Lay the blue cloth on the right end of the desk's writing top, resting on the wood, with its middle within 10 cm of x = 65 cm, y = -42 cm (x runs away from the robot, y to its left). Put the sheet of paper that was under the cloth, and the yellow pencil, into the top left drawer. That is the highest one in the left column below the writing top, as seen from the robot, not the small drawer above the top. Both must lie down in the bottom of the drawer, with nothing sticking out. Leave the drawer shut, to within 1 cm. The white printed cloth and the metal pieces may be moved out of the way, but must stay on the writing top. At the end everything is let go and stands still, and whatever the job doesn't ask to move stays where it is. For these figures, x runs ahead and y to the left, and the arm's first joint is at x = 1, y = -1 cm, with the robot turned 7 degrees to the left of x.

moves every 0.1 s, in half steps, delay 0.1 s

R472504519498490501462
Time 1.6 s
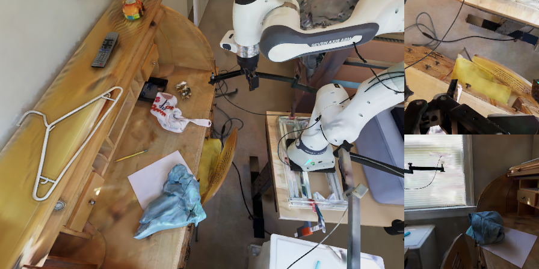C558 R545655409518598511526506404084e650583376

R443508538495478503462
R400514565492462506464
R366518588490452507474
R345520603490446505484
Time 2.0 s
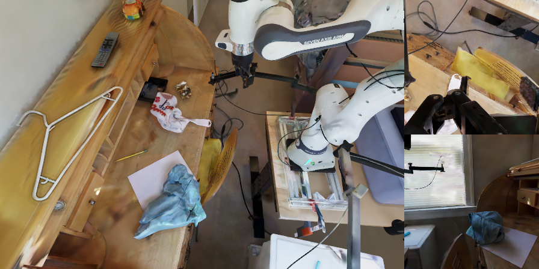C558 R538657414514599510537504407057e644582378

R335522609488442505494
R330522607488440505500
R328524606488440507500
R334530614488438507500
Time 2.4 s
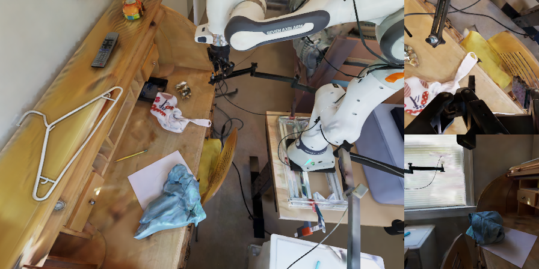C558 R517661429507600507562501422045e624579383

R340536620488438507500
R355548633493442504500
R367558645499446502500
R388572657510456495500
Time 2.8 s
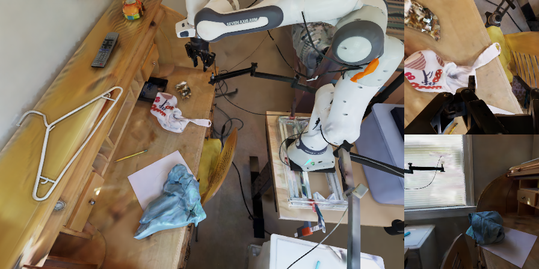C558 R499666443502600502581500441045e603582386

R403582662517466490500
R422590663520472489500
R434596662520474489500
R448598664520476489500
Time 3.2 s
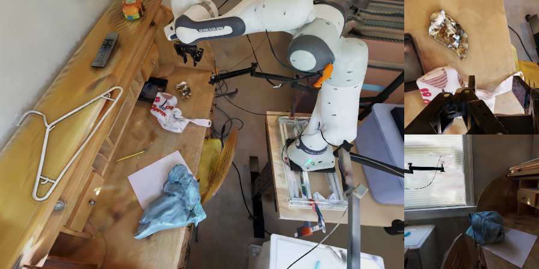C558 R486678465505600509590499457045e581593392

R456598666520476489500
R461600666522476490500
R463600664524476490500
R466614653524476488500
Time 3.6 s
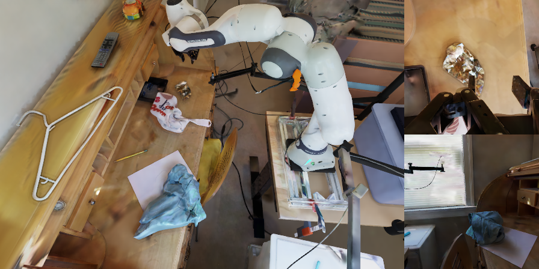C558 R482696490509597520595497468045e567609402

R472624642522474488500
R479644615512480493500
R485658596502486499500
R495664567496492501500
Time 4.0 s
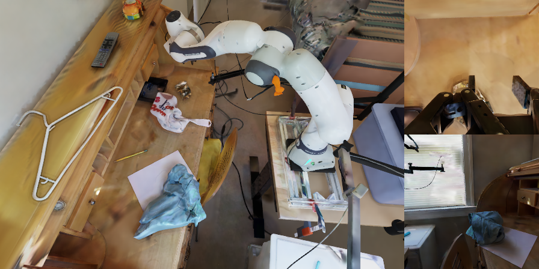C558 R481716509513595530597494477045e560626411

R501664548493494504500
R498638529492496506500
R495612517491496508500
R487564511494498507500
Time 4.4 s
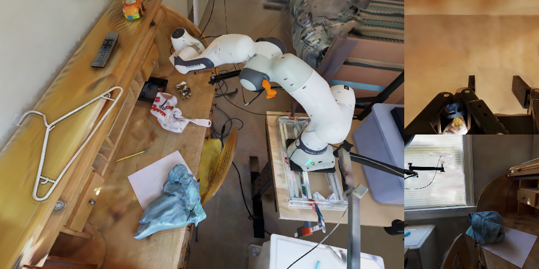C558 R484741515514595528597492479045e558640418

R483526508496498507500
R479502507496498507500
R482496503496498507500
R487498502496498505500
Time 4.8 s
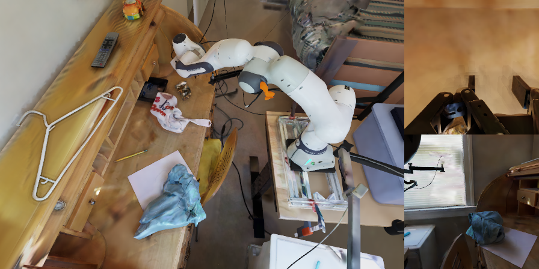C558 R484746516513595527597493479045e558645420

R491502502496498505500
R493502502
R495502503
R496502501
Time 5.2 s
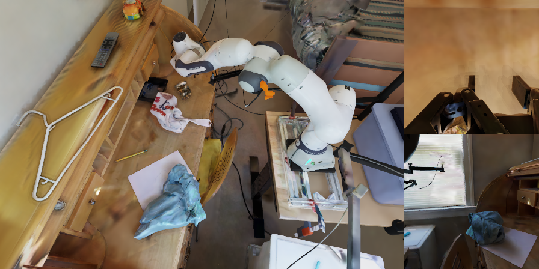C558 R483746516511596526598494479045e558645421

hold
hold
hold
hold
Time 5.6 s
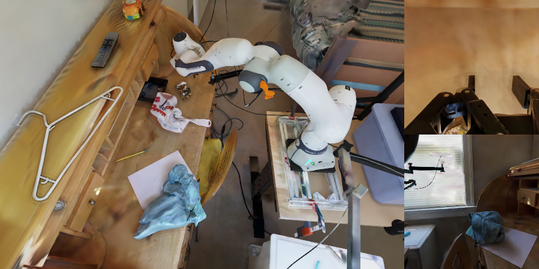C558 R482746516510596525598495480045e558646421

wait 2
R498500485491500502500
R494500469482502503500
R492500456476502504500
R494498448472502502500
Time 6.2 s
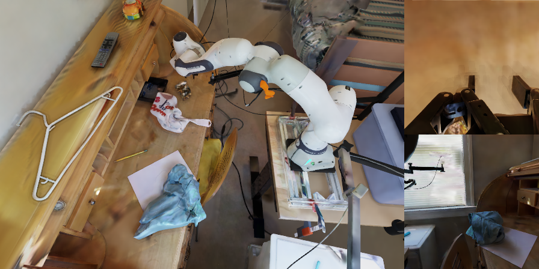C558 R481747514509597523598496480045e558646421

R492496433468502503500
R490494420465502505500
R489494407461500505500
R489490401459500505500
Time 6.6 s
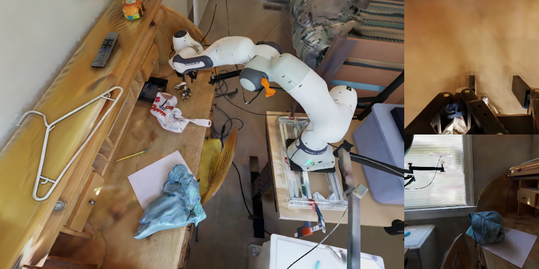C558 R478748505505600507598496480045e559646423

R490484397457500504500
R491480395457500504500
R493480400460500503500
R496482407462500503500
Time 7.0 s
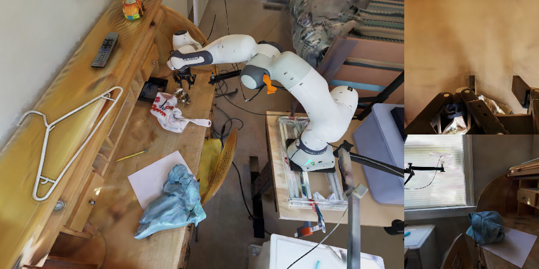C558 R474749490501599487598497480045e560646424

R490450441473498500500
R481416472484498499500
R470372483492506498500
R460346480496514499500
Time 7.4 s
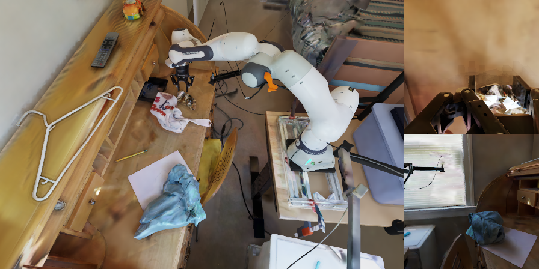C558 R472744483499597476598496481045e561646425

R467348455496534499500
R483384449497536497500
R496386420495552496500
R505388389495562496500
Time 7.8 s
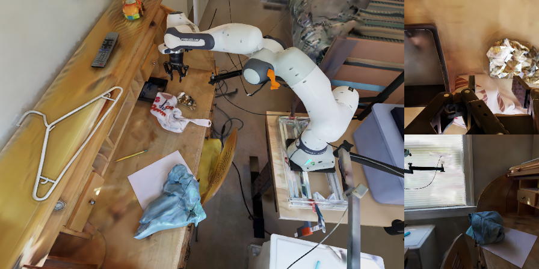C558 R463723481492597475596500472045e561641424

R511380360497570497500
R523390328497558495500
R539410307498546493500
R553450295497528489500
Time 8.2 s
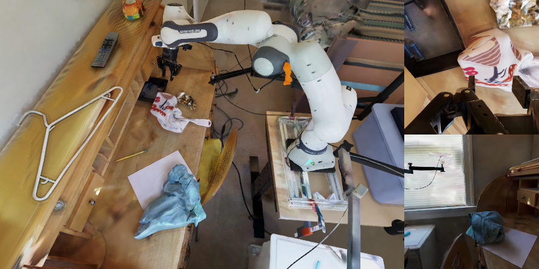C558 R454702464481596478583504444045e565618412

R557474296499518489500
R553486301498510491500
R550488306500506492500
R545486309502504494500
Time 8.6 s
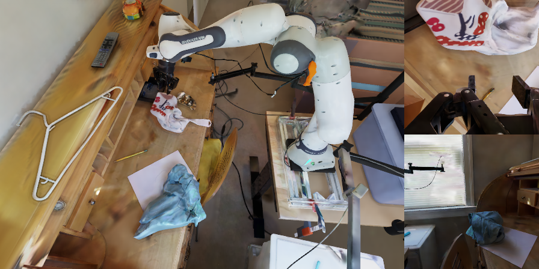C558 R454697433481596478579501439045e571603398

R542484312504504495500
R539484315504504495500
R538484319506504493500
R536484323506502493500
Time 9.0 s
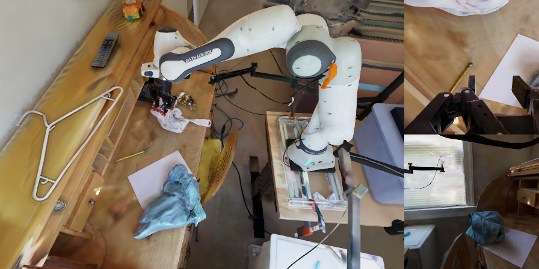C558 R454695407481595476580500440045e576596389

R533484326506502493500
R531484328507502496500
R526484331507504496500
R525484332507504496500
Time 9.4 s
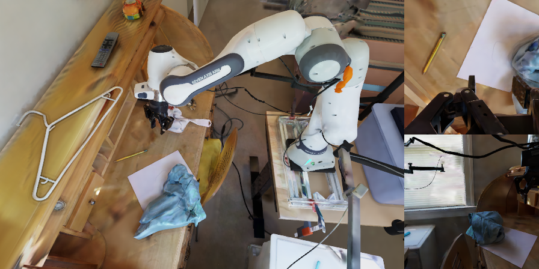C558 R453692377483595476581499441045e578593381

R523486334507504496500
R519486335507502496500
R514484335507502498500
R506482335507502498500
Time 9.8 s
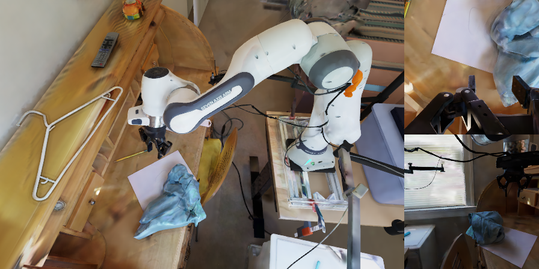C558 R454689344484596476582499443045e579593373

R498486335507502498500
R493492344505504497500
R490498354506504495500
R490504391506504495500
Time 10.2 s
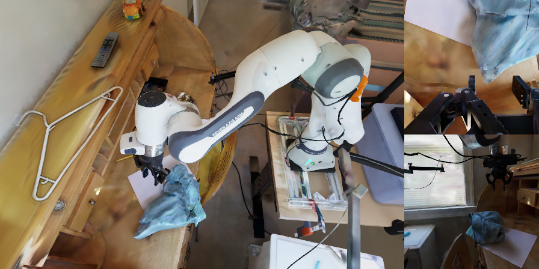C558 R455685320484596476583500444045e578594367

R493506423508504494500
R495508465508504494500
R498506493508504494500
R502506507508504494500
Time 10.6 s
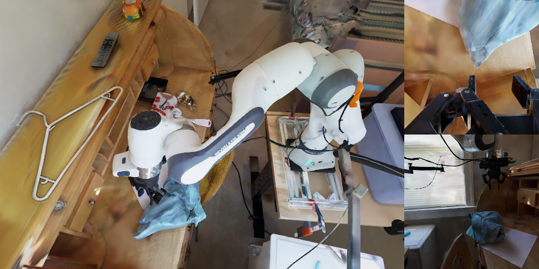C558 R453684303484596475583500445045e574598362

R505506512508504494500
R509508513508504494500
R509508513507504496500
R507508510506504495500
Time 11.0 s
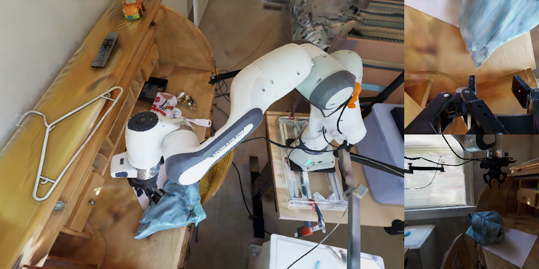C558 R453684303485596477583500444045e573599361

R507504506
R503502503
hold
hold
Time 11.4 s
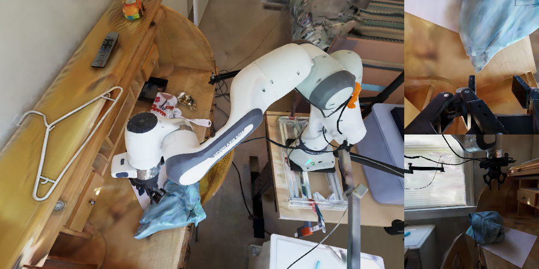C558 R454685304486597479582499443045e573599361

hold
hold
hold
hold
hold
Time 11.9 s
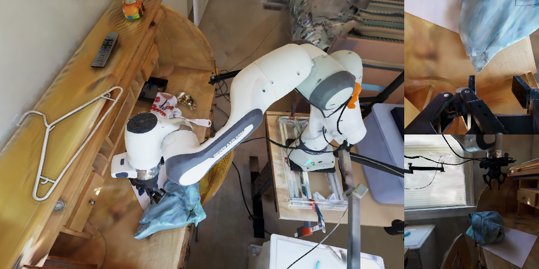C558 R454685304486597479582500443045e573599361

hold
hold
R488530484497498503538
R476558466492494506538
R458602442487490509536
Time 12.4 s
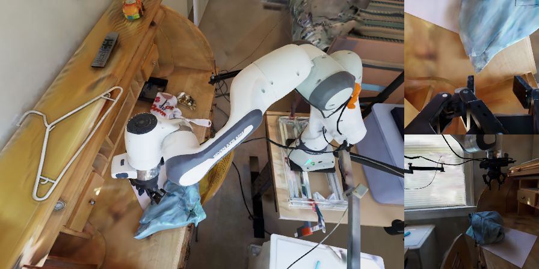C558 R454685304486597479582499443048e573599361

R444632421482486511527
R438652413482486511517
R434658410482486511508
R443642423485490508500
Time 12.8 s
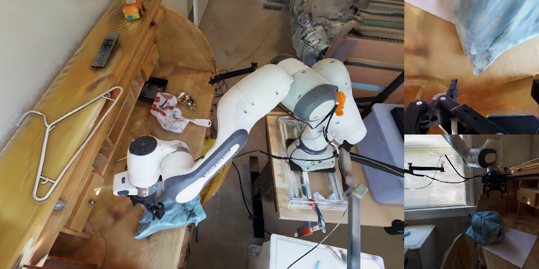C558 R449702296484595475584500446084e565607358

R450622436488494507500
R460594457490496507500
R468574472492496506500
R476562483494496507500
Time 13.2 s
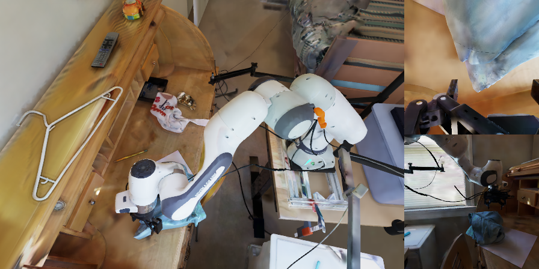C558 R443726287483594471586499448084e555624353

R481558488494496507500
R484538491494496507500
R488520492494496507500
R488502492494496505500
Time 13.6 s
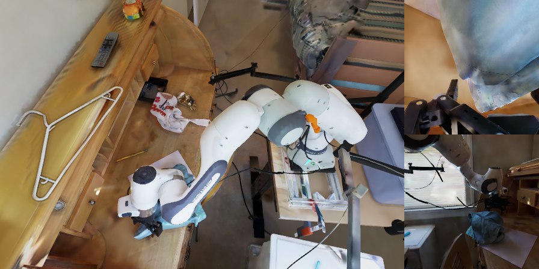C558 R442736286483594470586499449084e552630352

R490492493494496505500
R492490493494496505500
R495494494494496505500
R497496495495498503500
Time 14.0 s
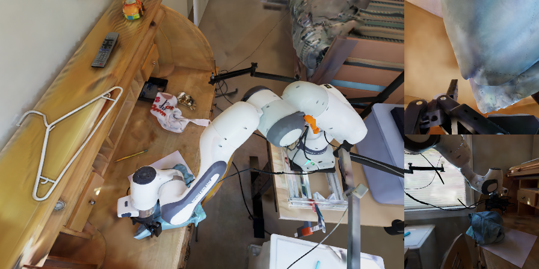C558 R441736285482594470586500449084e552631352

hold
hold
hold
hold
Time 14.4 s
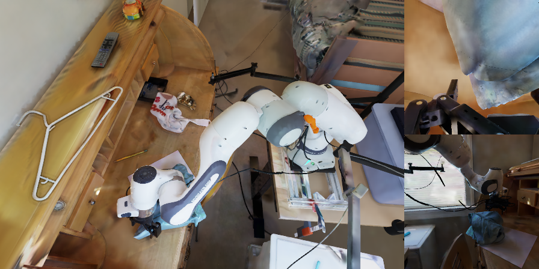C558 R441735285482593468587500450084e552631352

hold
hold
hold
hold
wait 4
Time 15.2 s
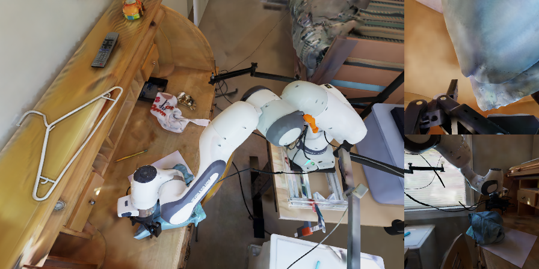C558 R441736285482593468586500450084e552631352

R501498502500500500460
R501498502500500500460
R501498502500500500460
R501498502500500500460
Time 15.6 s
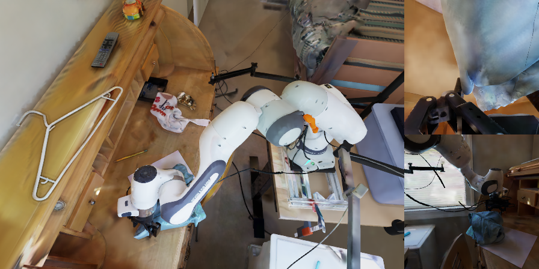C558 R441736285482593468586500450071e552631352

R502498501500500500460
R504498501500500500460
R504500501501498498460
R504500501501498498461
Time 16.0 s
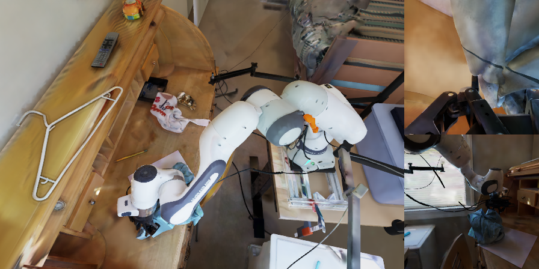C558 R440735285481593467586500450038e552631353

R504500501501500498461
R504500501501500498461
hold
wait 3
R509466511502500499490
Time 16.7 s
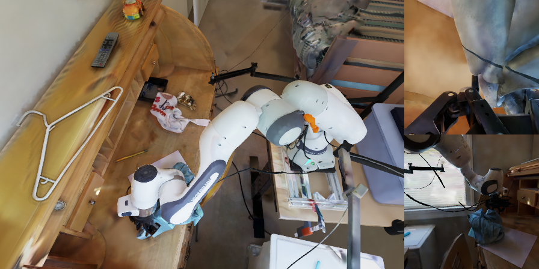C558 R441735285481593467587500450038e552630353

R514432523505500497490
R525380543507500496490
R531340557509500496490
R542318572510510495490
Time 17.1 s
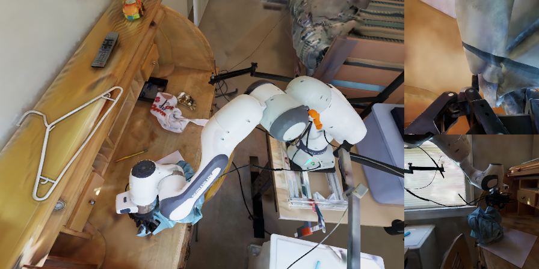C558 R442726287483593469587499451038e555624354

R548314580512518495490
R554320588512524495490
R555326591512528495490
R546340609512530495490
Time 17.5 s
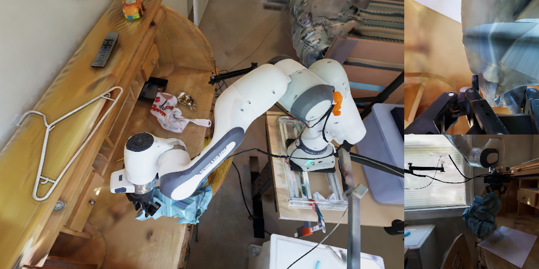C558 R448698298484595473584499446038e565607360

R535352625512532495490
R515378650509544498490
R500400666506554500490
R486428679504558501490
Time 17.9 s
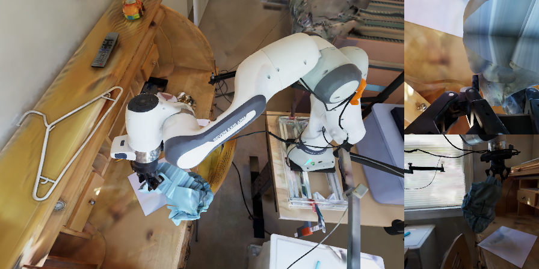C558 R453676316484597479574498433037e577595365

R476446685504558501490
R471456685503554503490
R470460683503552503490
R475464682503550503490
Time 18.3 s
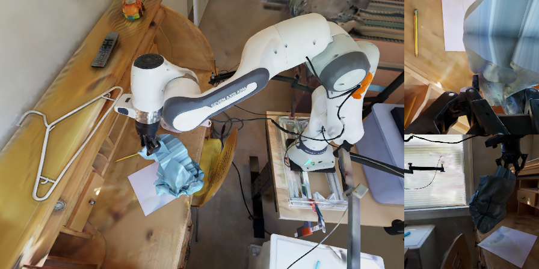C558 R451668346480597485554498416037e583590371

R479464681503548503490
R487468682505544504490
R493472683507540504490
R501478684509536505490
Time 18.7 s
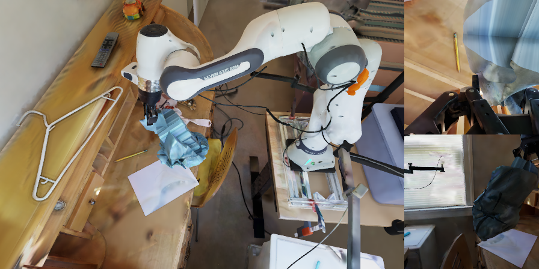C558 R450665375477597491534499406037e585589377

R506482683512532503490
R511484684513530504490
R511486684513528504490
R513486685515526504490
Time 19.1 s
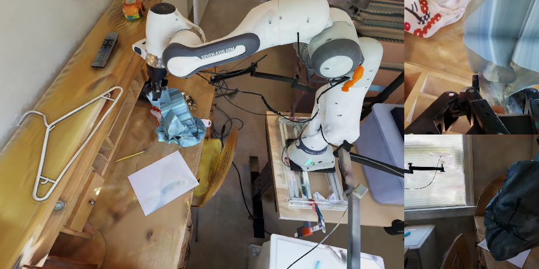C558 R453664404477597498518502402037e586588381

R513486687515524504490
R508488690515522506490
R503488692515520506490
R496490694517520507490
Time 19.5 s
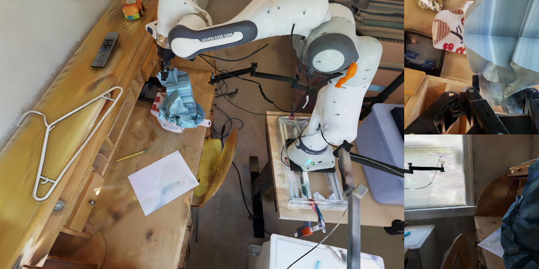C558 R459664429477597504506505400037e587588386

R488490699517520507490
R487496698519522506490
R488500701519522506490
R500510696520518502490
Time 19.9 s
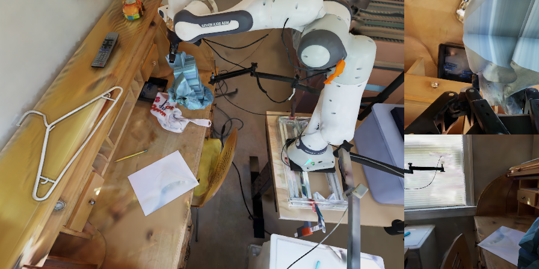C558 R467665460478597512492510401037e585591392

R511518693520512495490
R528532683520506489490
R543540677519504485490
R556548668518502480490
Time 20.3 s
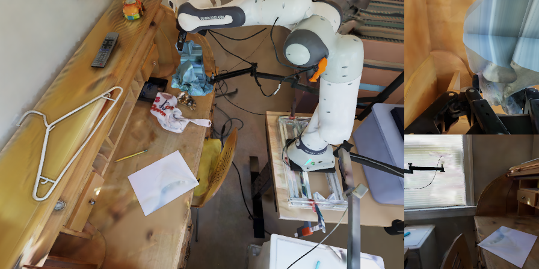C558 R476670487483597518484516402037e581595400

R565552664519502478490
R565554656519502476490
R561556649519500476490
R525576615518498482490
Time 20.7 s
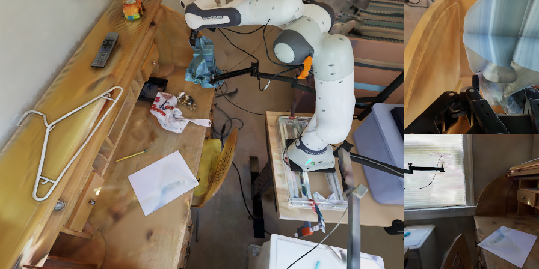C558 R490679507492597522483521404037e579600407

R492594587515496490490
R433602566521496506490
R390604558527498520490
R363602550530498532490
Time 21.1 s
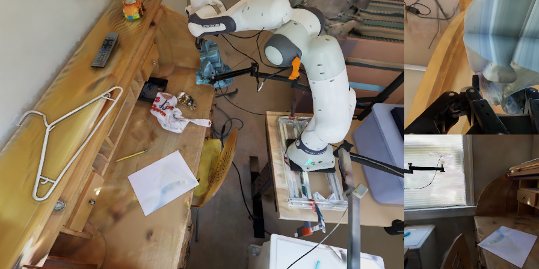C558 R496695520498596527484526405037e574608413

R352602543529502536490
R357598536523500536490
R358594532517498534490
R358590532513496533490
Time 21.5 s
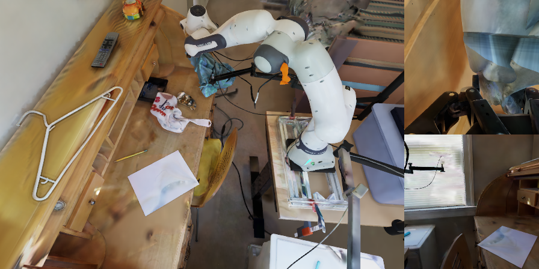C558 R482710523485592536480533408037e568617416

R357590534511494532490
R367582535510494530490
R377574531511494528490
R404546529510496522490
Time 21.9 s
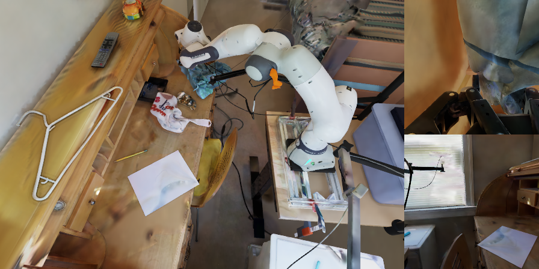C558 R466726525472589537478532408037e563633421

R427520523510496515490
R445500517509498511490
R452490513507498510490
R456488508507498510490
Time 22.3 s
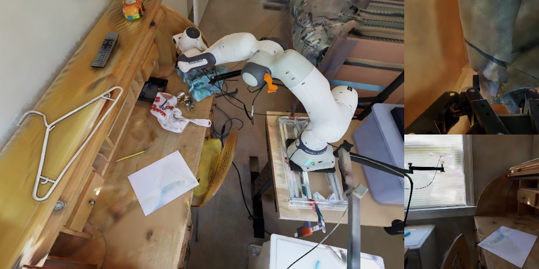C558 R461732527468587538477532408036e561642424

R458488507505498510490
R458488507505498510490
R457484506506498508490
R459482505508498509490
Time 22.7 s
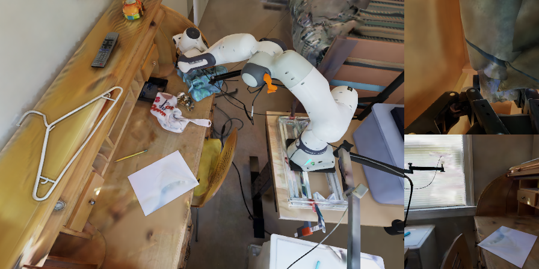C558 R461732527468587538477532408036e561643424

R462478503506498508490
R462476503506498508490
R463476504506498508490
R463476504506498508490
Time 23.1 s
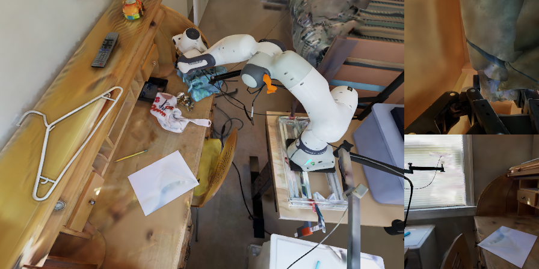C558 R460733528468587538477532408035e561644425

R463476504506498508490
R463476504506498508528
R463476504506498508528
R463476504506498508528
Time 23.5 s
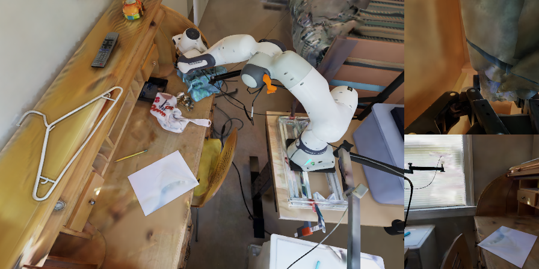C558 R460733528468586538477532408039e561644425

R468478503506498508522
R480486505505500506512
R493494504
hold
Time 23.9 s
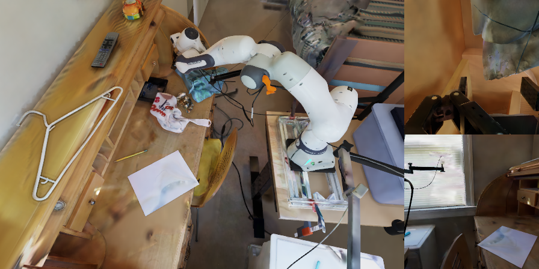C558 R456730528464584540477533409064e561646425

hold
R504500501
R504500501
R504500501
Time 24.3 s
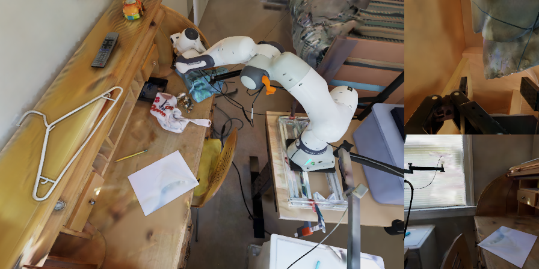C558 R455730528464584540476533409063e561646425

R504500499
R504500499
R511464491499500496500
R518428480497500495500
R534378456492500491500
R550342427487502488500
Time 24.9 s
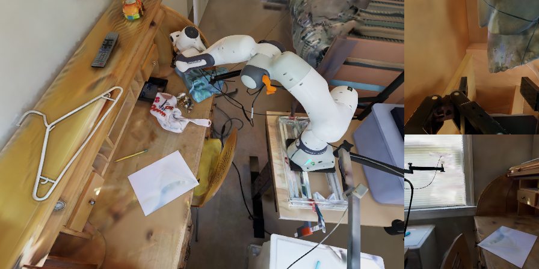C558 R455726529463583541476534409063e561643424

R572330394478502483500
R588332367470502483500
R601350344468504482500
R607366331468504482500
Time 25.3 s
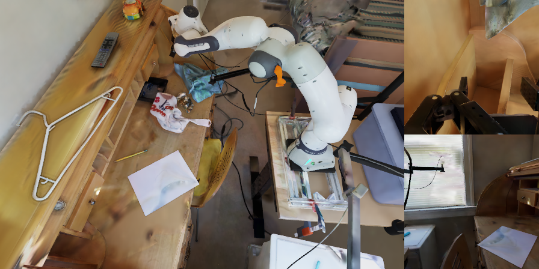C558 R459700520466587536476529407063e566623417

R606392312469500485500
R602410298470498487500
R598436285473496492500
R593452277474494495500
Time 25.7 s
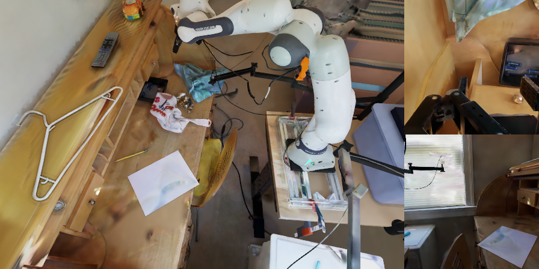C558 R467683502470592526476519405063e575604407

R591468270476494495500
R588476267478492498500
R586482267480492498500
R585484269482492499500
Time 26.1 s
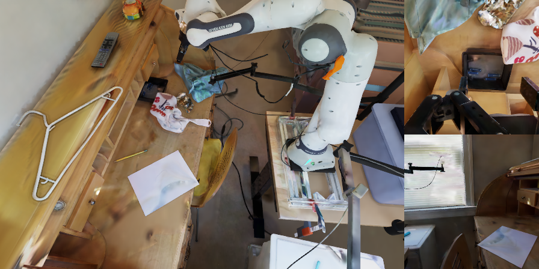C558 R475675469470594514478508403063e590589394

R582488274488494499500
R581490278494496498500
R575496282502500499500
R572502286508502500500
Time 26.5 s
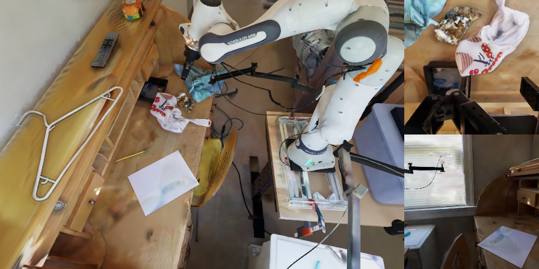C558 R481674442470595508480502402063e604582386

R571506289510502501500
R569510295510502503500
R570510302512502503500
R568510309512502501500
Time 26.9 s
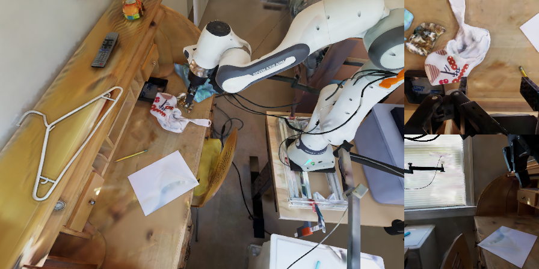C558 R486674409471595512479505402063e617579378

R565510311512502501500
R564510314512504501500
R563512318513504499500
R564512323513504498500
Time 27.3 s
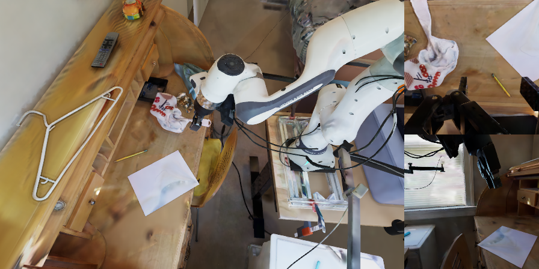C558 R492676374470594517478510403063e625579371

R563510327516504496500
R558510329516506496500
R552506336515506498500
R542506341513506498500
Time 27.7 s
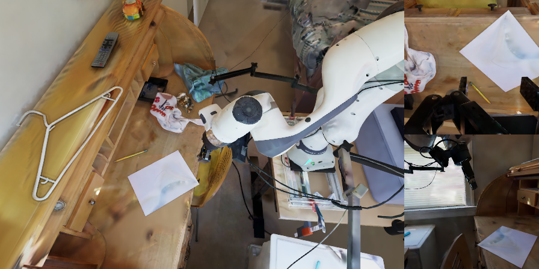C558 R500678345470593522476515404063e627579366

R528506373512504495500
R518508403510504495500
R507508448506504493500
R502506478504502495500
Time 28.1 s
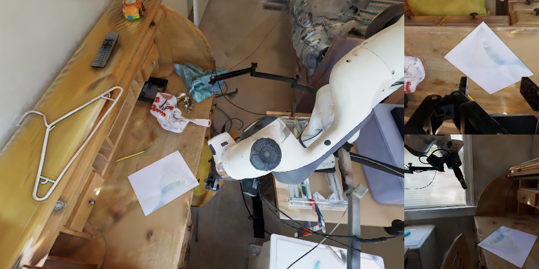C558 R505679324469591526475519405063e624580364

R503504497504502495500
R507502504506500495500
R508500507506500495500
R508500507506500495500
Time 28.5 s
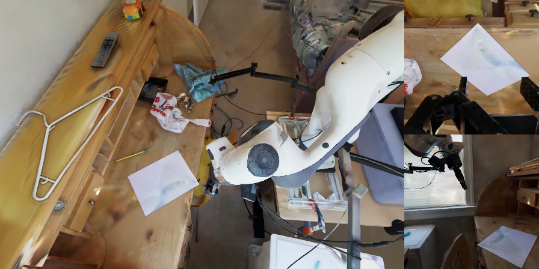C558 R504679322470592526474519405063e621580364

R507500504
R506500502
R504500499
hold
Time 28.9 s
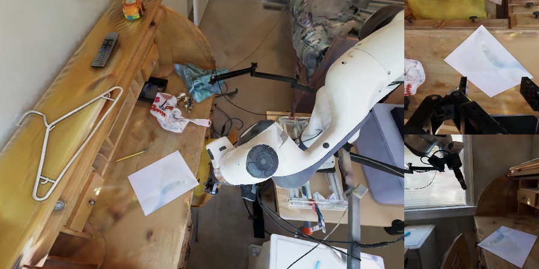C558 R505679323472592528474521406063e621580364

hold
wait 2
R499528483501498502500
R499556468502498507500
R498600441501500511500
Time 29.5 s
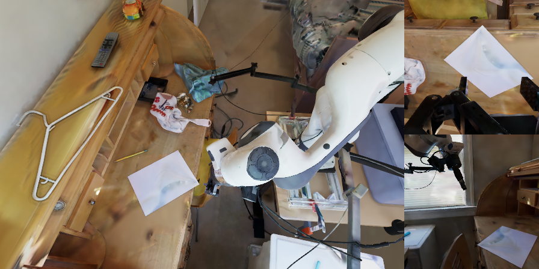C558 R505680322471591529475522406063e619580364

R497634422498502514500
R499658410494502515500
R499670404492502514500
R498674398490502512500
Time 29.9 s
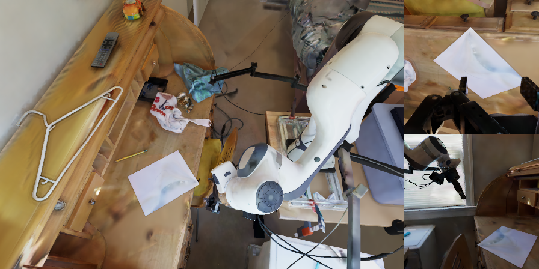C558 R505697313464587533474524407063e605582363

R498672391490502512500
R496672391492504512500
R495674396494506513500
R486678413497506512500
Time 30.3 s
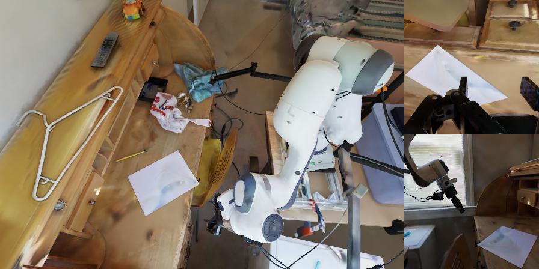C558 R505720299456585531474520406063e583592360

R477682427499504512500
R458684457498504508500
R445684480
R434676504
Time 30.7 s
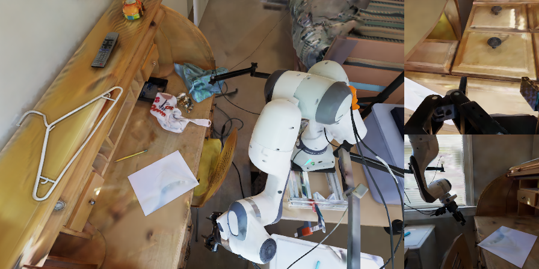C558 R502746290451582531472519406063e566609350

R429668517
R437644515
R449624510494500498500
R460600503494500498500
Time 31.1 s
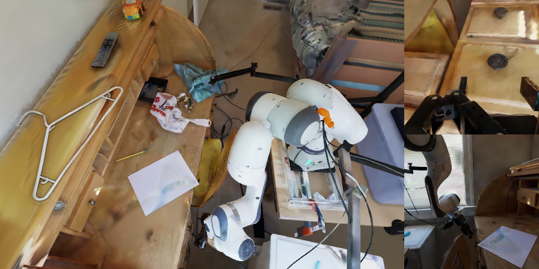C558 R491768296451581533470520407063e556627346

R467584499494500498500
R482556491494498500500
R494536486494496498500
R503518484494496498500
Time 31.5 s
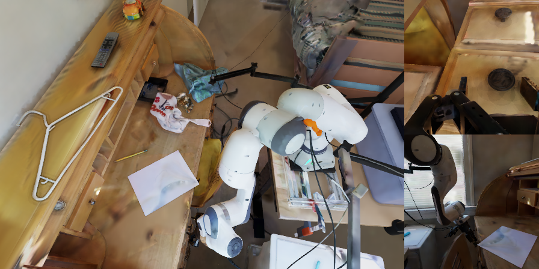C558 R485779298452581533469520407063e552637345

R504508487494496500500
R503506488
R505506491
R506504493
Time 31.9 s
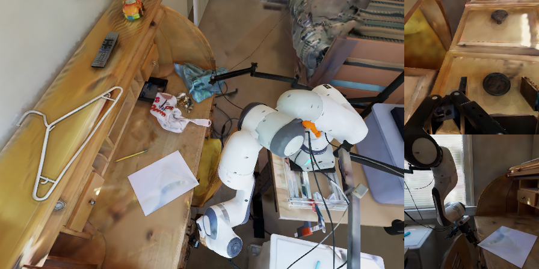C558 R485780297452582532470519407063e552638345

R507502496
R507500498
R506498500
R506496502
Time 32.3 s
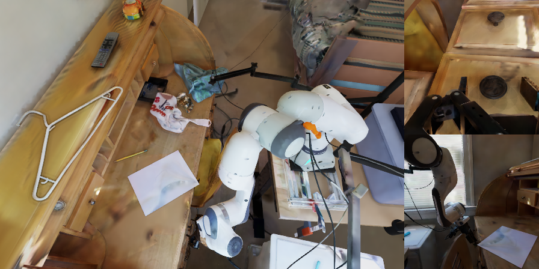C558 R485781296451582530471517406063e552638344

R503496503
R503496503
R503496503
R503496503
R503496503
R503496503
R503496503
R501498502
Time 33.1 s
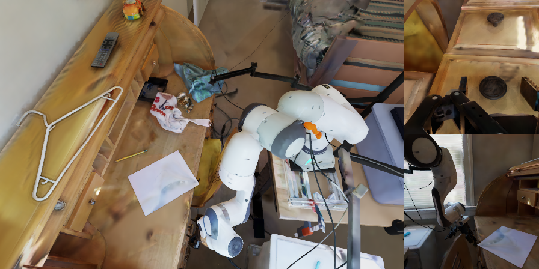C558 R485781296451582530471517406063e553638344

hold
hold
hold
hold
R500500500501502498460
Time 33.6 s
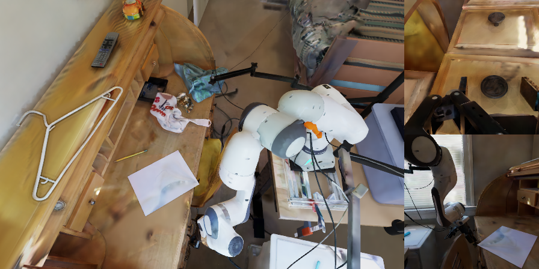C558 R485781296451582530471517406063e553637344

R500500500501502498460
R500500500501500498460
R500500500501500498460
R500500500501500498460
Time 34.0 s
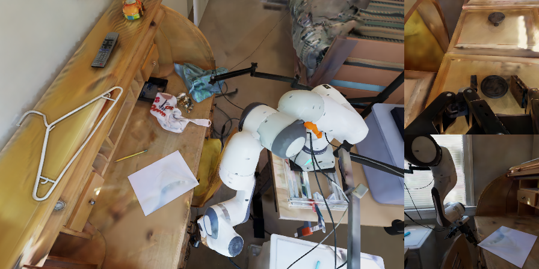C558 R485781296451582530471517406037e553637344

R500500500500500500467
R500500500500500500467
R500500500500500500467
R500500500
hold
R500500500
R500500500
R533502493499500496490
R566502488500500494490
R612502478499500489490
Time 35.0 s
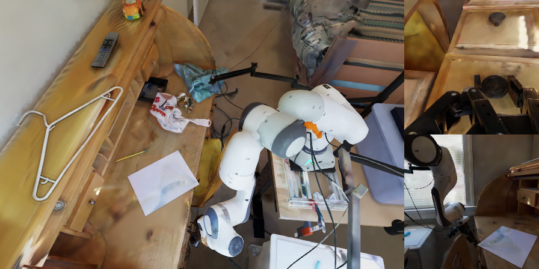C558 R486781296451582530471517406033e553637344

R652502471498500485490
R678502466499500483490
R689502465499500483490
R691500466499500483490
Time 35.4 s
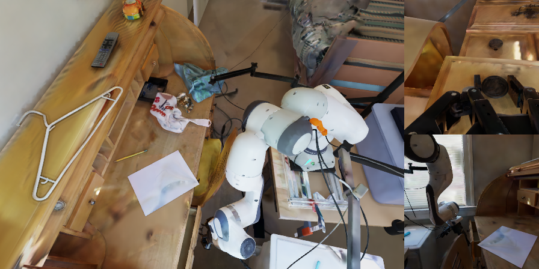C558 R502781293457585529472518406033e555633343

R687500466499500483490
R684500468496500484490
R680500469496500484490
R675500469498502485490
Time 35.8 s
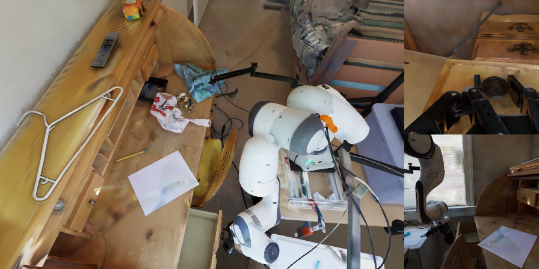C558 R527781288464589528474519405033e559628339

R673500469498502485490
R649498474498502487490
R625498480499500489490
R581498488500500494490
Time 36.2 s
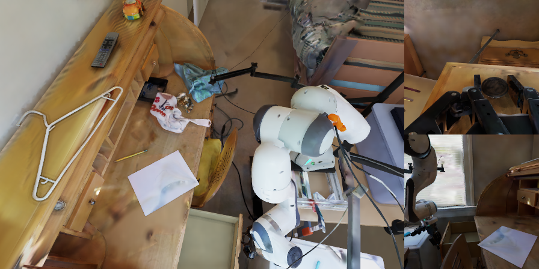C558 R548781284470592527475520405033e562626336

R545498494
R521498498
R513498499
R512498501
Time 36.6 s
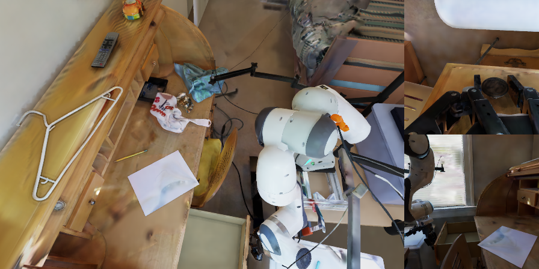C558 R556781283472592526476520405033e563625334

R512498501
R512498501
R510498501
R508498502
R503498503
hold
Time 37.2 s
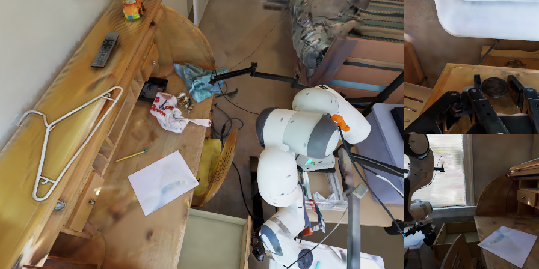C558 R558781282473592527476520405033e564625334

R497498503
R497498503
R497498503500502500514
R497498503500502500513
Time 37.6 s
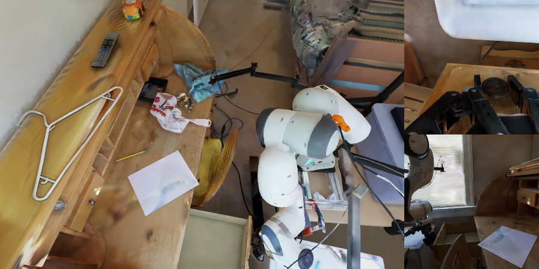C558 R558781282473592527476520405033e564625334

R497498503500502500513
R497498503500502500513
R490498497499500502505
R485500494
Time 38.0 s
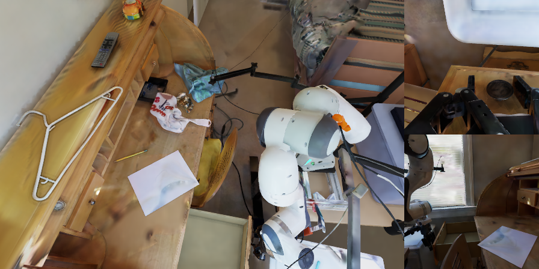C558 R560781284474592528475521405046e564625334

R488502492
R490504493
R491504495
R491504495
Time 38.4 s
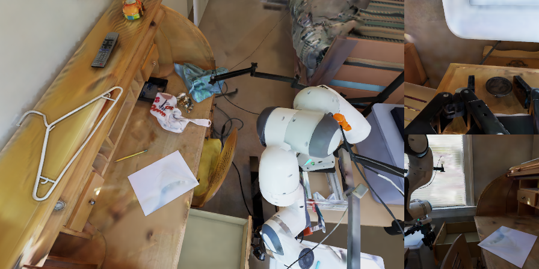C558 R559780283473592527475521405046e564624334

R493506496
R495506496
R507472490
R518440480
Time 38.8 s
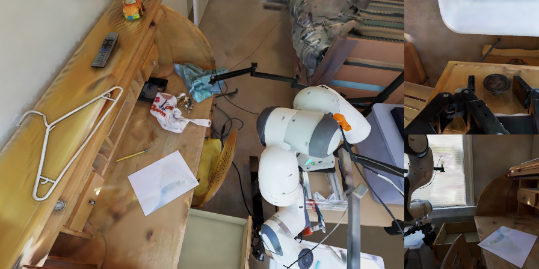C558 R558780283473592527474520405046e564624334

R515386485495498496500
R508338500492496493500
R485308531488492490500
R469298556484490489500
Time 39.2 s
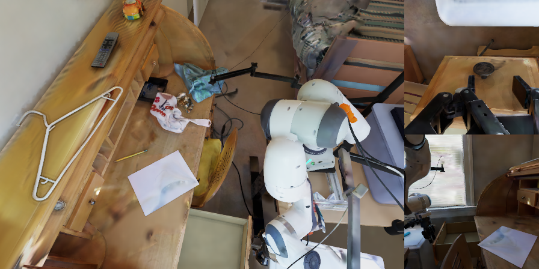C558 R559767277475594523474516405046e568615339

R445314584482490489500
R427332602484490489500
R404370618488484497500
R387402626494476505500
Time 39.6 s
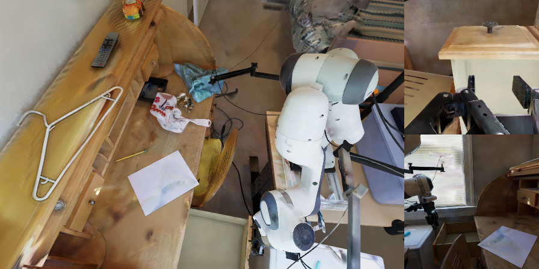C558 R551744283481597514477509403046e578596356

R379434625498474508500
R376454620500474506500
R372464613498476506500
R365470609498476506500
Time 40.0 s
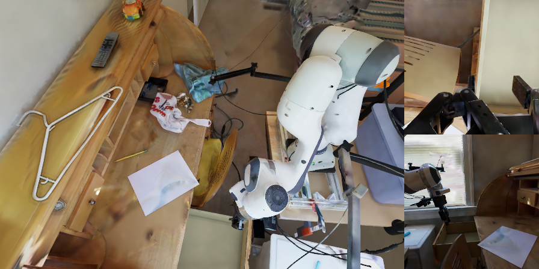C558 R530732302478597509487506401046e589587366

R362472604498476506500
R355470600498476506500
R352470595498474506500
R349474592496474505500
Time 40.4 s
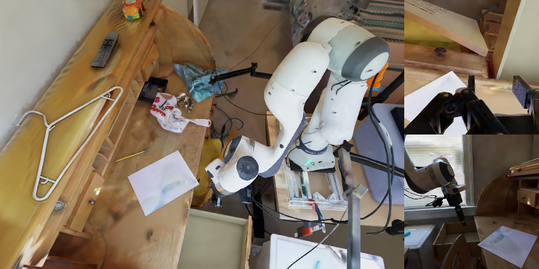C558 R506727323473596507497507400046e588587374

R348480587495476503500
R346486587495476503500
R345488584493476502500
R341490583493476502500
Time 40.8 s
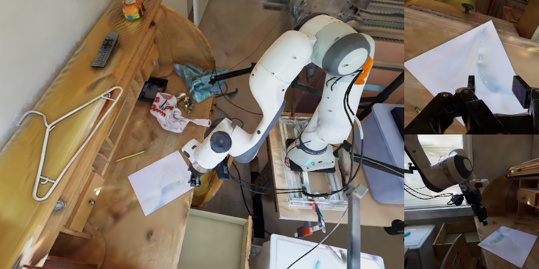C558 R484722340469595505507508401046e583590381

R338490584493476502500
R336492586493474502500
R337508588495474503500
R338522591495474503500
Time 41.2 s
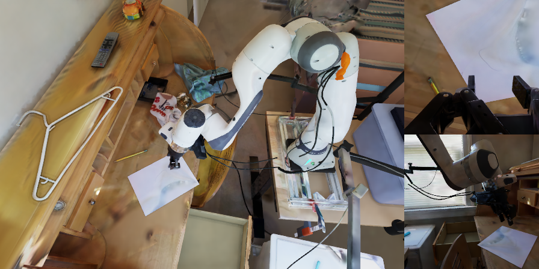C558 R461719356466594501518507402046e575598391

R345554589496478501500
R350582588494480500500
R358608580494482500500
R364626575494482500500
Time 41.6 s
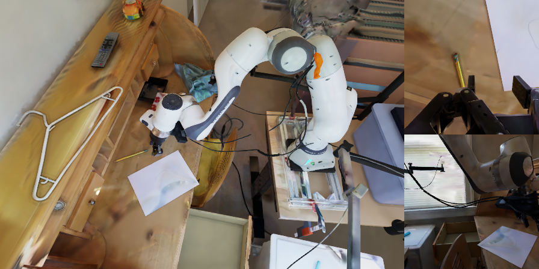C558 R443722370464593498526508404046e566609400

R387628544496486501500
R408624517496492499500
R431604493
R445582480
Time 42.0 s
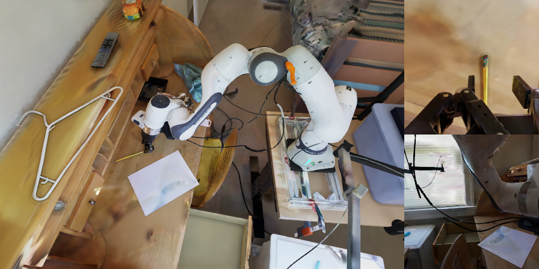C558 R427741382463593493532506406046e555631406

R461550483
R474526490
R482512497
R489508501
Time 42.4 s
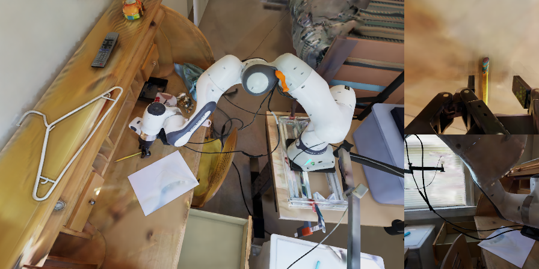C558 R423748379463593492533505406046e550640403

R494508498
R499508496
R501508496
R502506499
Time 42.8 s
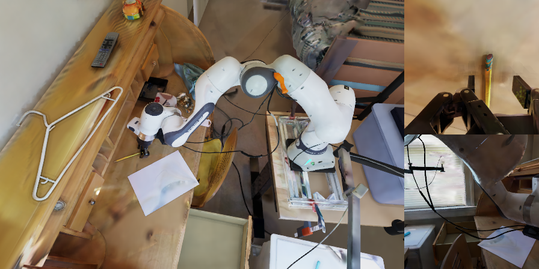C558 R421748379464593493534506406046e550641402

hold
hold
hold
hold
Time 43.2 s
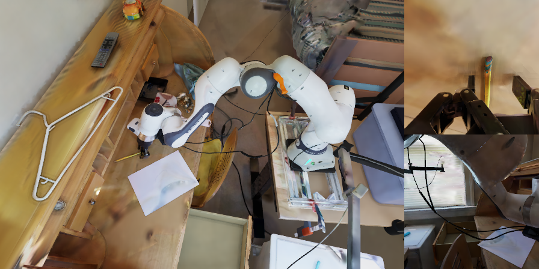C558 R421749379464593493534506406046e549642402

hold
R500502500500500500460
R500508500500500500460
R500508500500500500460
R501506498500500500466
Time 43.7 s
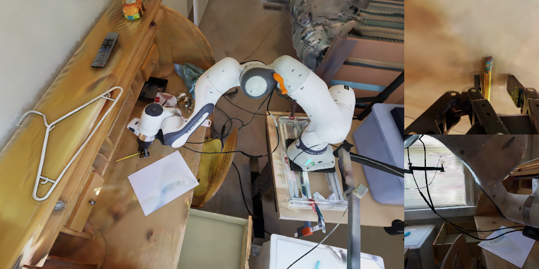C558 R421749379464593493534506406029e549642402

R502506499500500500476
R502508499500500500486
R518474495500500500493
R534440491500500500493
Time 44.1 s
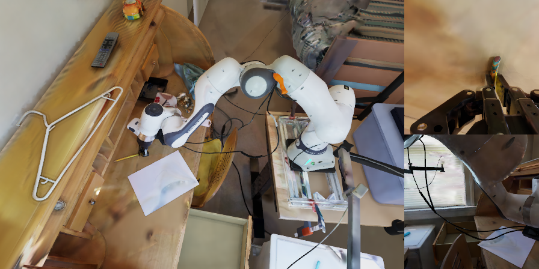C558 R421749379464593493534506406006e549642402

R564398464500500500493
R594362442
R623378400499494496493
R643410371500490492493
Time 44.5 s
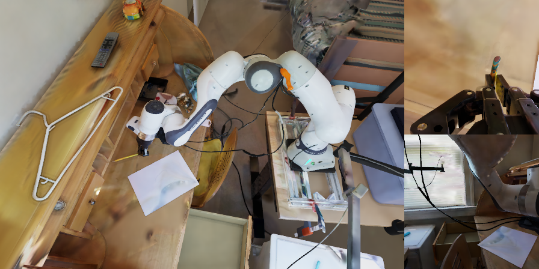C558 R424738373463593492535506407006e552632401

R651454350501486490493
R649482343499486489493
R642494341500488492493
R633494341500488494493
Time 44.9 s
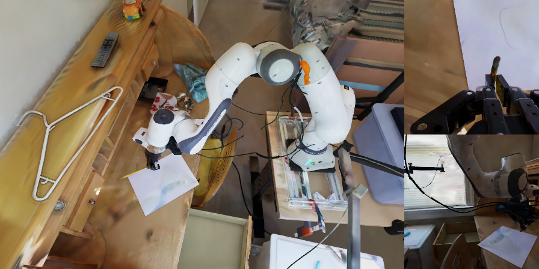C558 R439731353468594489543504410006e558618396

R627490341499488496493
R622486344501488496493
R623486348501488496493
R622490350501486496493
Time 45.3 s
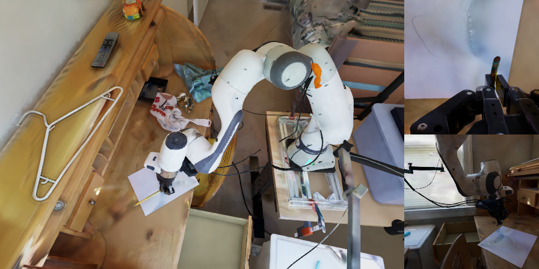C558 R456732326474595485551501414006e559612387

R628496354501486498493
R630502359500486500493
R634508366501486502493
R637512373501486504493
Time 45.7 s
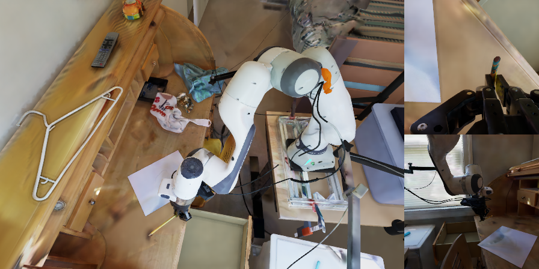C558 R474734301479596483559498419006e561609377

R634528381502484507493
R631540386500482506493
R608580406500486506493
R587616423499492504493
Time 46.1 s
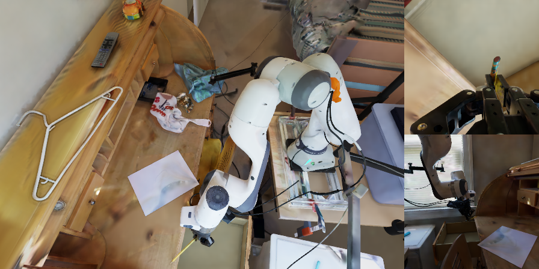C558 R496741277481596482568500427006e562610363

R554654451
R529678465
R507664475493500502493
R498644477493502502493
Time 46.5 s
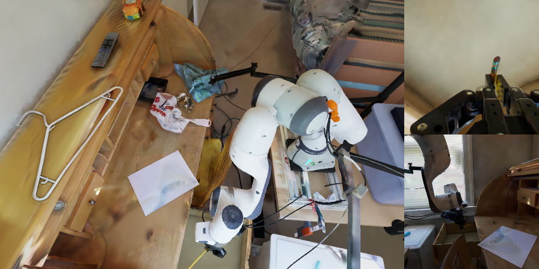C558 R506761271481597483570502429006e559619350

R496616476493502502493
R497596474493502502493
R498582477493500502493
R502576480494500500493
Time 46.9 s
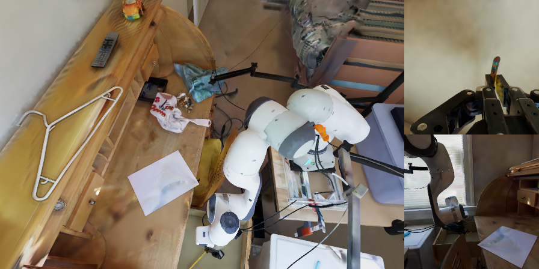C558 R505780271480597483570502429006e556632341

R503552482494500500493
R505532483492502500493
R507512483492502500493
R508504488494502500493
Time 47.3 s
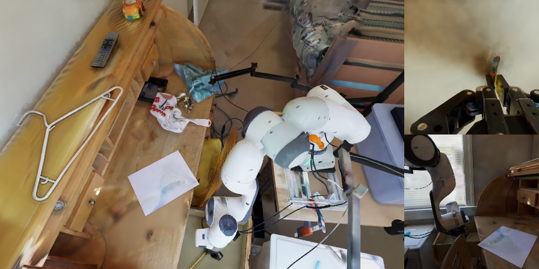C558 R504788270480596483570502429006e555640338

R512502489
R513502489
R512502493
R507502496
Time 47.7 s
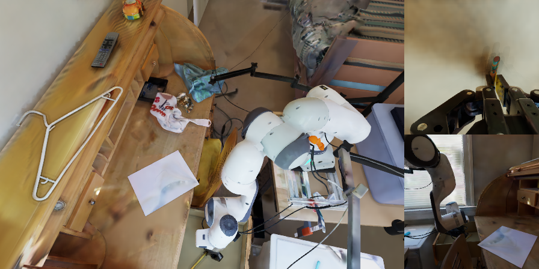C558 R505788269479596481570501429006e555640338

hold
hold
hold
hold
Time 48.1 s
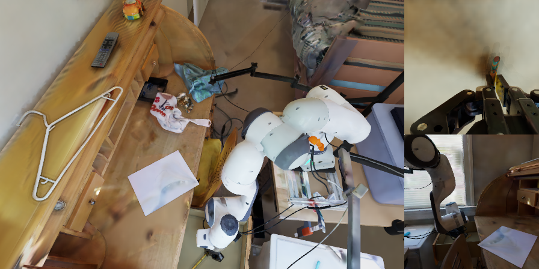C558 R506788268479596481570500428006e555640338

R500500500500500500515
R500500500500500500515
R500500500500500500515
R500500500500500500513
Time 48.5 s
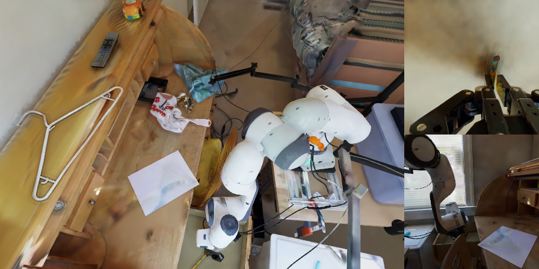C558 R506788268479596480570500428013e555640338

hold
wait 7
R500466500
R500430500
R501376502
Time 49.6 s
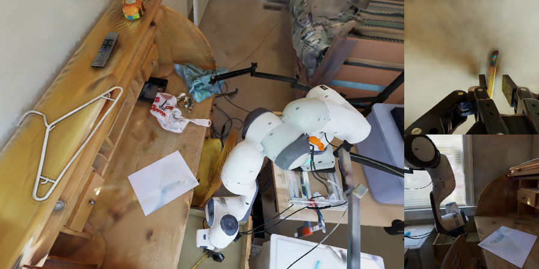C558 R505787268479596480570500428022e555639338

R506330508
R503304532507498496500
R502294552512494495500
R490314585523480486500
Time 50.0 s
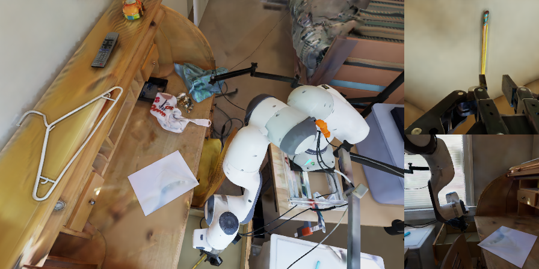C558 R501766264478595477568498427022e556627345

R501372584523478484500
R491386597530468475500
R469404608535460473500
R444404615537454467500
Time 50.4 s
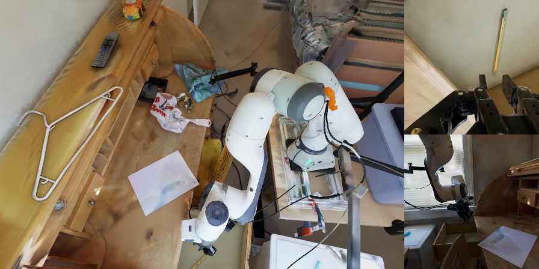C558 R494745275485598487574502433022e559614360

R416418609531446480500
R407438598523436492500
R395466590516428503500
R385488588512422508500
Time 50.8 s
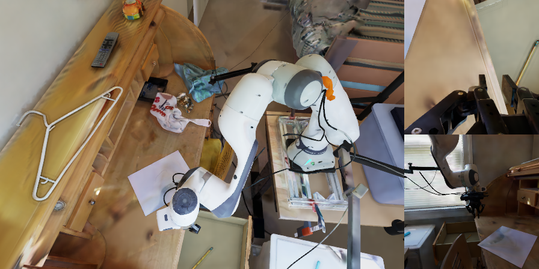C558 R481733290492600500586507450022e559612367

R370502591511420512500
R358508594510418515500
R351510592510418517500
R345508589507418519500
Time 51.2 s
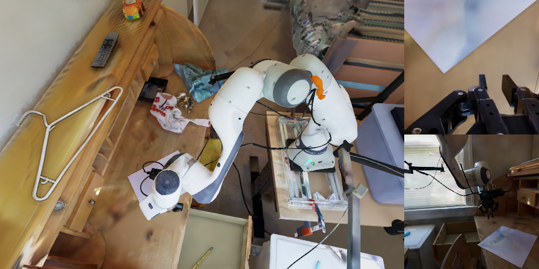C558 R459731308482598503598518491022e555617373

R346508585507420519500
R348506581507420519500
R370522560504434516500
R393536540503446511500
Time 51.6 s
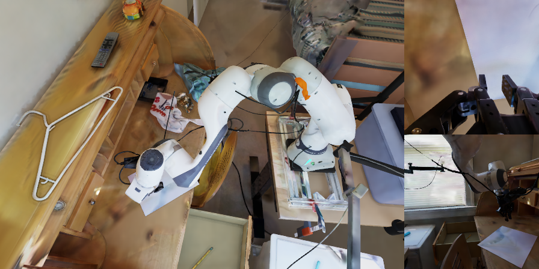C558 R436732323471596499592528529022e550627379

R424560509500464506500
R448576487497478503500
R463572477498486501500
R470562475498490499500
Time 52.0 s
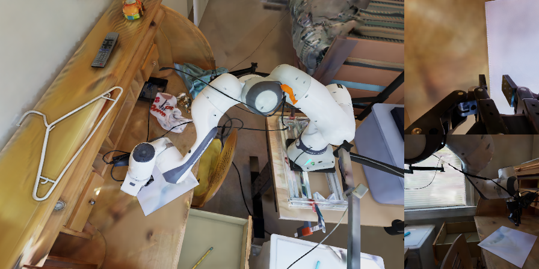C558 R426738328468595496585530543022e546637380

R473548480500492500500
R475540486499494502500
R481526493499494502500
R485514496500494500500
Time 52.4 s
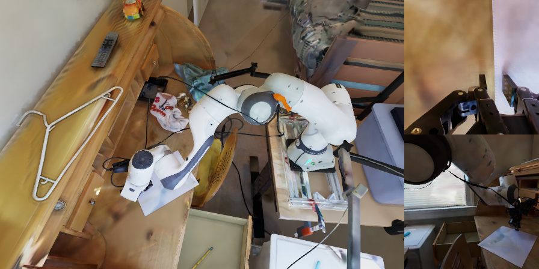C558 R423748325468595495584531544022e544647377

R490506497500494500500
R495508496500494500500
R499508498501494498500
R499506498501494498500
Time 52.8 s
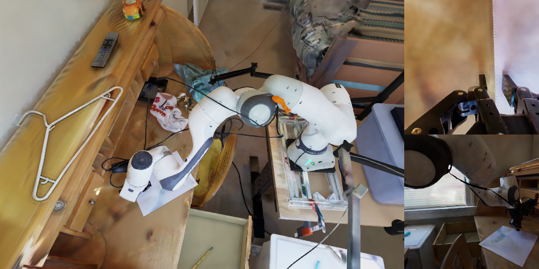C558 R421748325467594495584532544022e543649376

R501506498
R502506499
R504506499
R504506499
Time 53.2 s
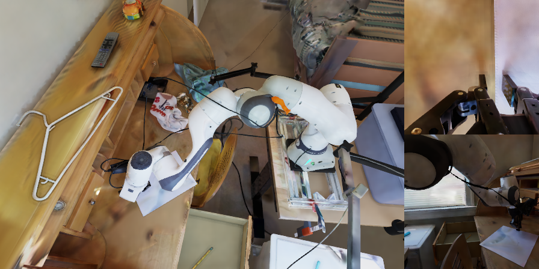C558 R421748325467594494583532547022e543650376

R504506499
R506506500
R506506500
R506506500499500498478
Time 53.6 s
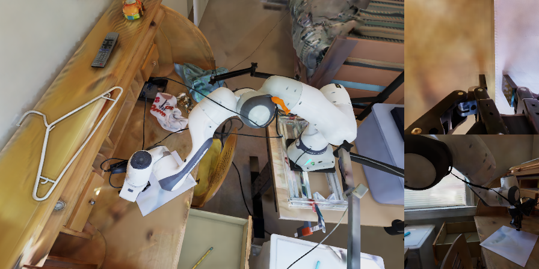C558 R421748325467594494583532547022e543650376

R506506500499500498478
R506506500499500498481
R504504499499500498491
R504502499501500498491
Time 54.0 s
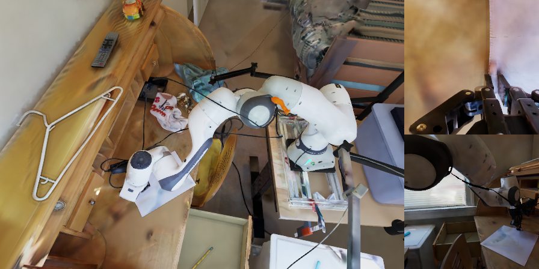C558 R421749325467594494583532547008e543650376

R504502499501500498491
R504502499
R504502499
R504502499
R504502499
R520470497
R532436497
R554386493
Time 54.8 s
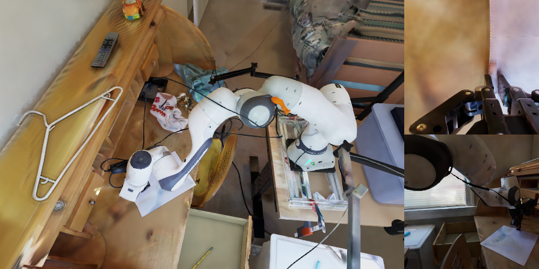C558 R421749325468594493583531547008e544648376

R572340496
R587306496
R599296497
R607302491507526492491
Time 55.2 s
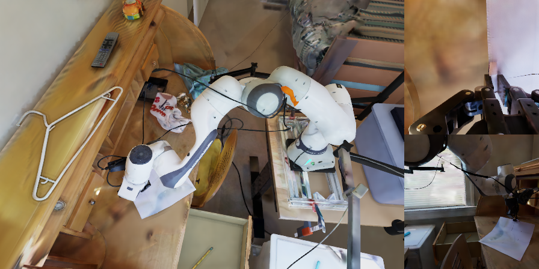C558 R426731320468594491582532547008e547635378

R609314484509546484491
R605322468510562480491
R597324453512568481491
R588326442512572481491
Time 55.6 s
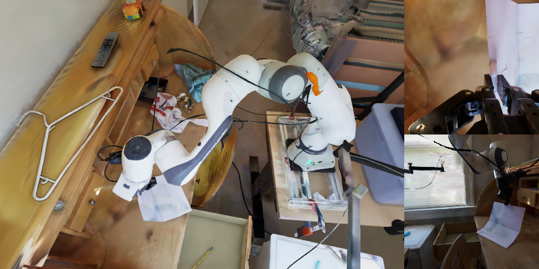C558 R438708316476597497591524534008e554618376

R577328437511574482491
R574346430511572484491
R578364425510568486491
R591398416507548490491
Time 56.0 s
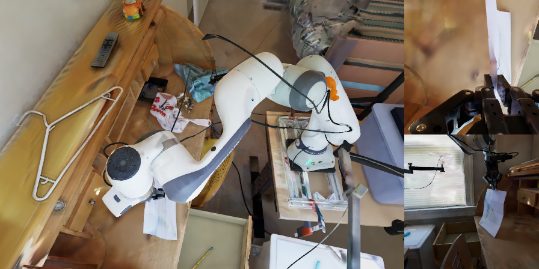C558 R453684304491599509600509502009e560611364

R601426409502532494491
R613462410501520496491
R626484418501514496491
R636512431502510499491
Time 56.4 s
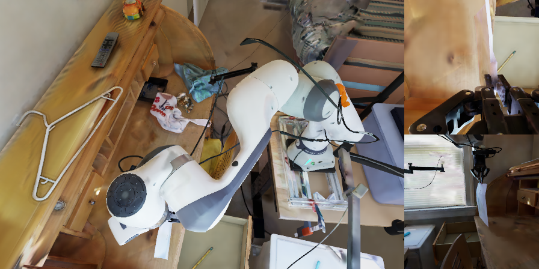C558 R472674284501599510599500485009e564610354

R645534444504508501491
R640560461505508506491
R638582477505508510491
R633600495505508512491
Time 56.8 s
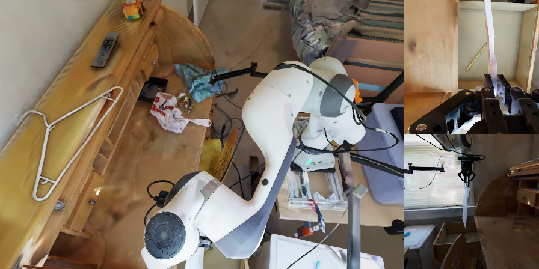C558 R492679271507599510599494485009e569605353

R629610506505508512491
R625606513504508514491
R620598516502508513491
R613578514502508513491
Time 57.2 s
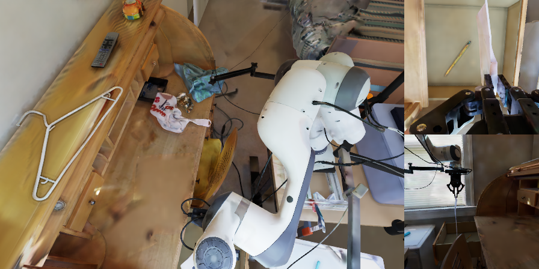C558 R515700265508599511599494484009e575599353

R605560512502506513491
R600546506500506515491
R599538502500506515491
R591530501500506515491
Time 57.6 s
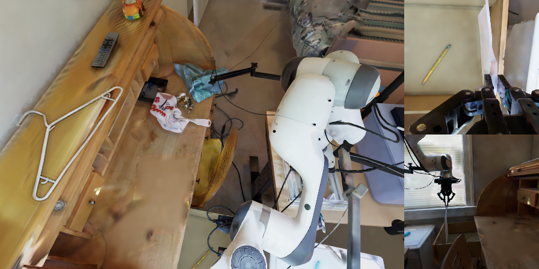C558 R532713264508599512598494483009e578597352

R582526503500504515491
R548510508498504514491
R519496512498504514491
R496486513498504514491
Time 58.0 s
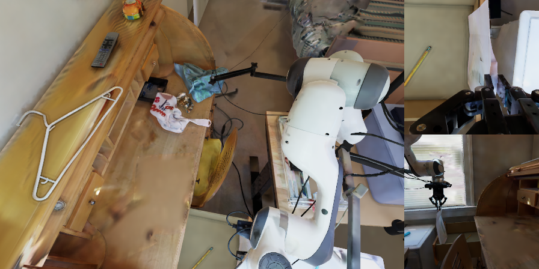C558 R546719262508599513598494483008e581596351

R488480513498504514491
R486482513498504514491
R488482513498504514491
R490484514499504512491
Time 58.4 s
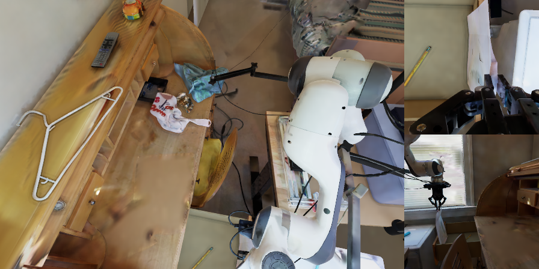C558 R546719262507599512598496482008e582595351

R492488512500502508491
R496494507
hold
hold
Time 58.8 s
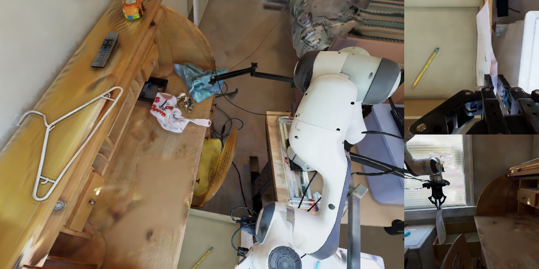C558 R545717264502599512598500481008e585592352

R499504496
R500502494
R500502494
R500502494
R500502494
R499504496
R499504496
R499504496
R499502496
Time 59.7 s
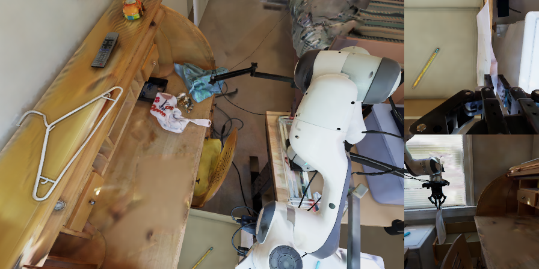C558 R545717264502599512598500481008e585592352

R499500496
R499500496
hold
hold
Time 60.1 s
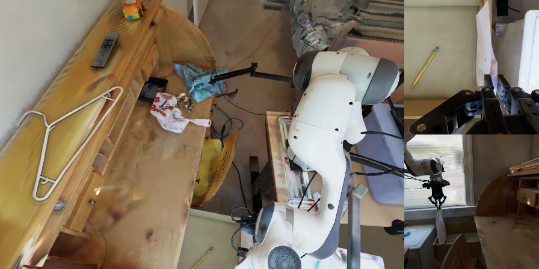C558 R545717264502599512598500481008e585593352

hold
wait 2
R482514505503500505491
R464530508503500511491
R451544511502500513491
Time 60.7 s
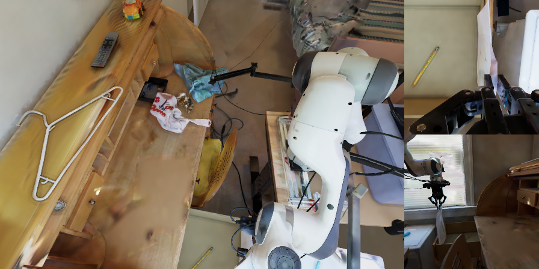C558 R544718264501599512598501482008e584593352

R445554509501502513491
R438566507497502518491
R427574506493502523491
R423580507493500525491
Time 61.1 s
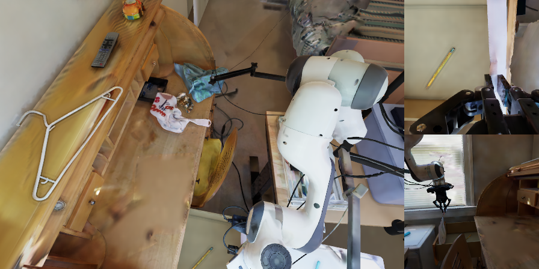C558 R534725266493599512598509482008e580596351

R423582509493500525491
R422584511493500525491
R420582510491500524491
R416578509495500526491
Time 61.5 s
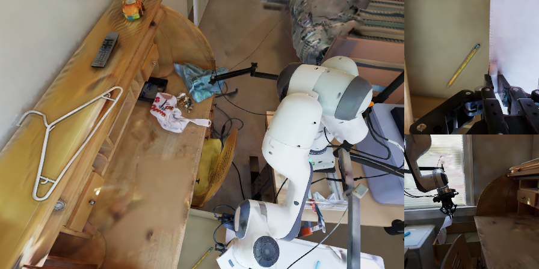C558 R523736268482598509597520483008e575601349

R414576509499500527491
R411574506500502529491
R410574503502502530491
R408576503504502530491
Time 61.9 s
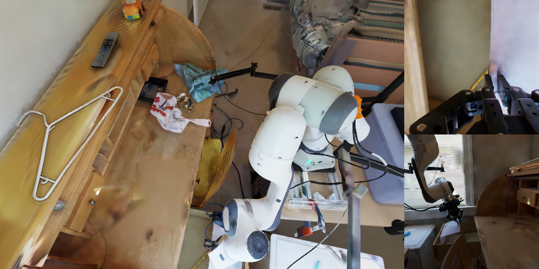C558 R509749272467594507593534483008e569609344

R408578503504500530491
R411584499504500530491
R415588500502500530491
R421588498502500528491
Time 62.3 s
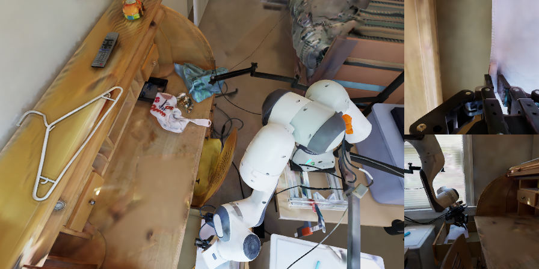C558 R496760275453588510586548484008e566619337

R428584496503500526491
R448558491501500519491
R468532489501500513491
R481508488500498508491
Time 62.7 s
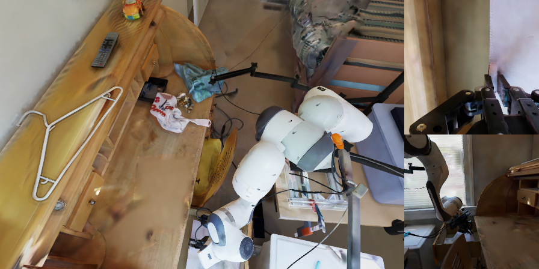C558 R487772276445582512581557485008e563630331

R486496490
R492492493
R495494496
R499496498
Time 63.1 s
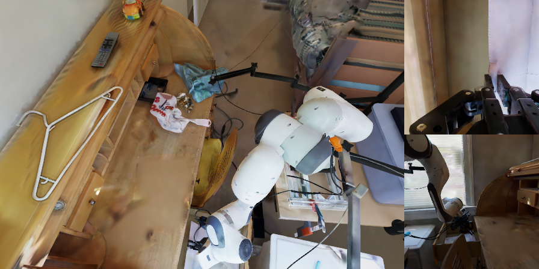C558 R485773275443581511580558485008e563632330

hold
hold
hold
R499498502499500498523
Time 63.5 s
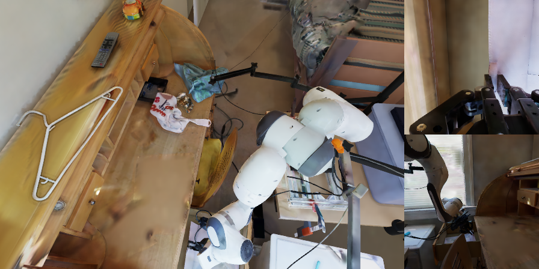C558 R485772275442580512579559486008e564632329

R499498502499500498523
R499498502499500498523
R501498502501500498514
R501498502501502498505
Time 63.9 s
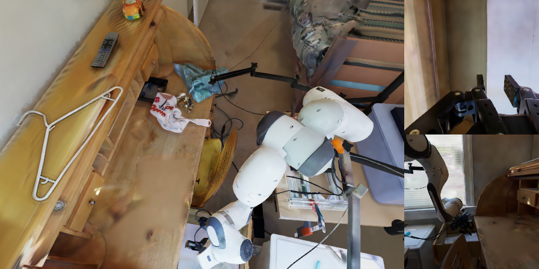C558 R485772275442581511579559485027e564632329

hold
hold
hold
hold
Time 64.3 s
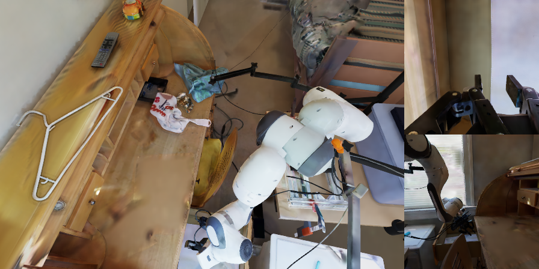C558 R485772275442581511579559485032e564632329

hold
hold
hold
R523472498
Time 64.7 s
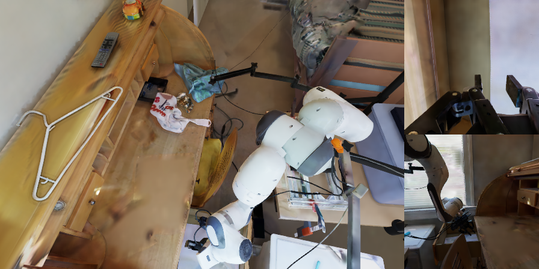C558 R485772275443581511580558484032e564631329

R545448494
R581414500498502499500
R609390511496506499500
R633378536483522495500
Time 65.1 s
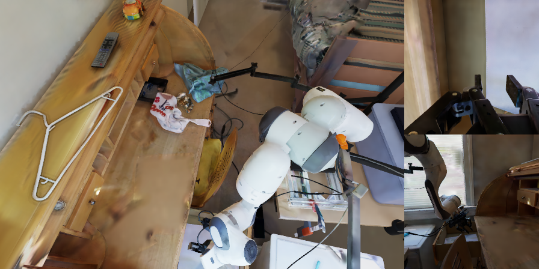C558 R489768272443582509580557484032e565628330

R648376557471538492500
R651382575463544489500
R651390581458546486500
R630408575464540488500
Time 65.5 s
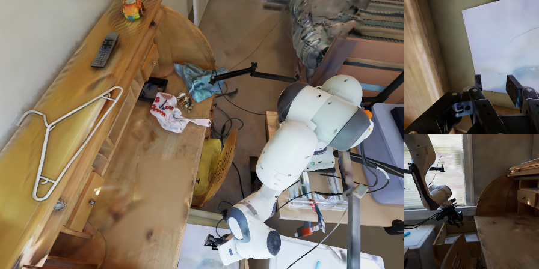C558 R509750275449586505579550465032e576608337

R608424566470536489500
R572450548479524492500
R542470529487516496500
R520486516492510498500
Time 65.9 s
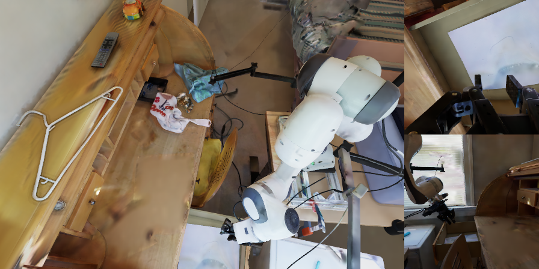C558 R523740283453588501576540449032e586595345

R510494507494508498500
R508498502494506498500
R506498500494506498500
R504496501496504499500
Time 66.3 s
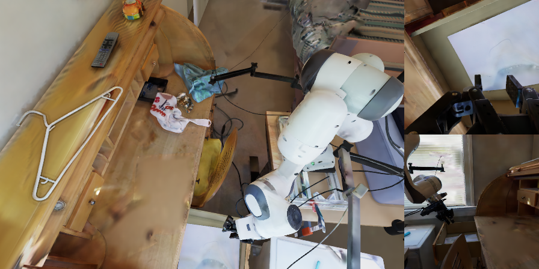C558 R525739284454589501575539446032e587593347

R502496501
R500496500
hold
hold
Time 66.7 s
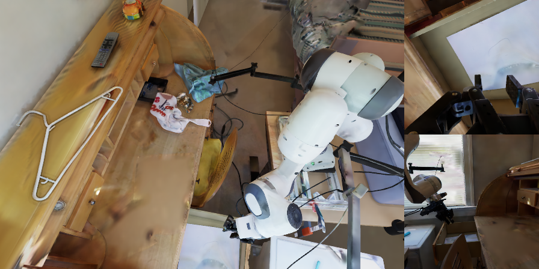C558 R525739284454589500574538445032e588593347

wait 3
R535512500496514499500
R569524499490530497500
R618538501487548496500
R649548501486562498500
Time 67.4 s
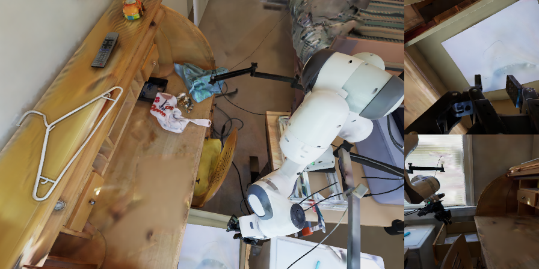C558 R531741284457590500570534437032e589593346

R660556502486572498500
R658564502484576499500
R626586505485580496500
R595610509488582490500
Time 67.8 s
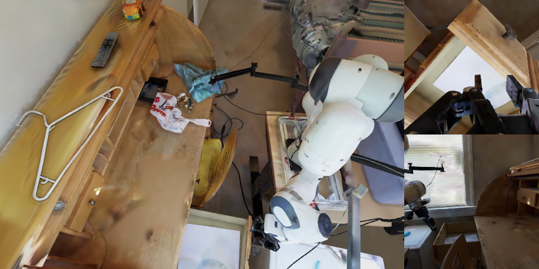C558 R557749283461592506543524413032e592594341

R558638508489582487500
R532658505492582483500
R502650499494570486500
R485636496494558486500
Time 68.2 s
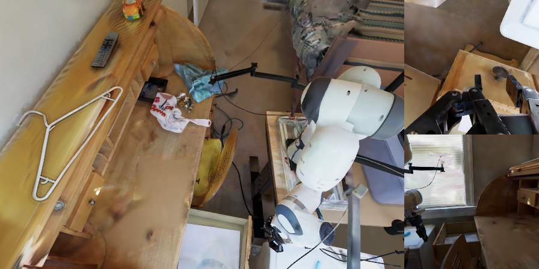C558 R568764286472595514505516401032e587601334

R455598497496536493500
R433566501497520497500
R398540508499512504500
R371526515501506511500
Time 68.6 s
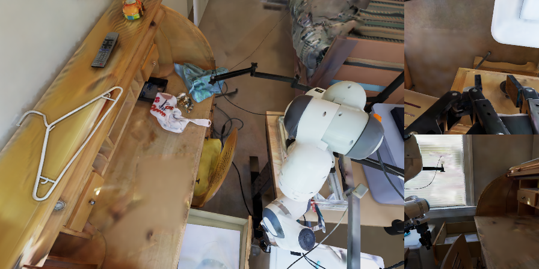C558 R564775287479596517487514402032e580611329

R344520522504504516500
R322520526505500520500
R309520528507498521500
R306520529507498521500
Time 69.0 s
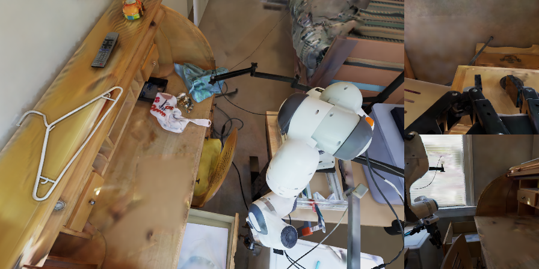C558 R545776291474595518479513403032e575613331

R306522531507498521500
R308522530508498523500
R310524531508498523500
R314524530508496521500
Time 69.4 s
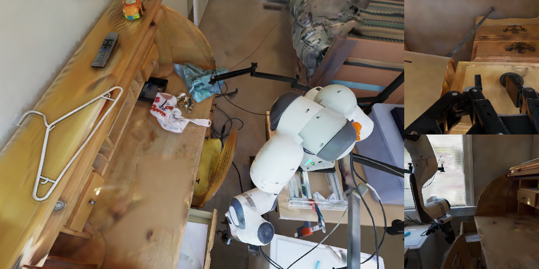C558 R523775295467592519475511404032e571616333

R339526524510494517500
R363528521509494513500
R387530515508492509500
R405532512508492507500
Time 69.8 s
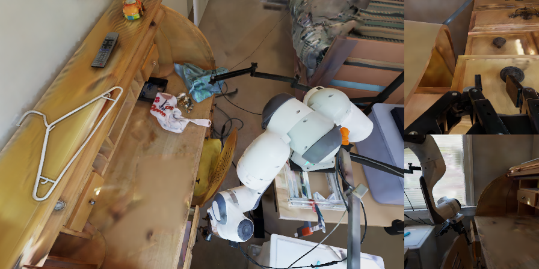C558 R501775299460589521472510404032e566621334

R434532506507492504500
R456532502508492502500
R498518491508492500500
R535502481508492500500
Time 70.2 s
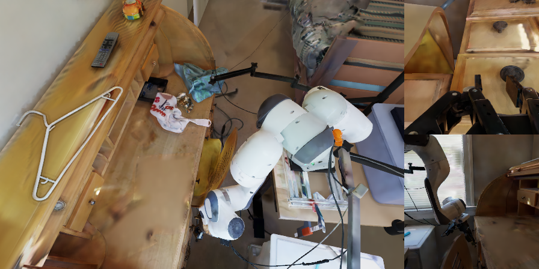C558 R491774301458588521472509404032e563624336

R559470469509494498500
R576436468509496496500
R568398474510498495500
R556372485513498491500
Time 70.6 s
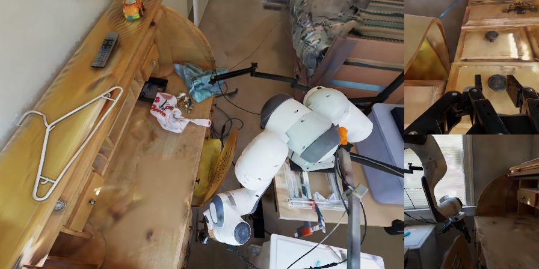C558 R498771294460589520473509404032e566620335

R542378498513496491500
R536394506513496491500
R527438516510496493500
R519472522510496495500
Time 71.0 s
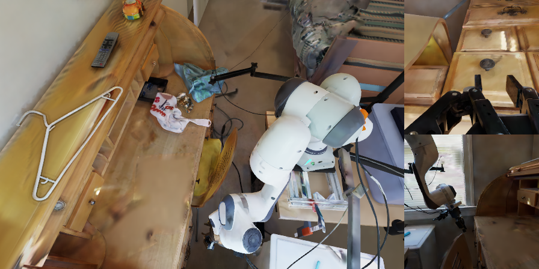C558 R503753290462590522473511405032e573609339

R512498522510496495500
R508508521510496495500
R506508516509496496500
R505506512507496498500
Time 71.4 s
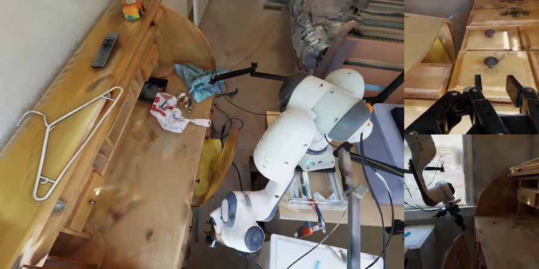C558 R505750291464590523473513405032e575606340

R504506507507496498500
R501504504
hold
hold
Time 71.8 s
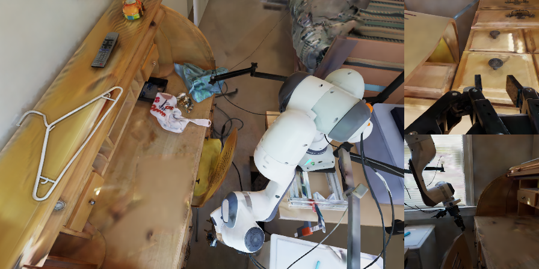C558 R505751293464590525475516405032e575606340

R497502497
R497502497
R497502497
R497502497
R497502497
R497502497
R497502497
R499504498
R499504498
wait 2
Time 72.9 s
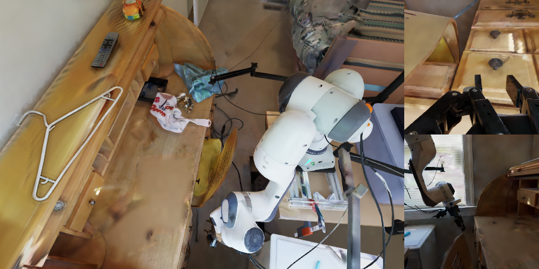C558 R505751293464590525475517405032e575606340

hold
hold
hold
R493534508499500504500
R485568516498500508500
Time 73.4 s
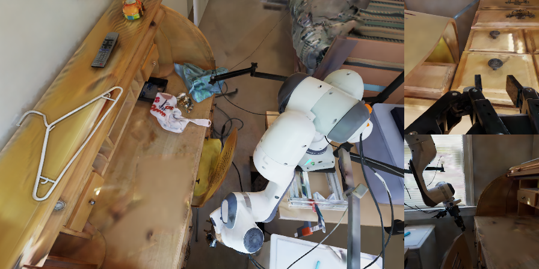C558 R505751293464590525475517405032e574607340

R472608525496498513500
R463634527493498517500
R458632523492498512500
R452618515493498508500
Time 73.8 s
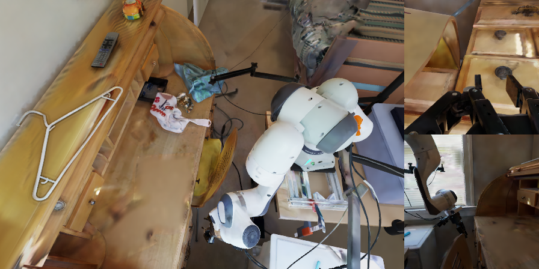C558 R503762297460588526475516405032e571613337

R446582505493498504500
R442554498493498504500
R441528495493498504500
R442512498493498502500
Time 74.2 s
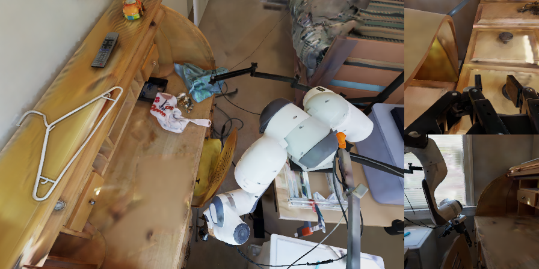C558 R496777301459587526474516405032e565625333

R459506499494498500500
R475504499494496500500
R484504499494498498500
R486502498
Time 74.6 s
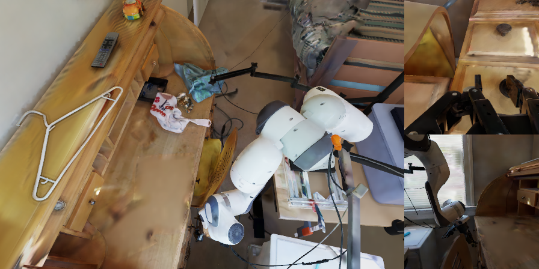C558 R491778301457587525474515405032e563628333

R488502499
R487502501
R487500501
R487500501
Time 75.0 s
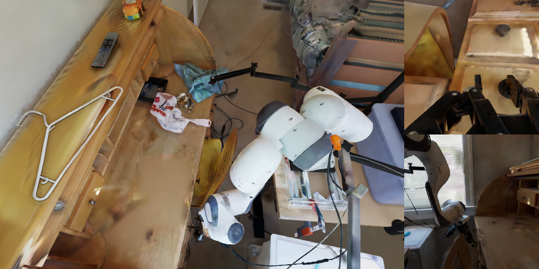C558 R491779300458587524474514404032e563628333

R487500502
R487500502
R487500502
R487498502
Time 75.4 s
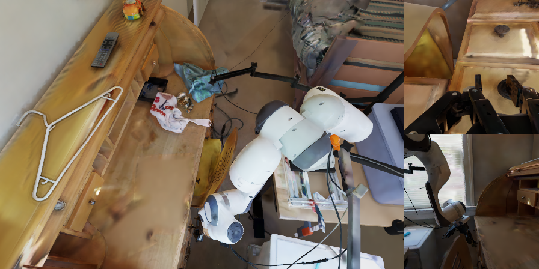C558 R491779300458588523475513404032e563628333

R489498503
R514484494
R540468484
R564436475
R584404470501500498500
R586374475504502493500
R579352485507504490500
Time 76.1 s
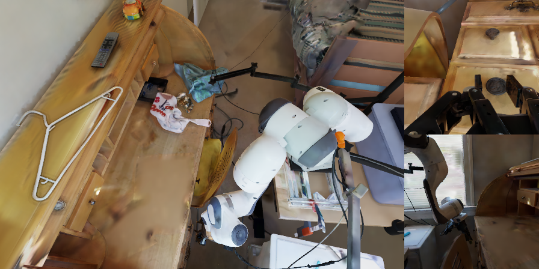C558 R495773295458588521475512404032e565623334

R568360497507502490500
R558378506507502490500
R548422520506502493500
R540458526506500493500
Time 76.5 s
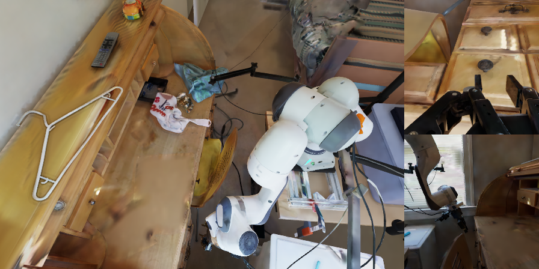C558 R500756289462590523475514404032e572612337

R535482529504500495500
R532492526
R529492521
R527488516
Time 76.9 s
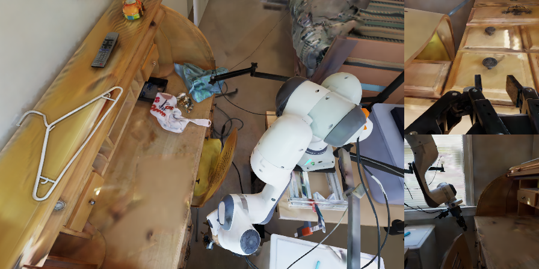C558 R502753291463590524475515404032e574608339

R524488511
R516488509
R508490507
R501496504
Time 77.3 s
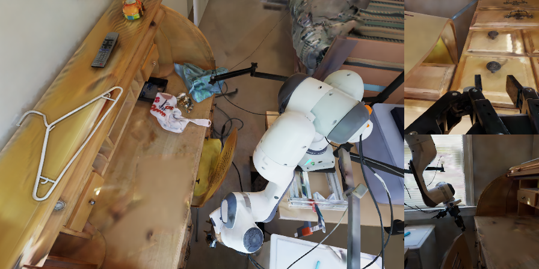C558 R505751292464590524475516404032e575606340

hold
R496504499
R497504497
R497504497
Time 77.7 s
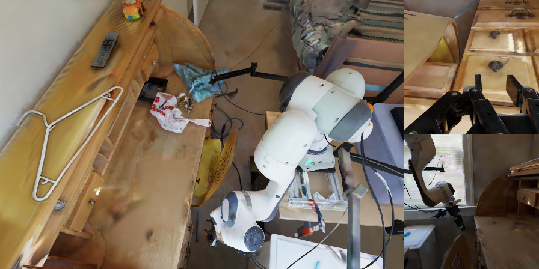C558 R505751293464590525475516405032e575605340

R497504497
R497504497
R497504497
R497504497
R497504497
R497504497
R497504497
R497504497
R497504497
R499504498
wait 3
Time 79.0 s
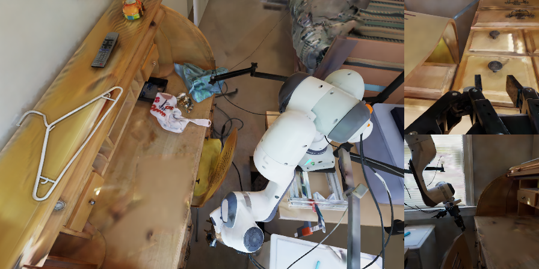C558 R505751293464590525475516405032e575606340

hold
hold
hold
hold
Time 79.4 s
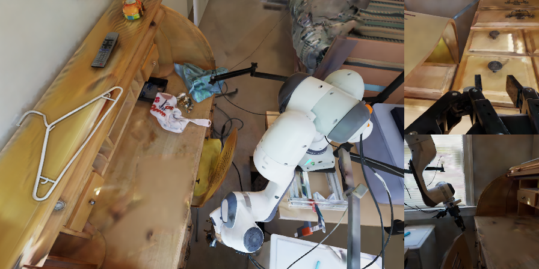C558 R505751292464590525475516405032e575606340

hold
hold
hold
hold
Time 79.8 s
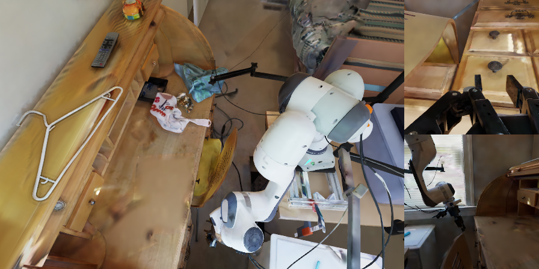C558 R505751292464590525475516405032e575606340

hold
hold
hold
hold
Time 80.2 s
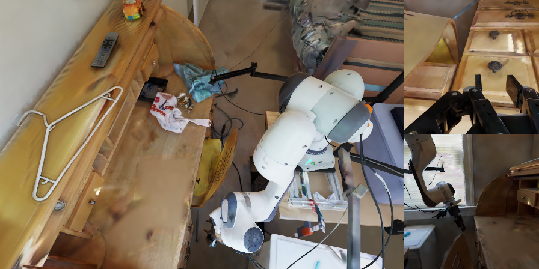C558 R505751292464590525475516405032e575606340

done
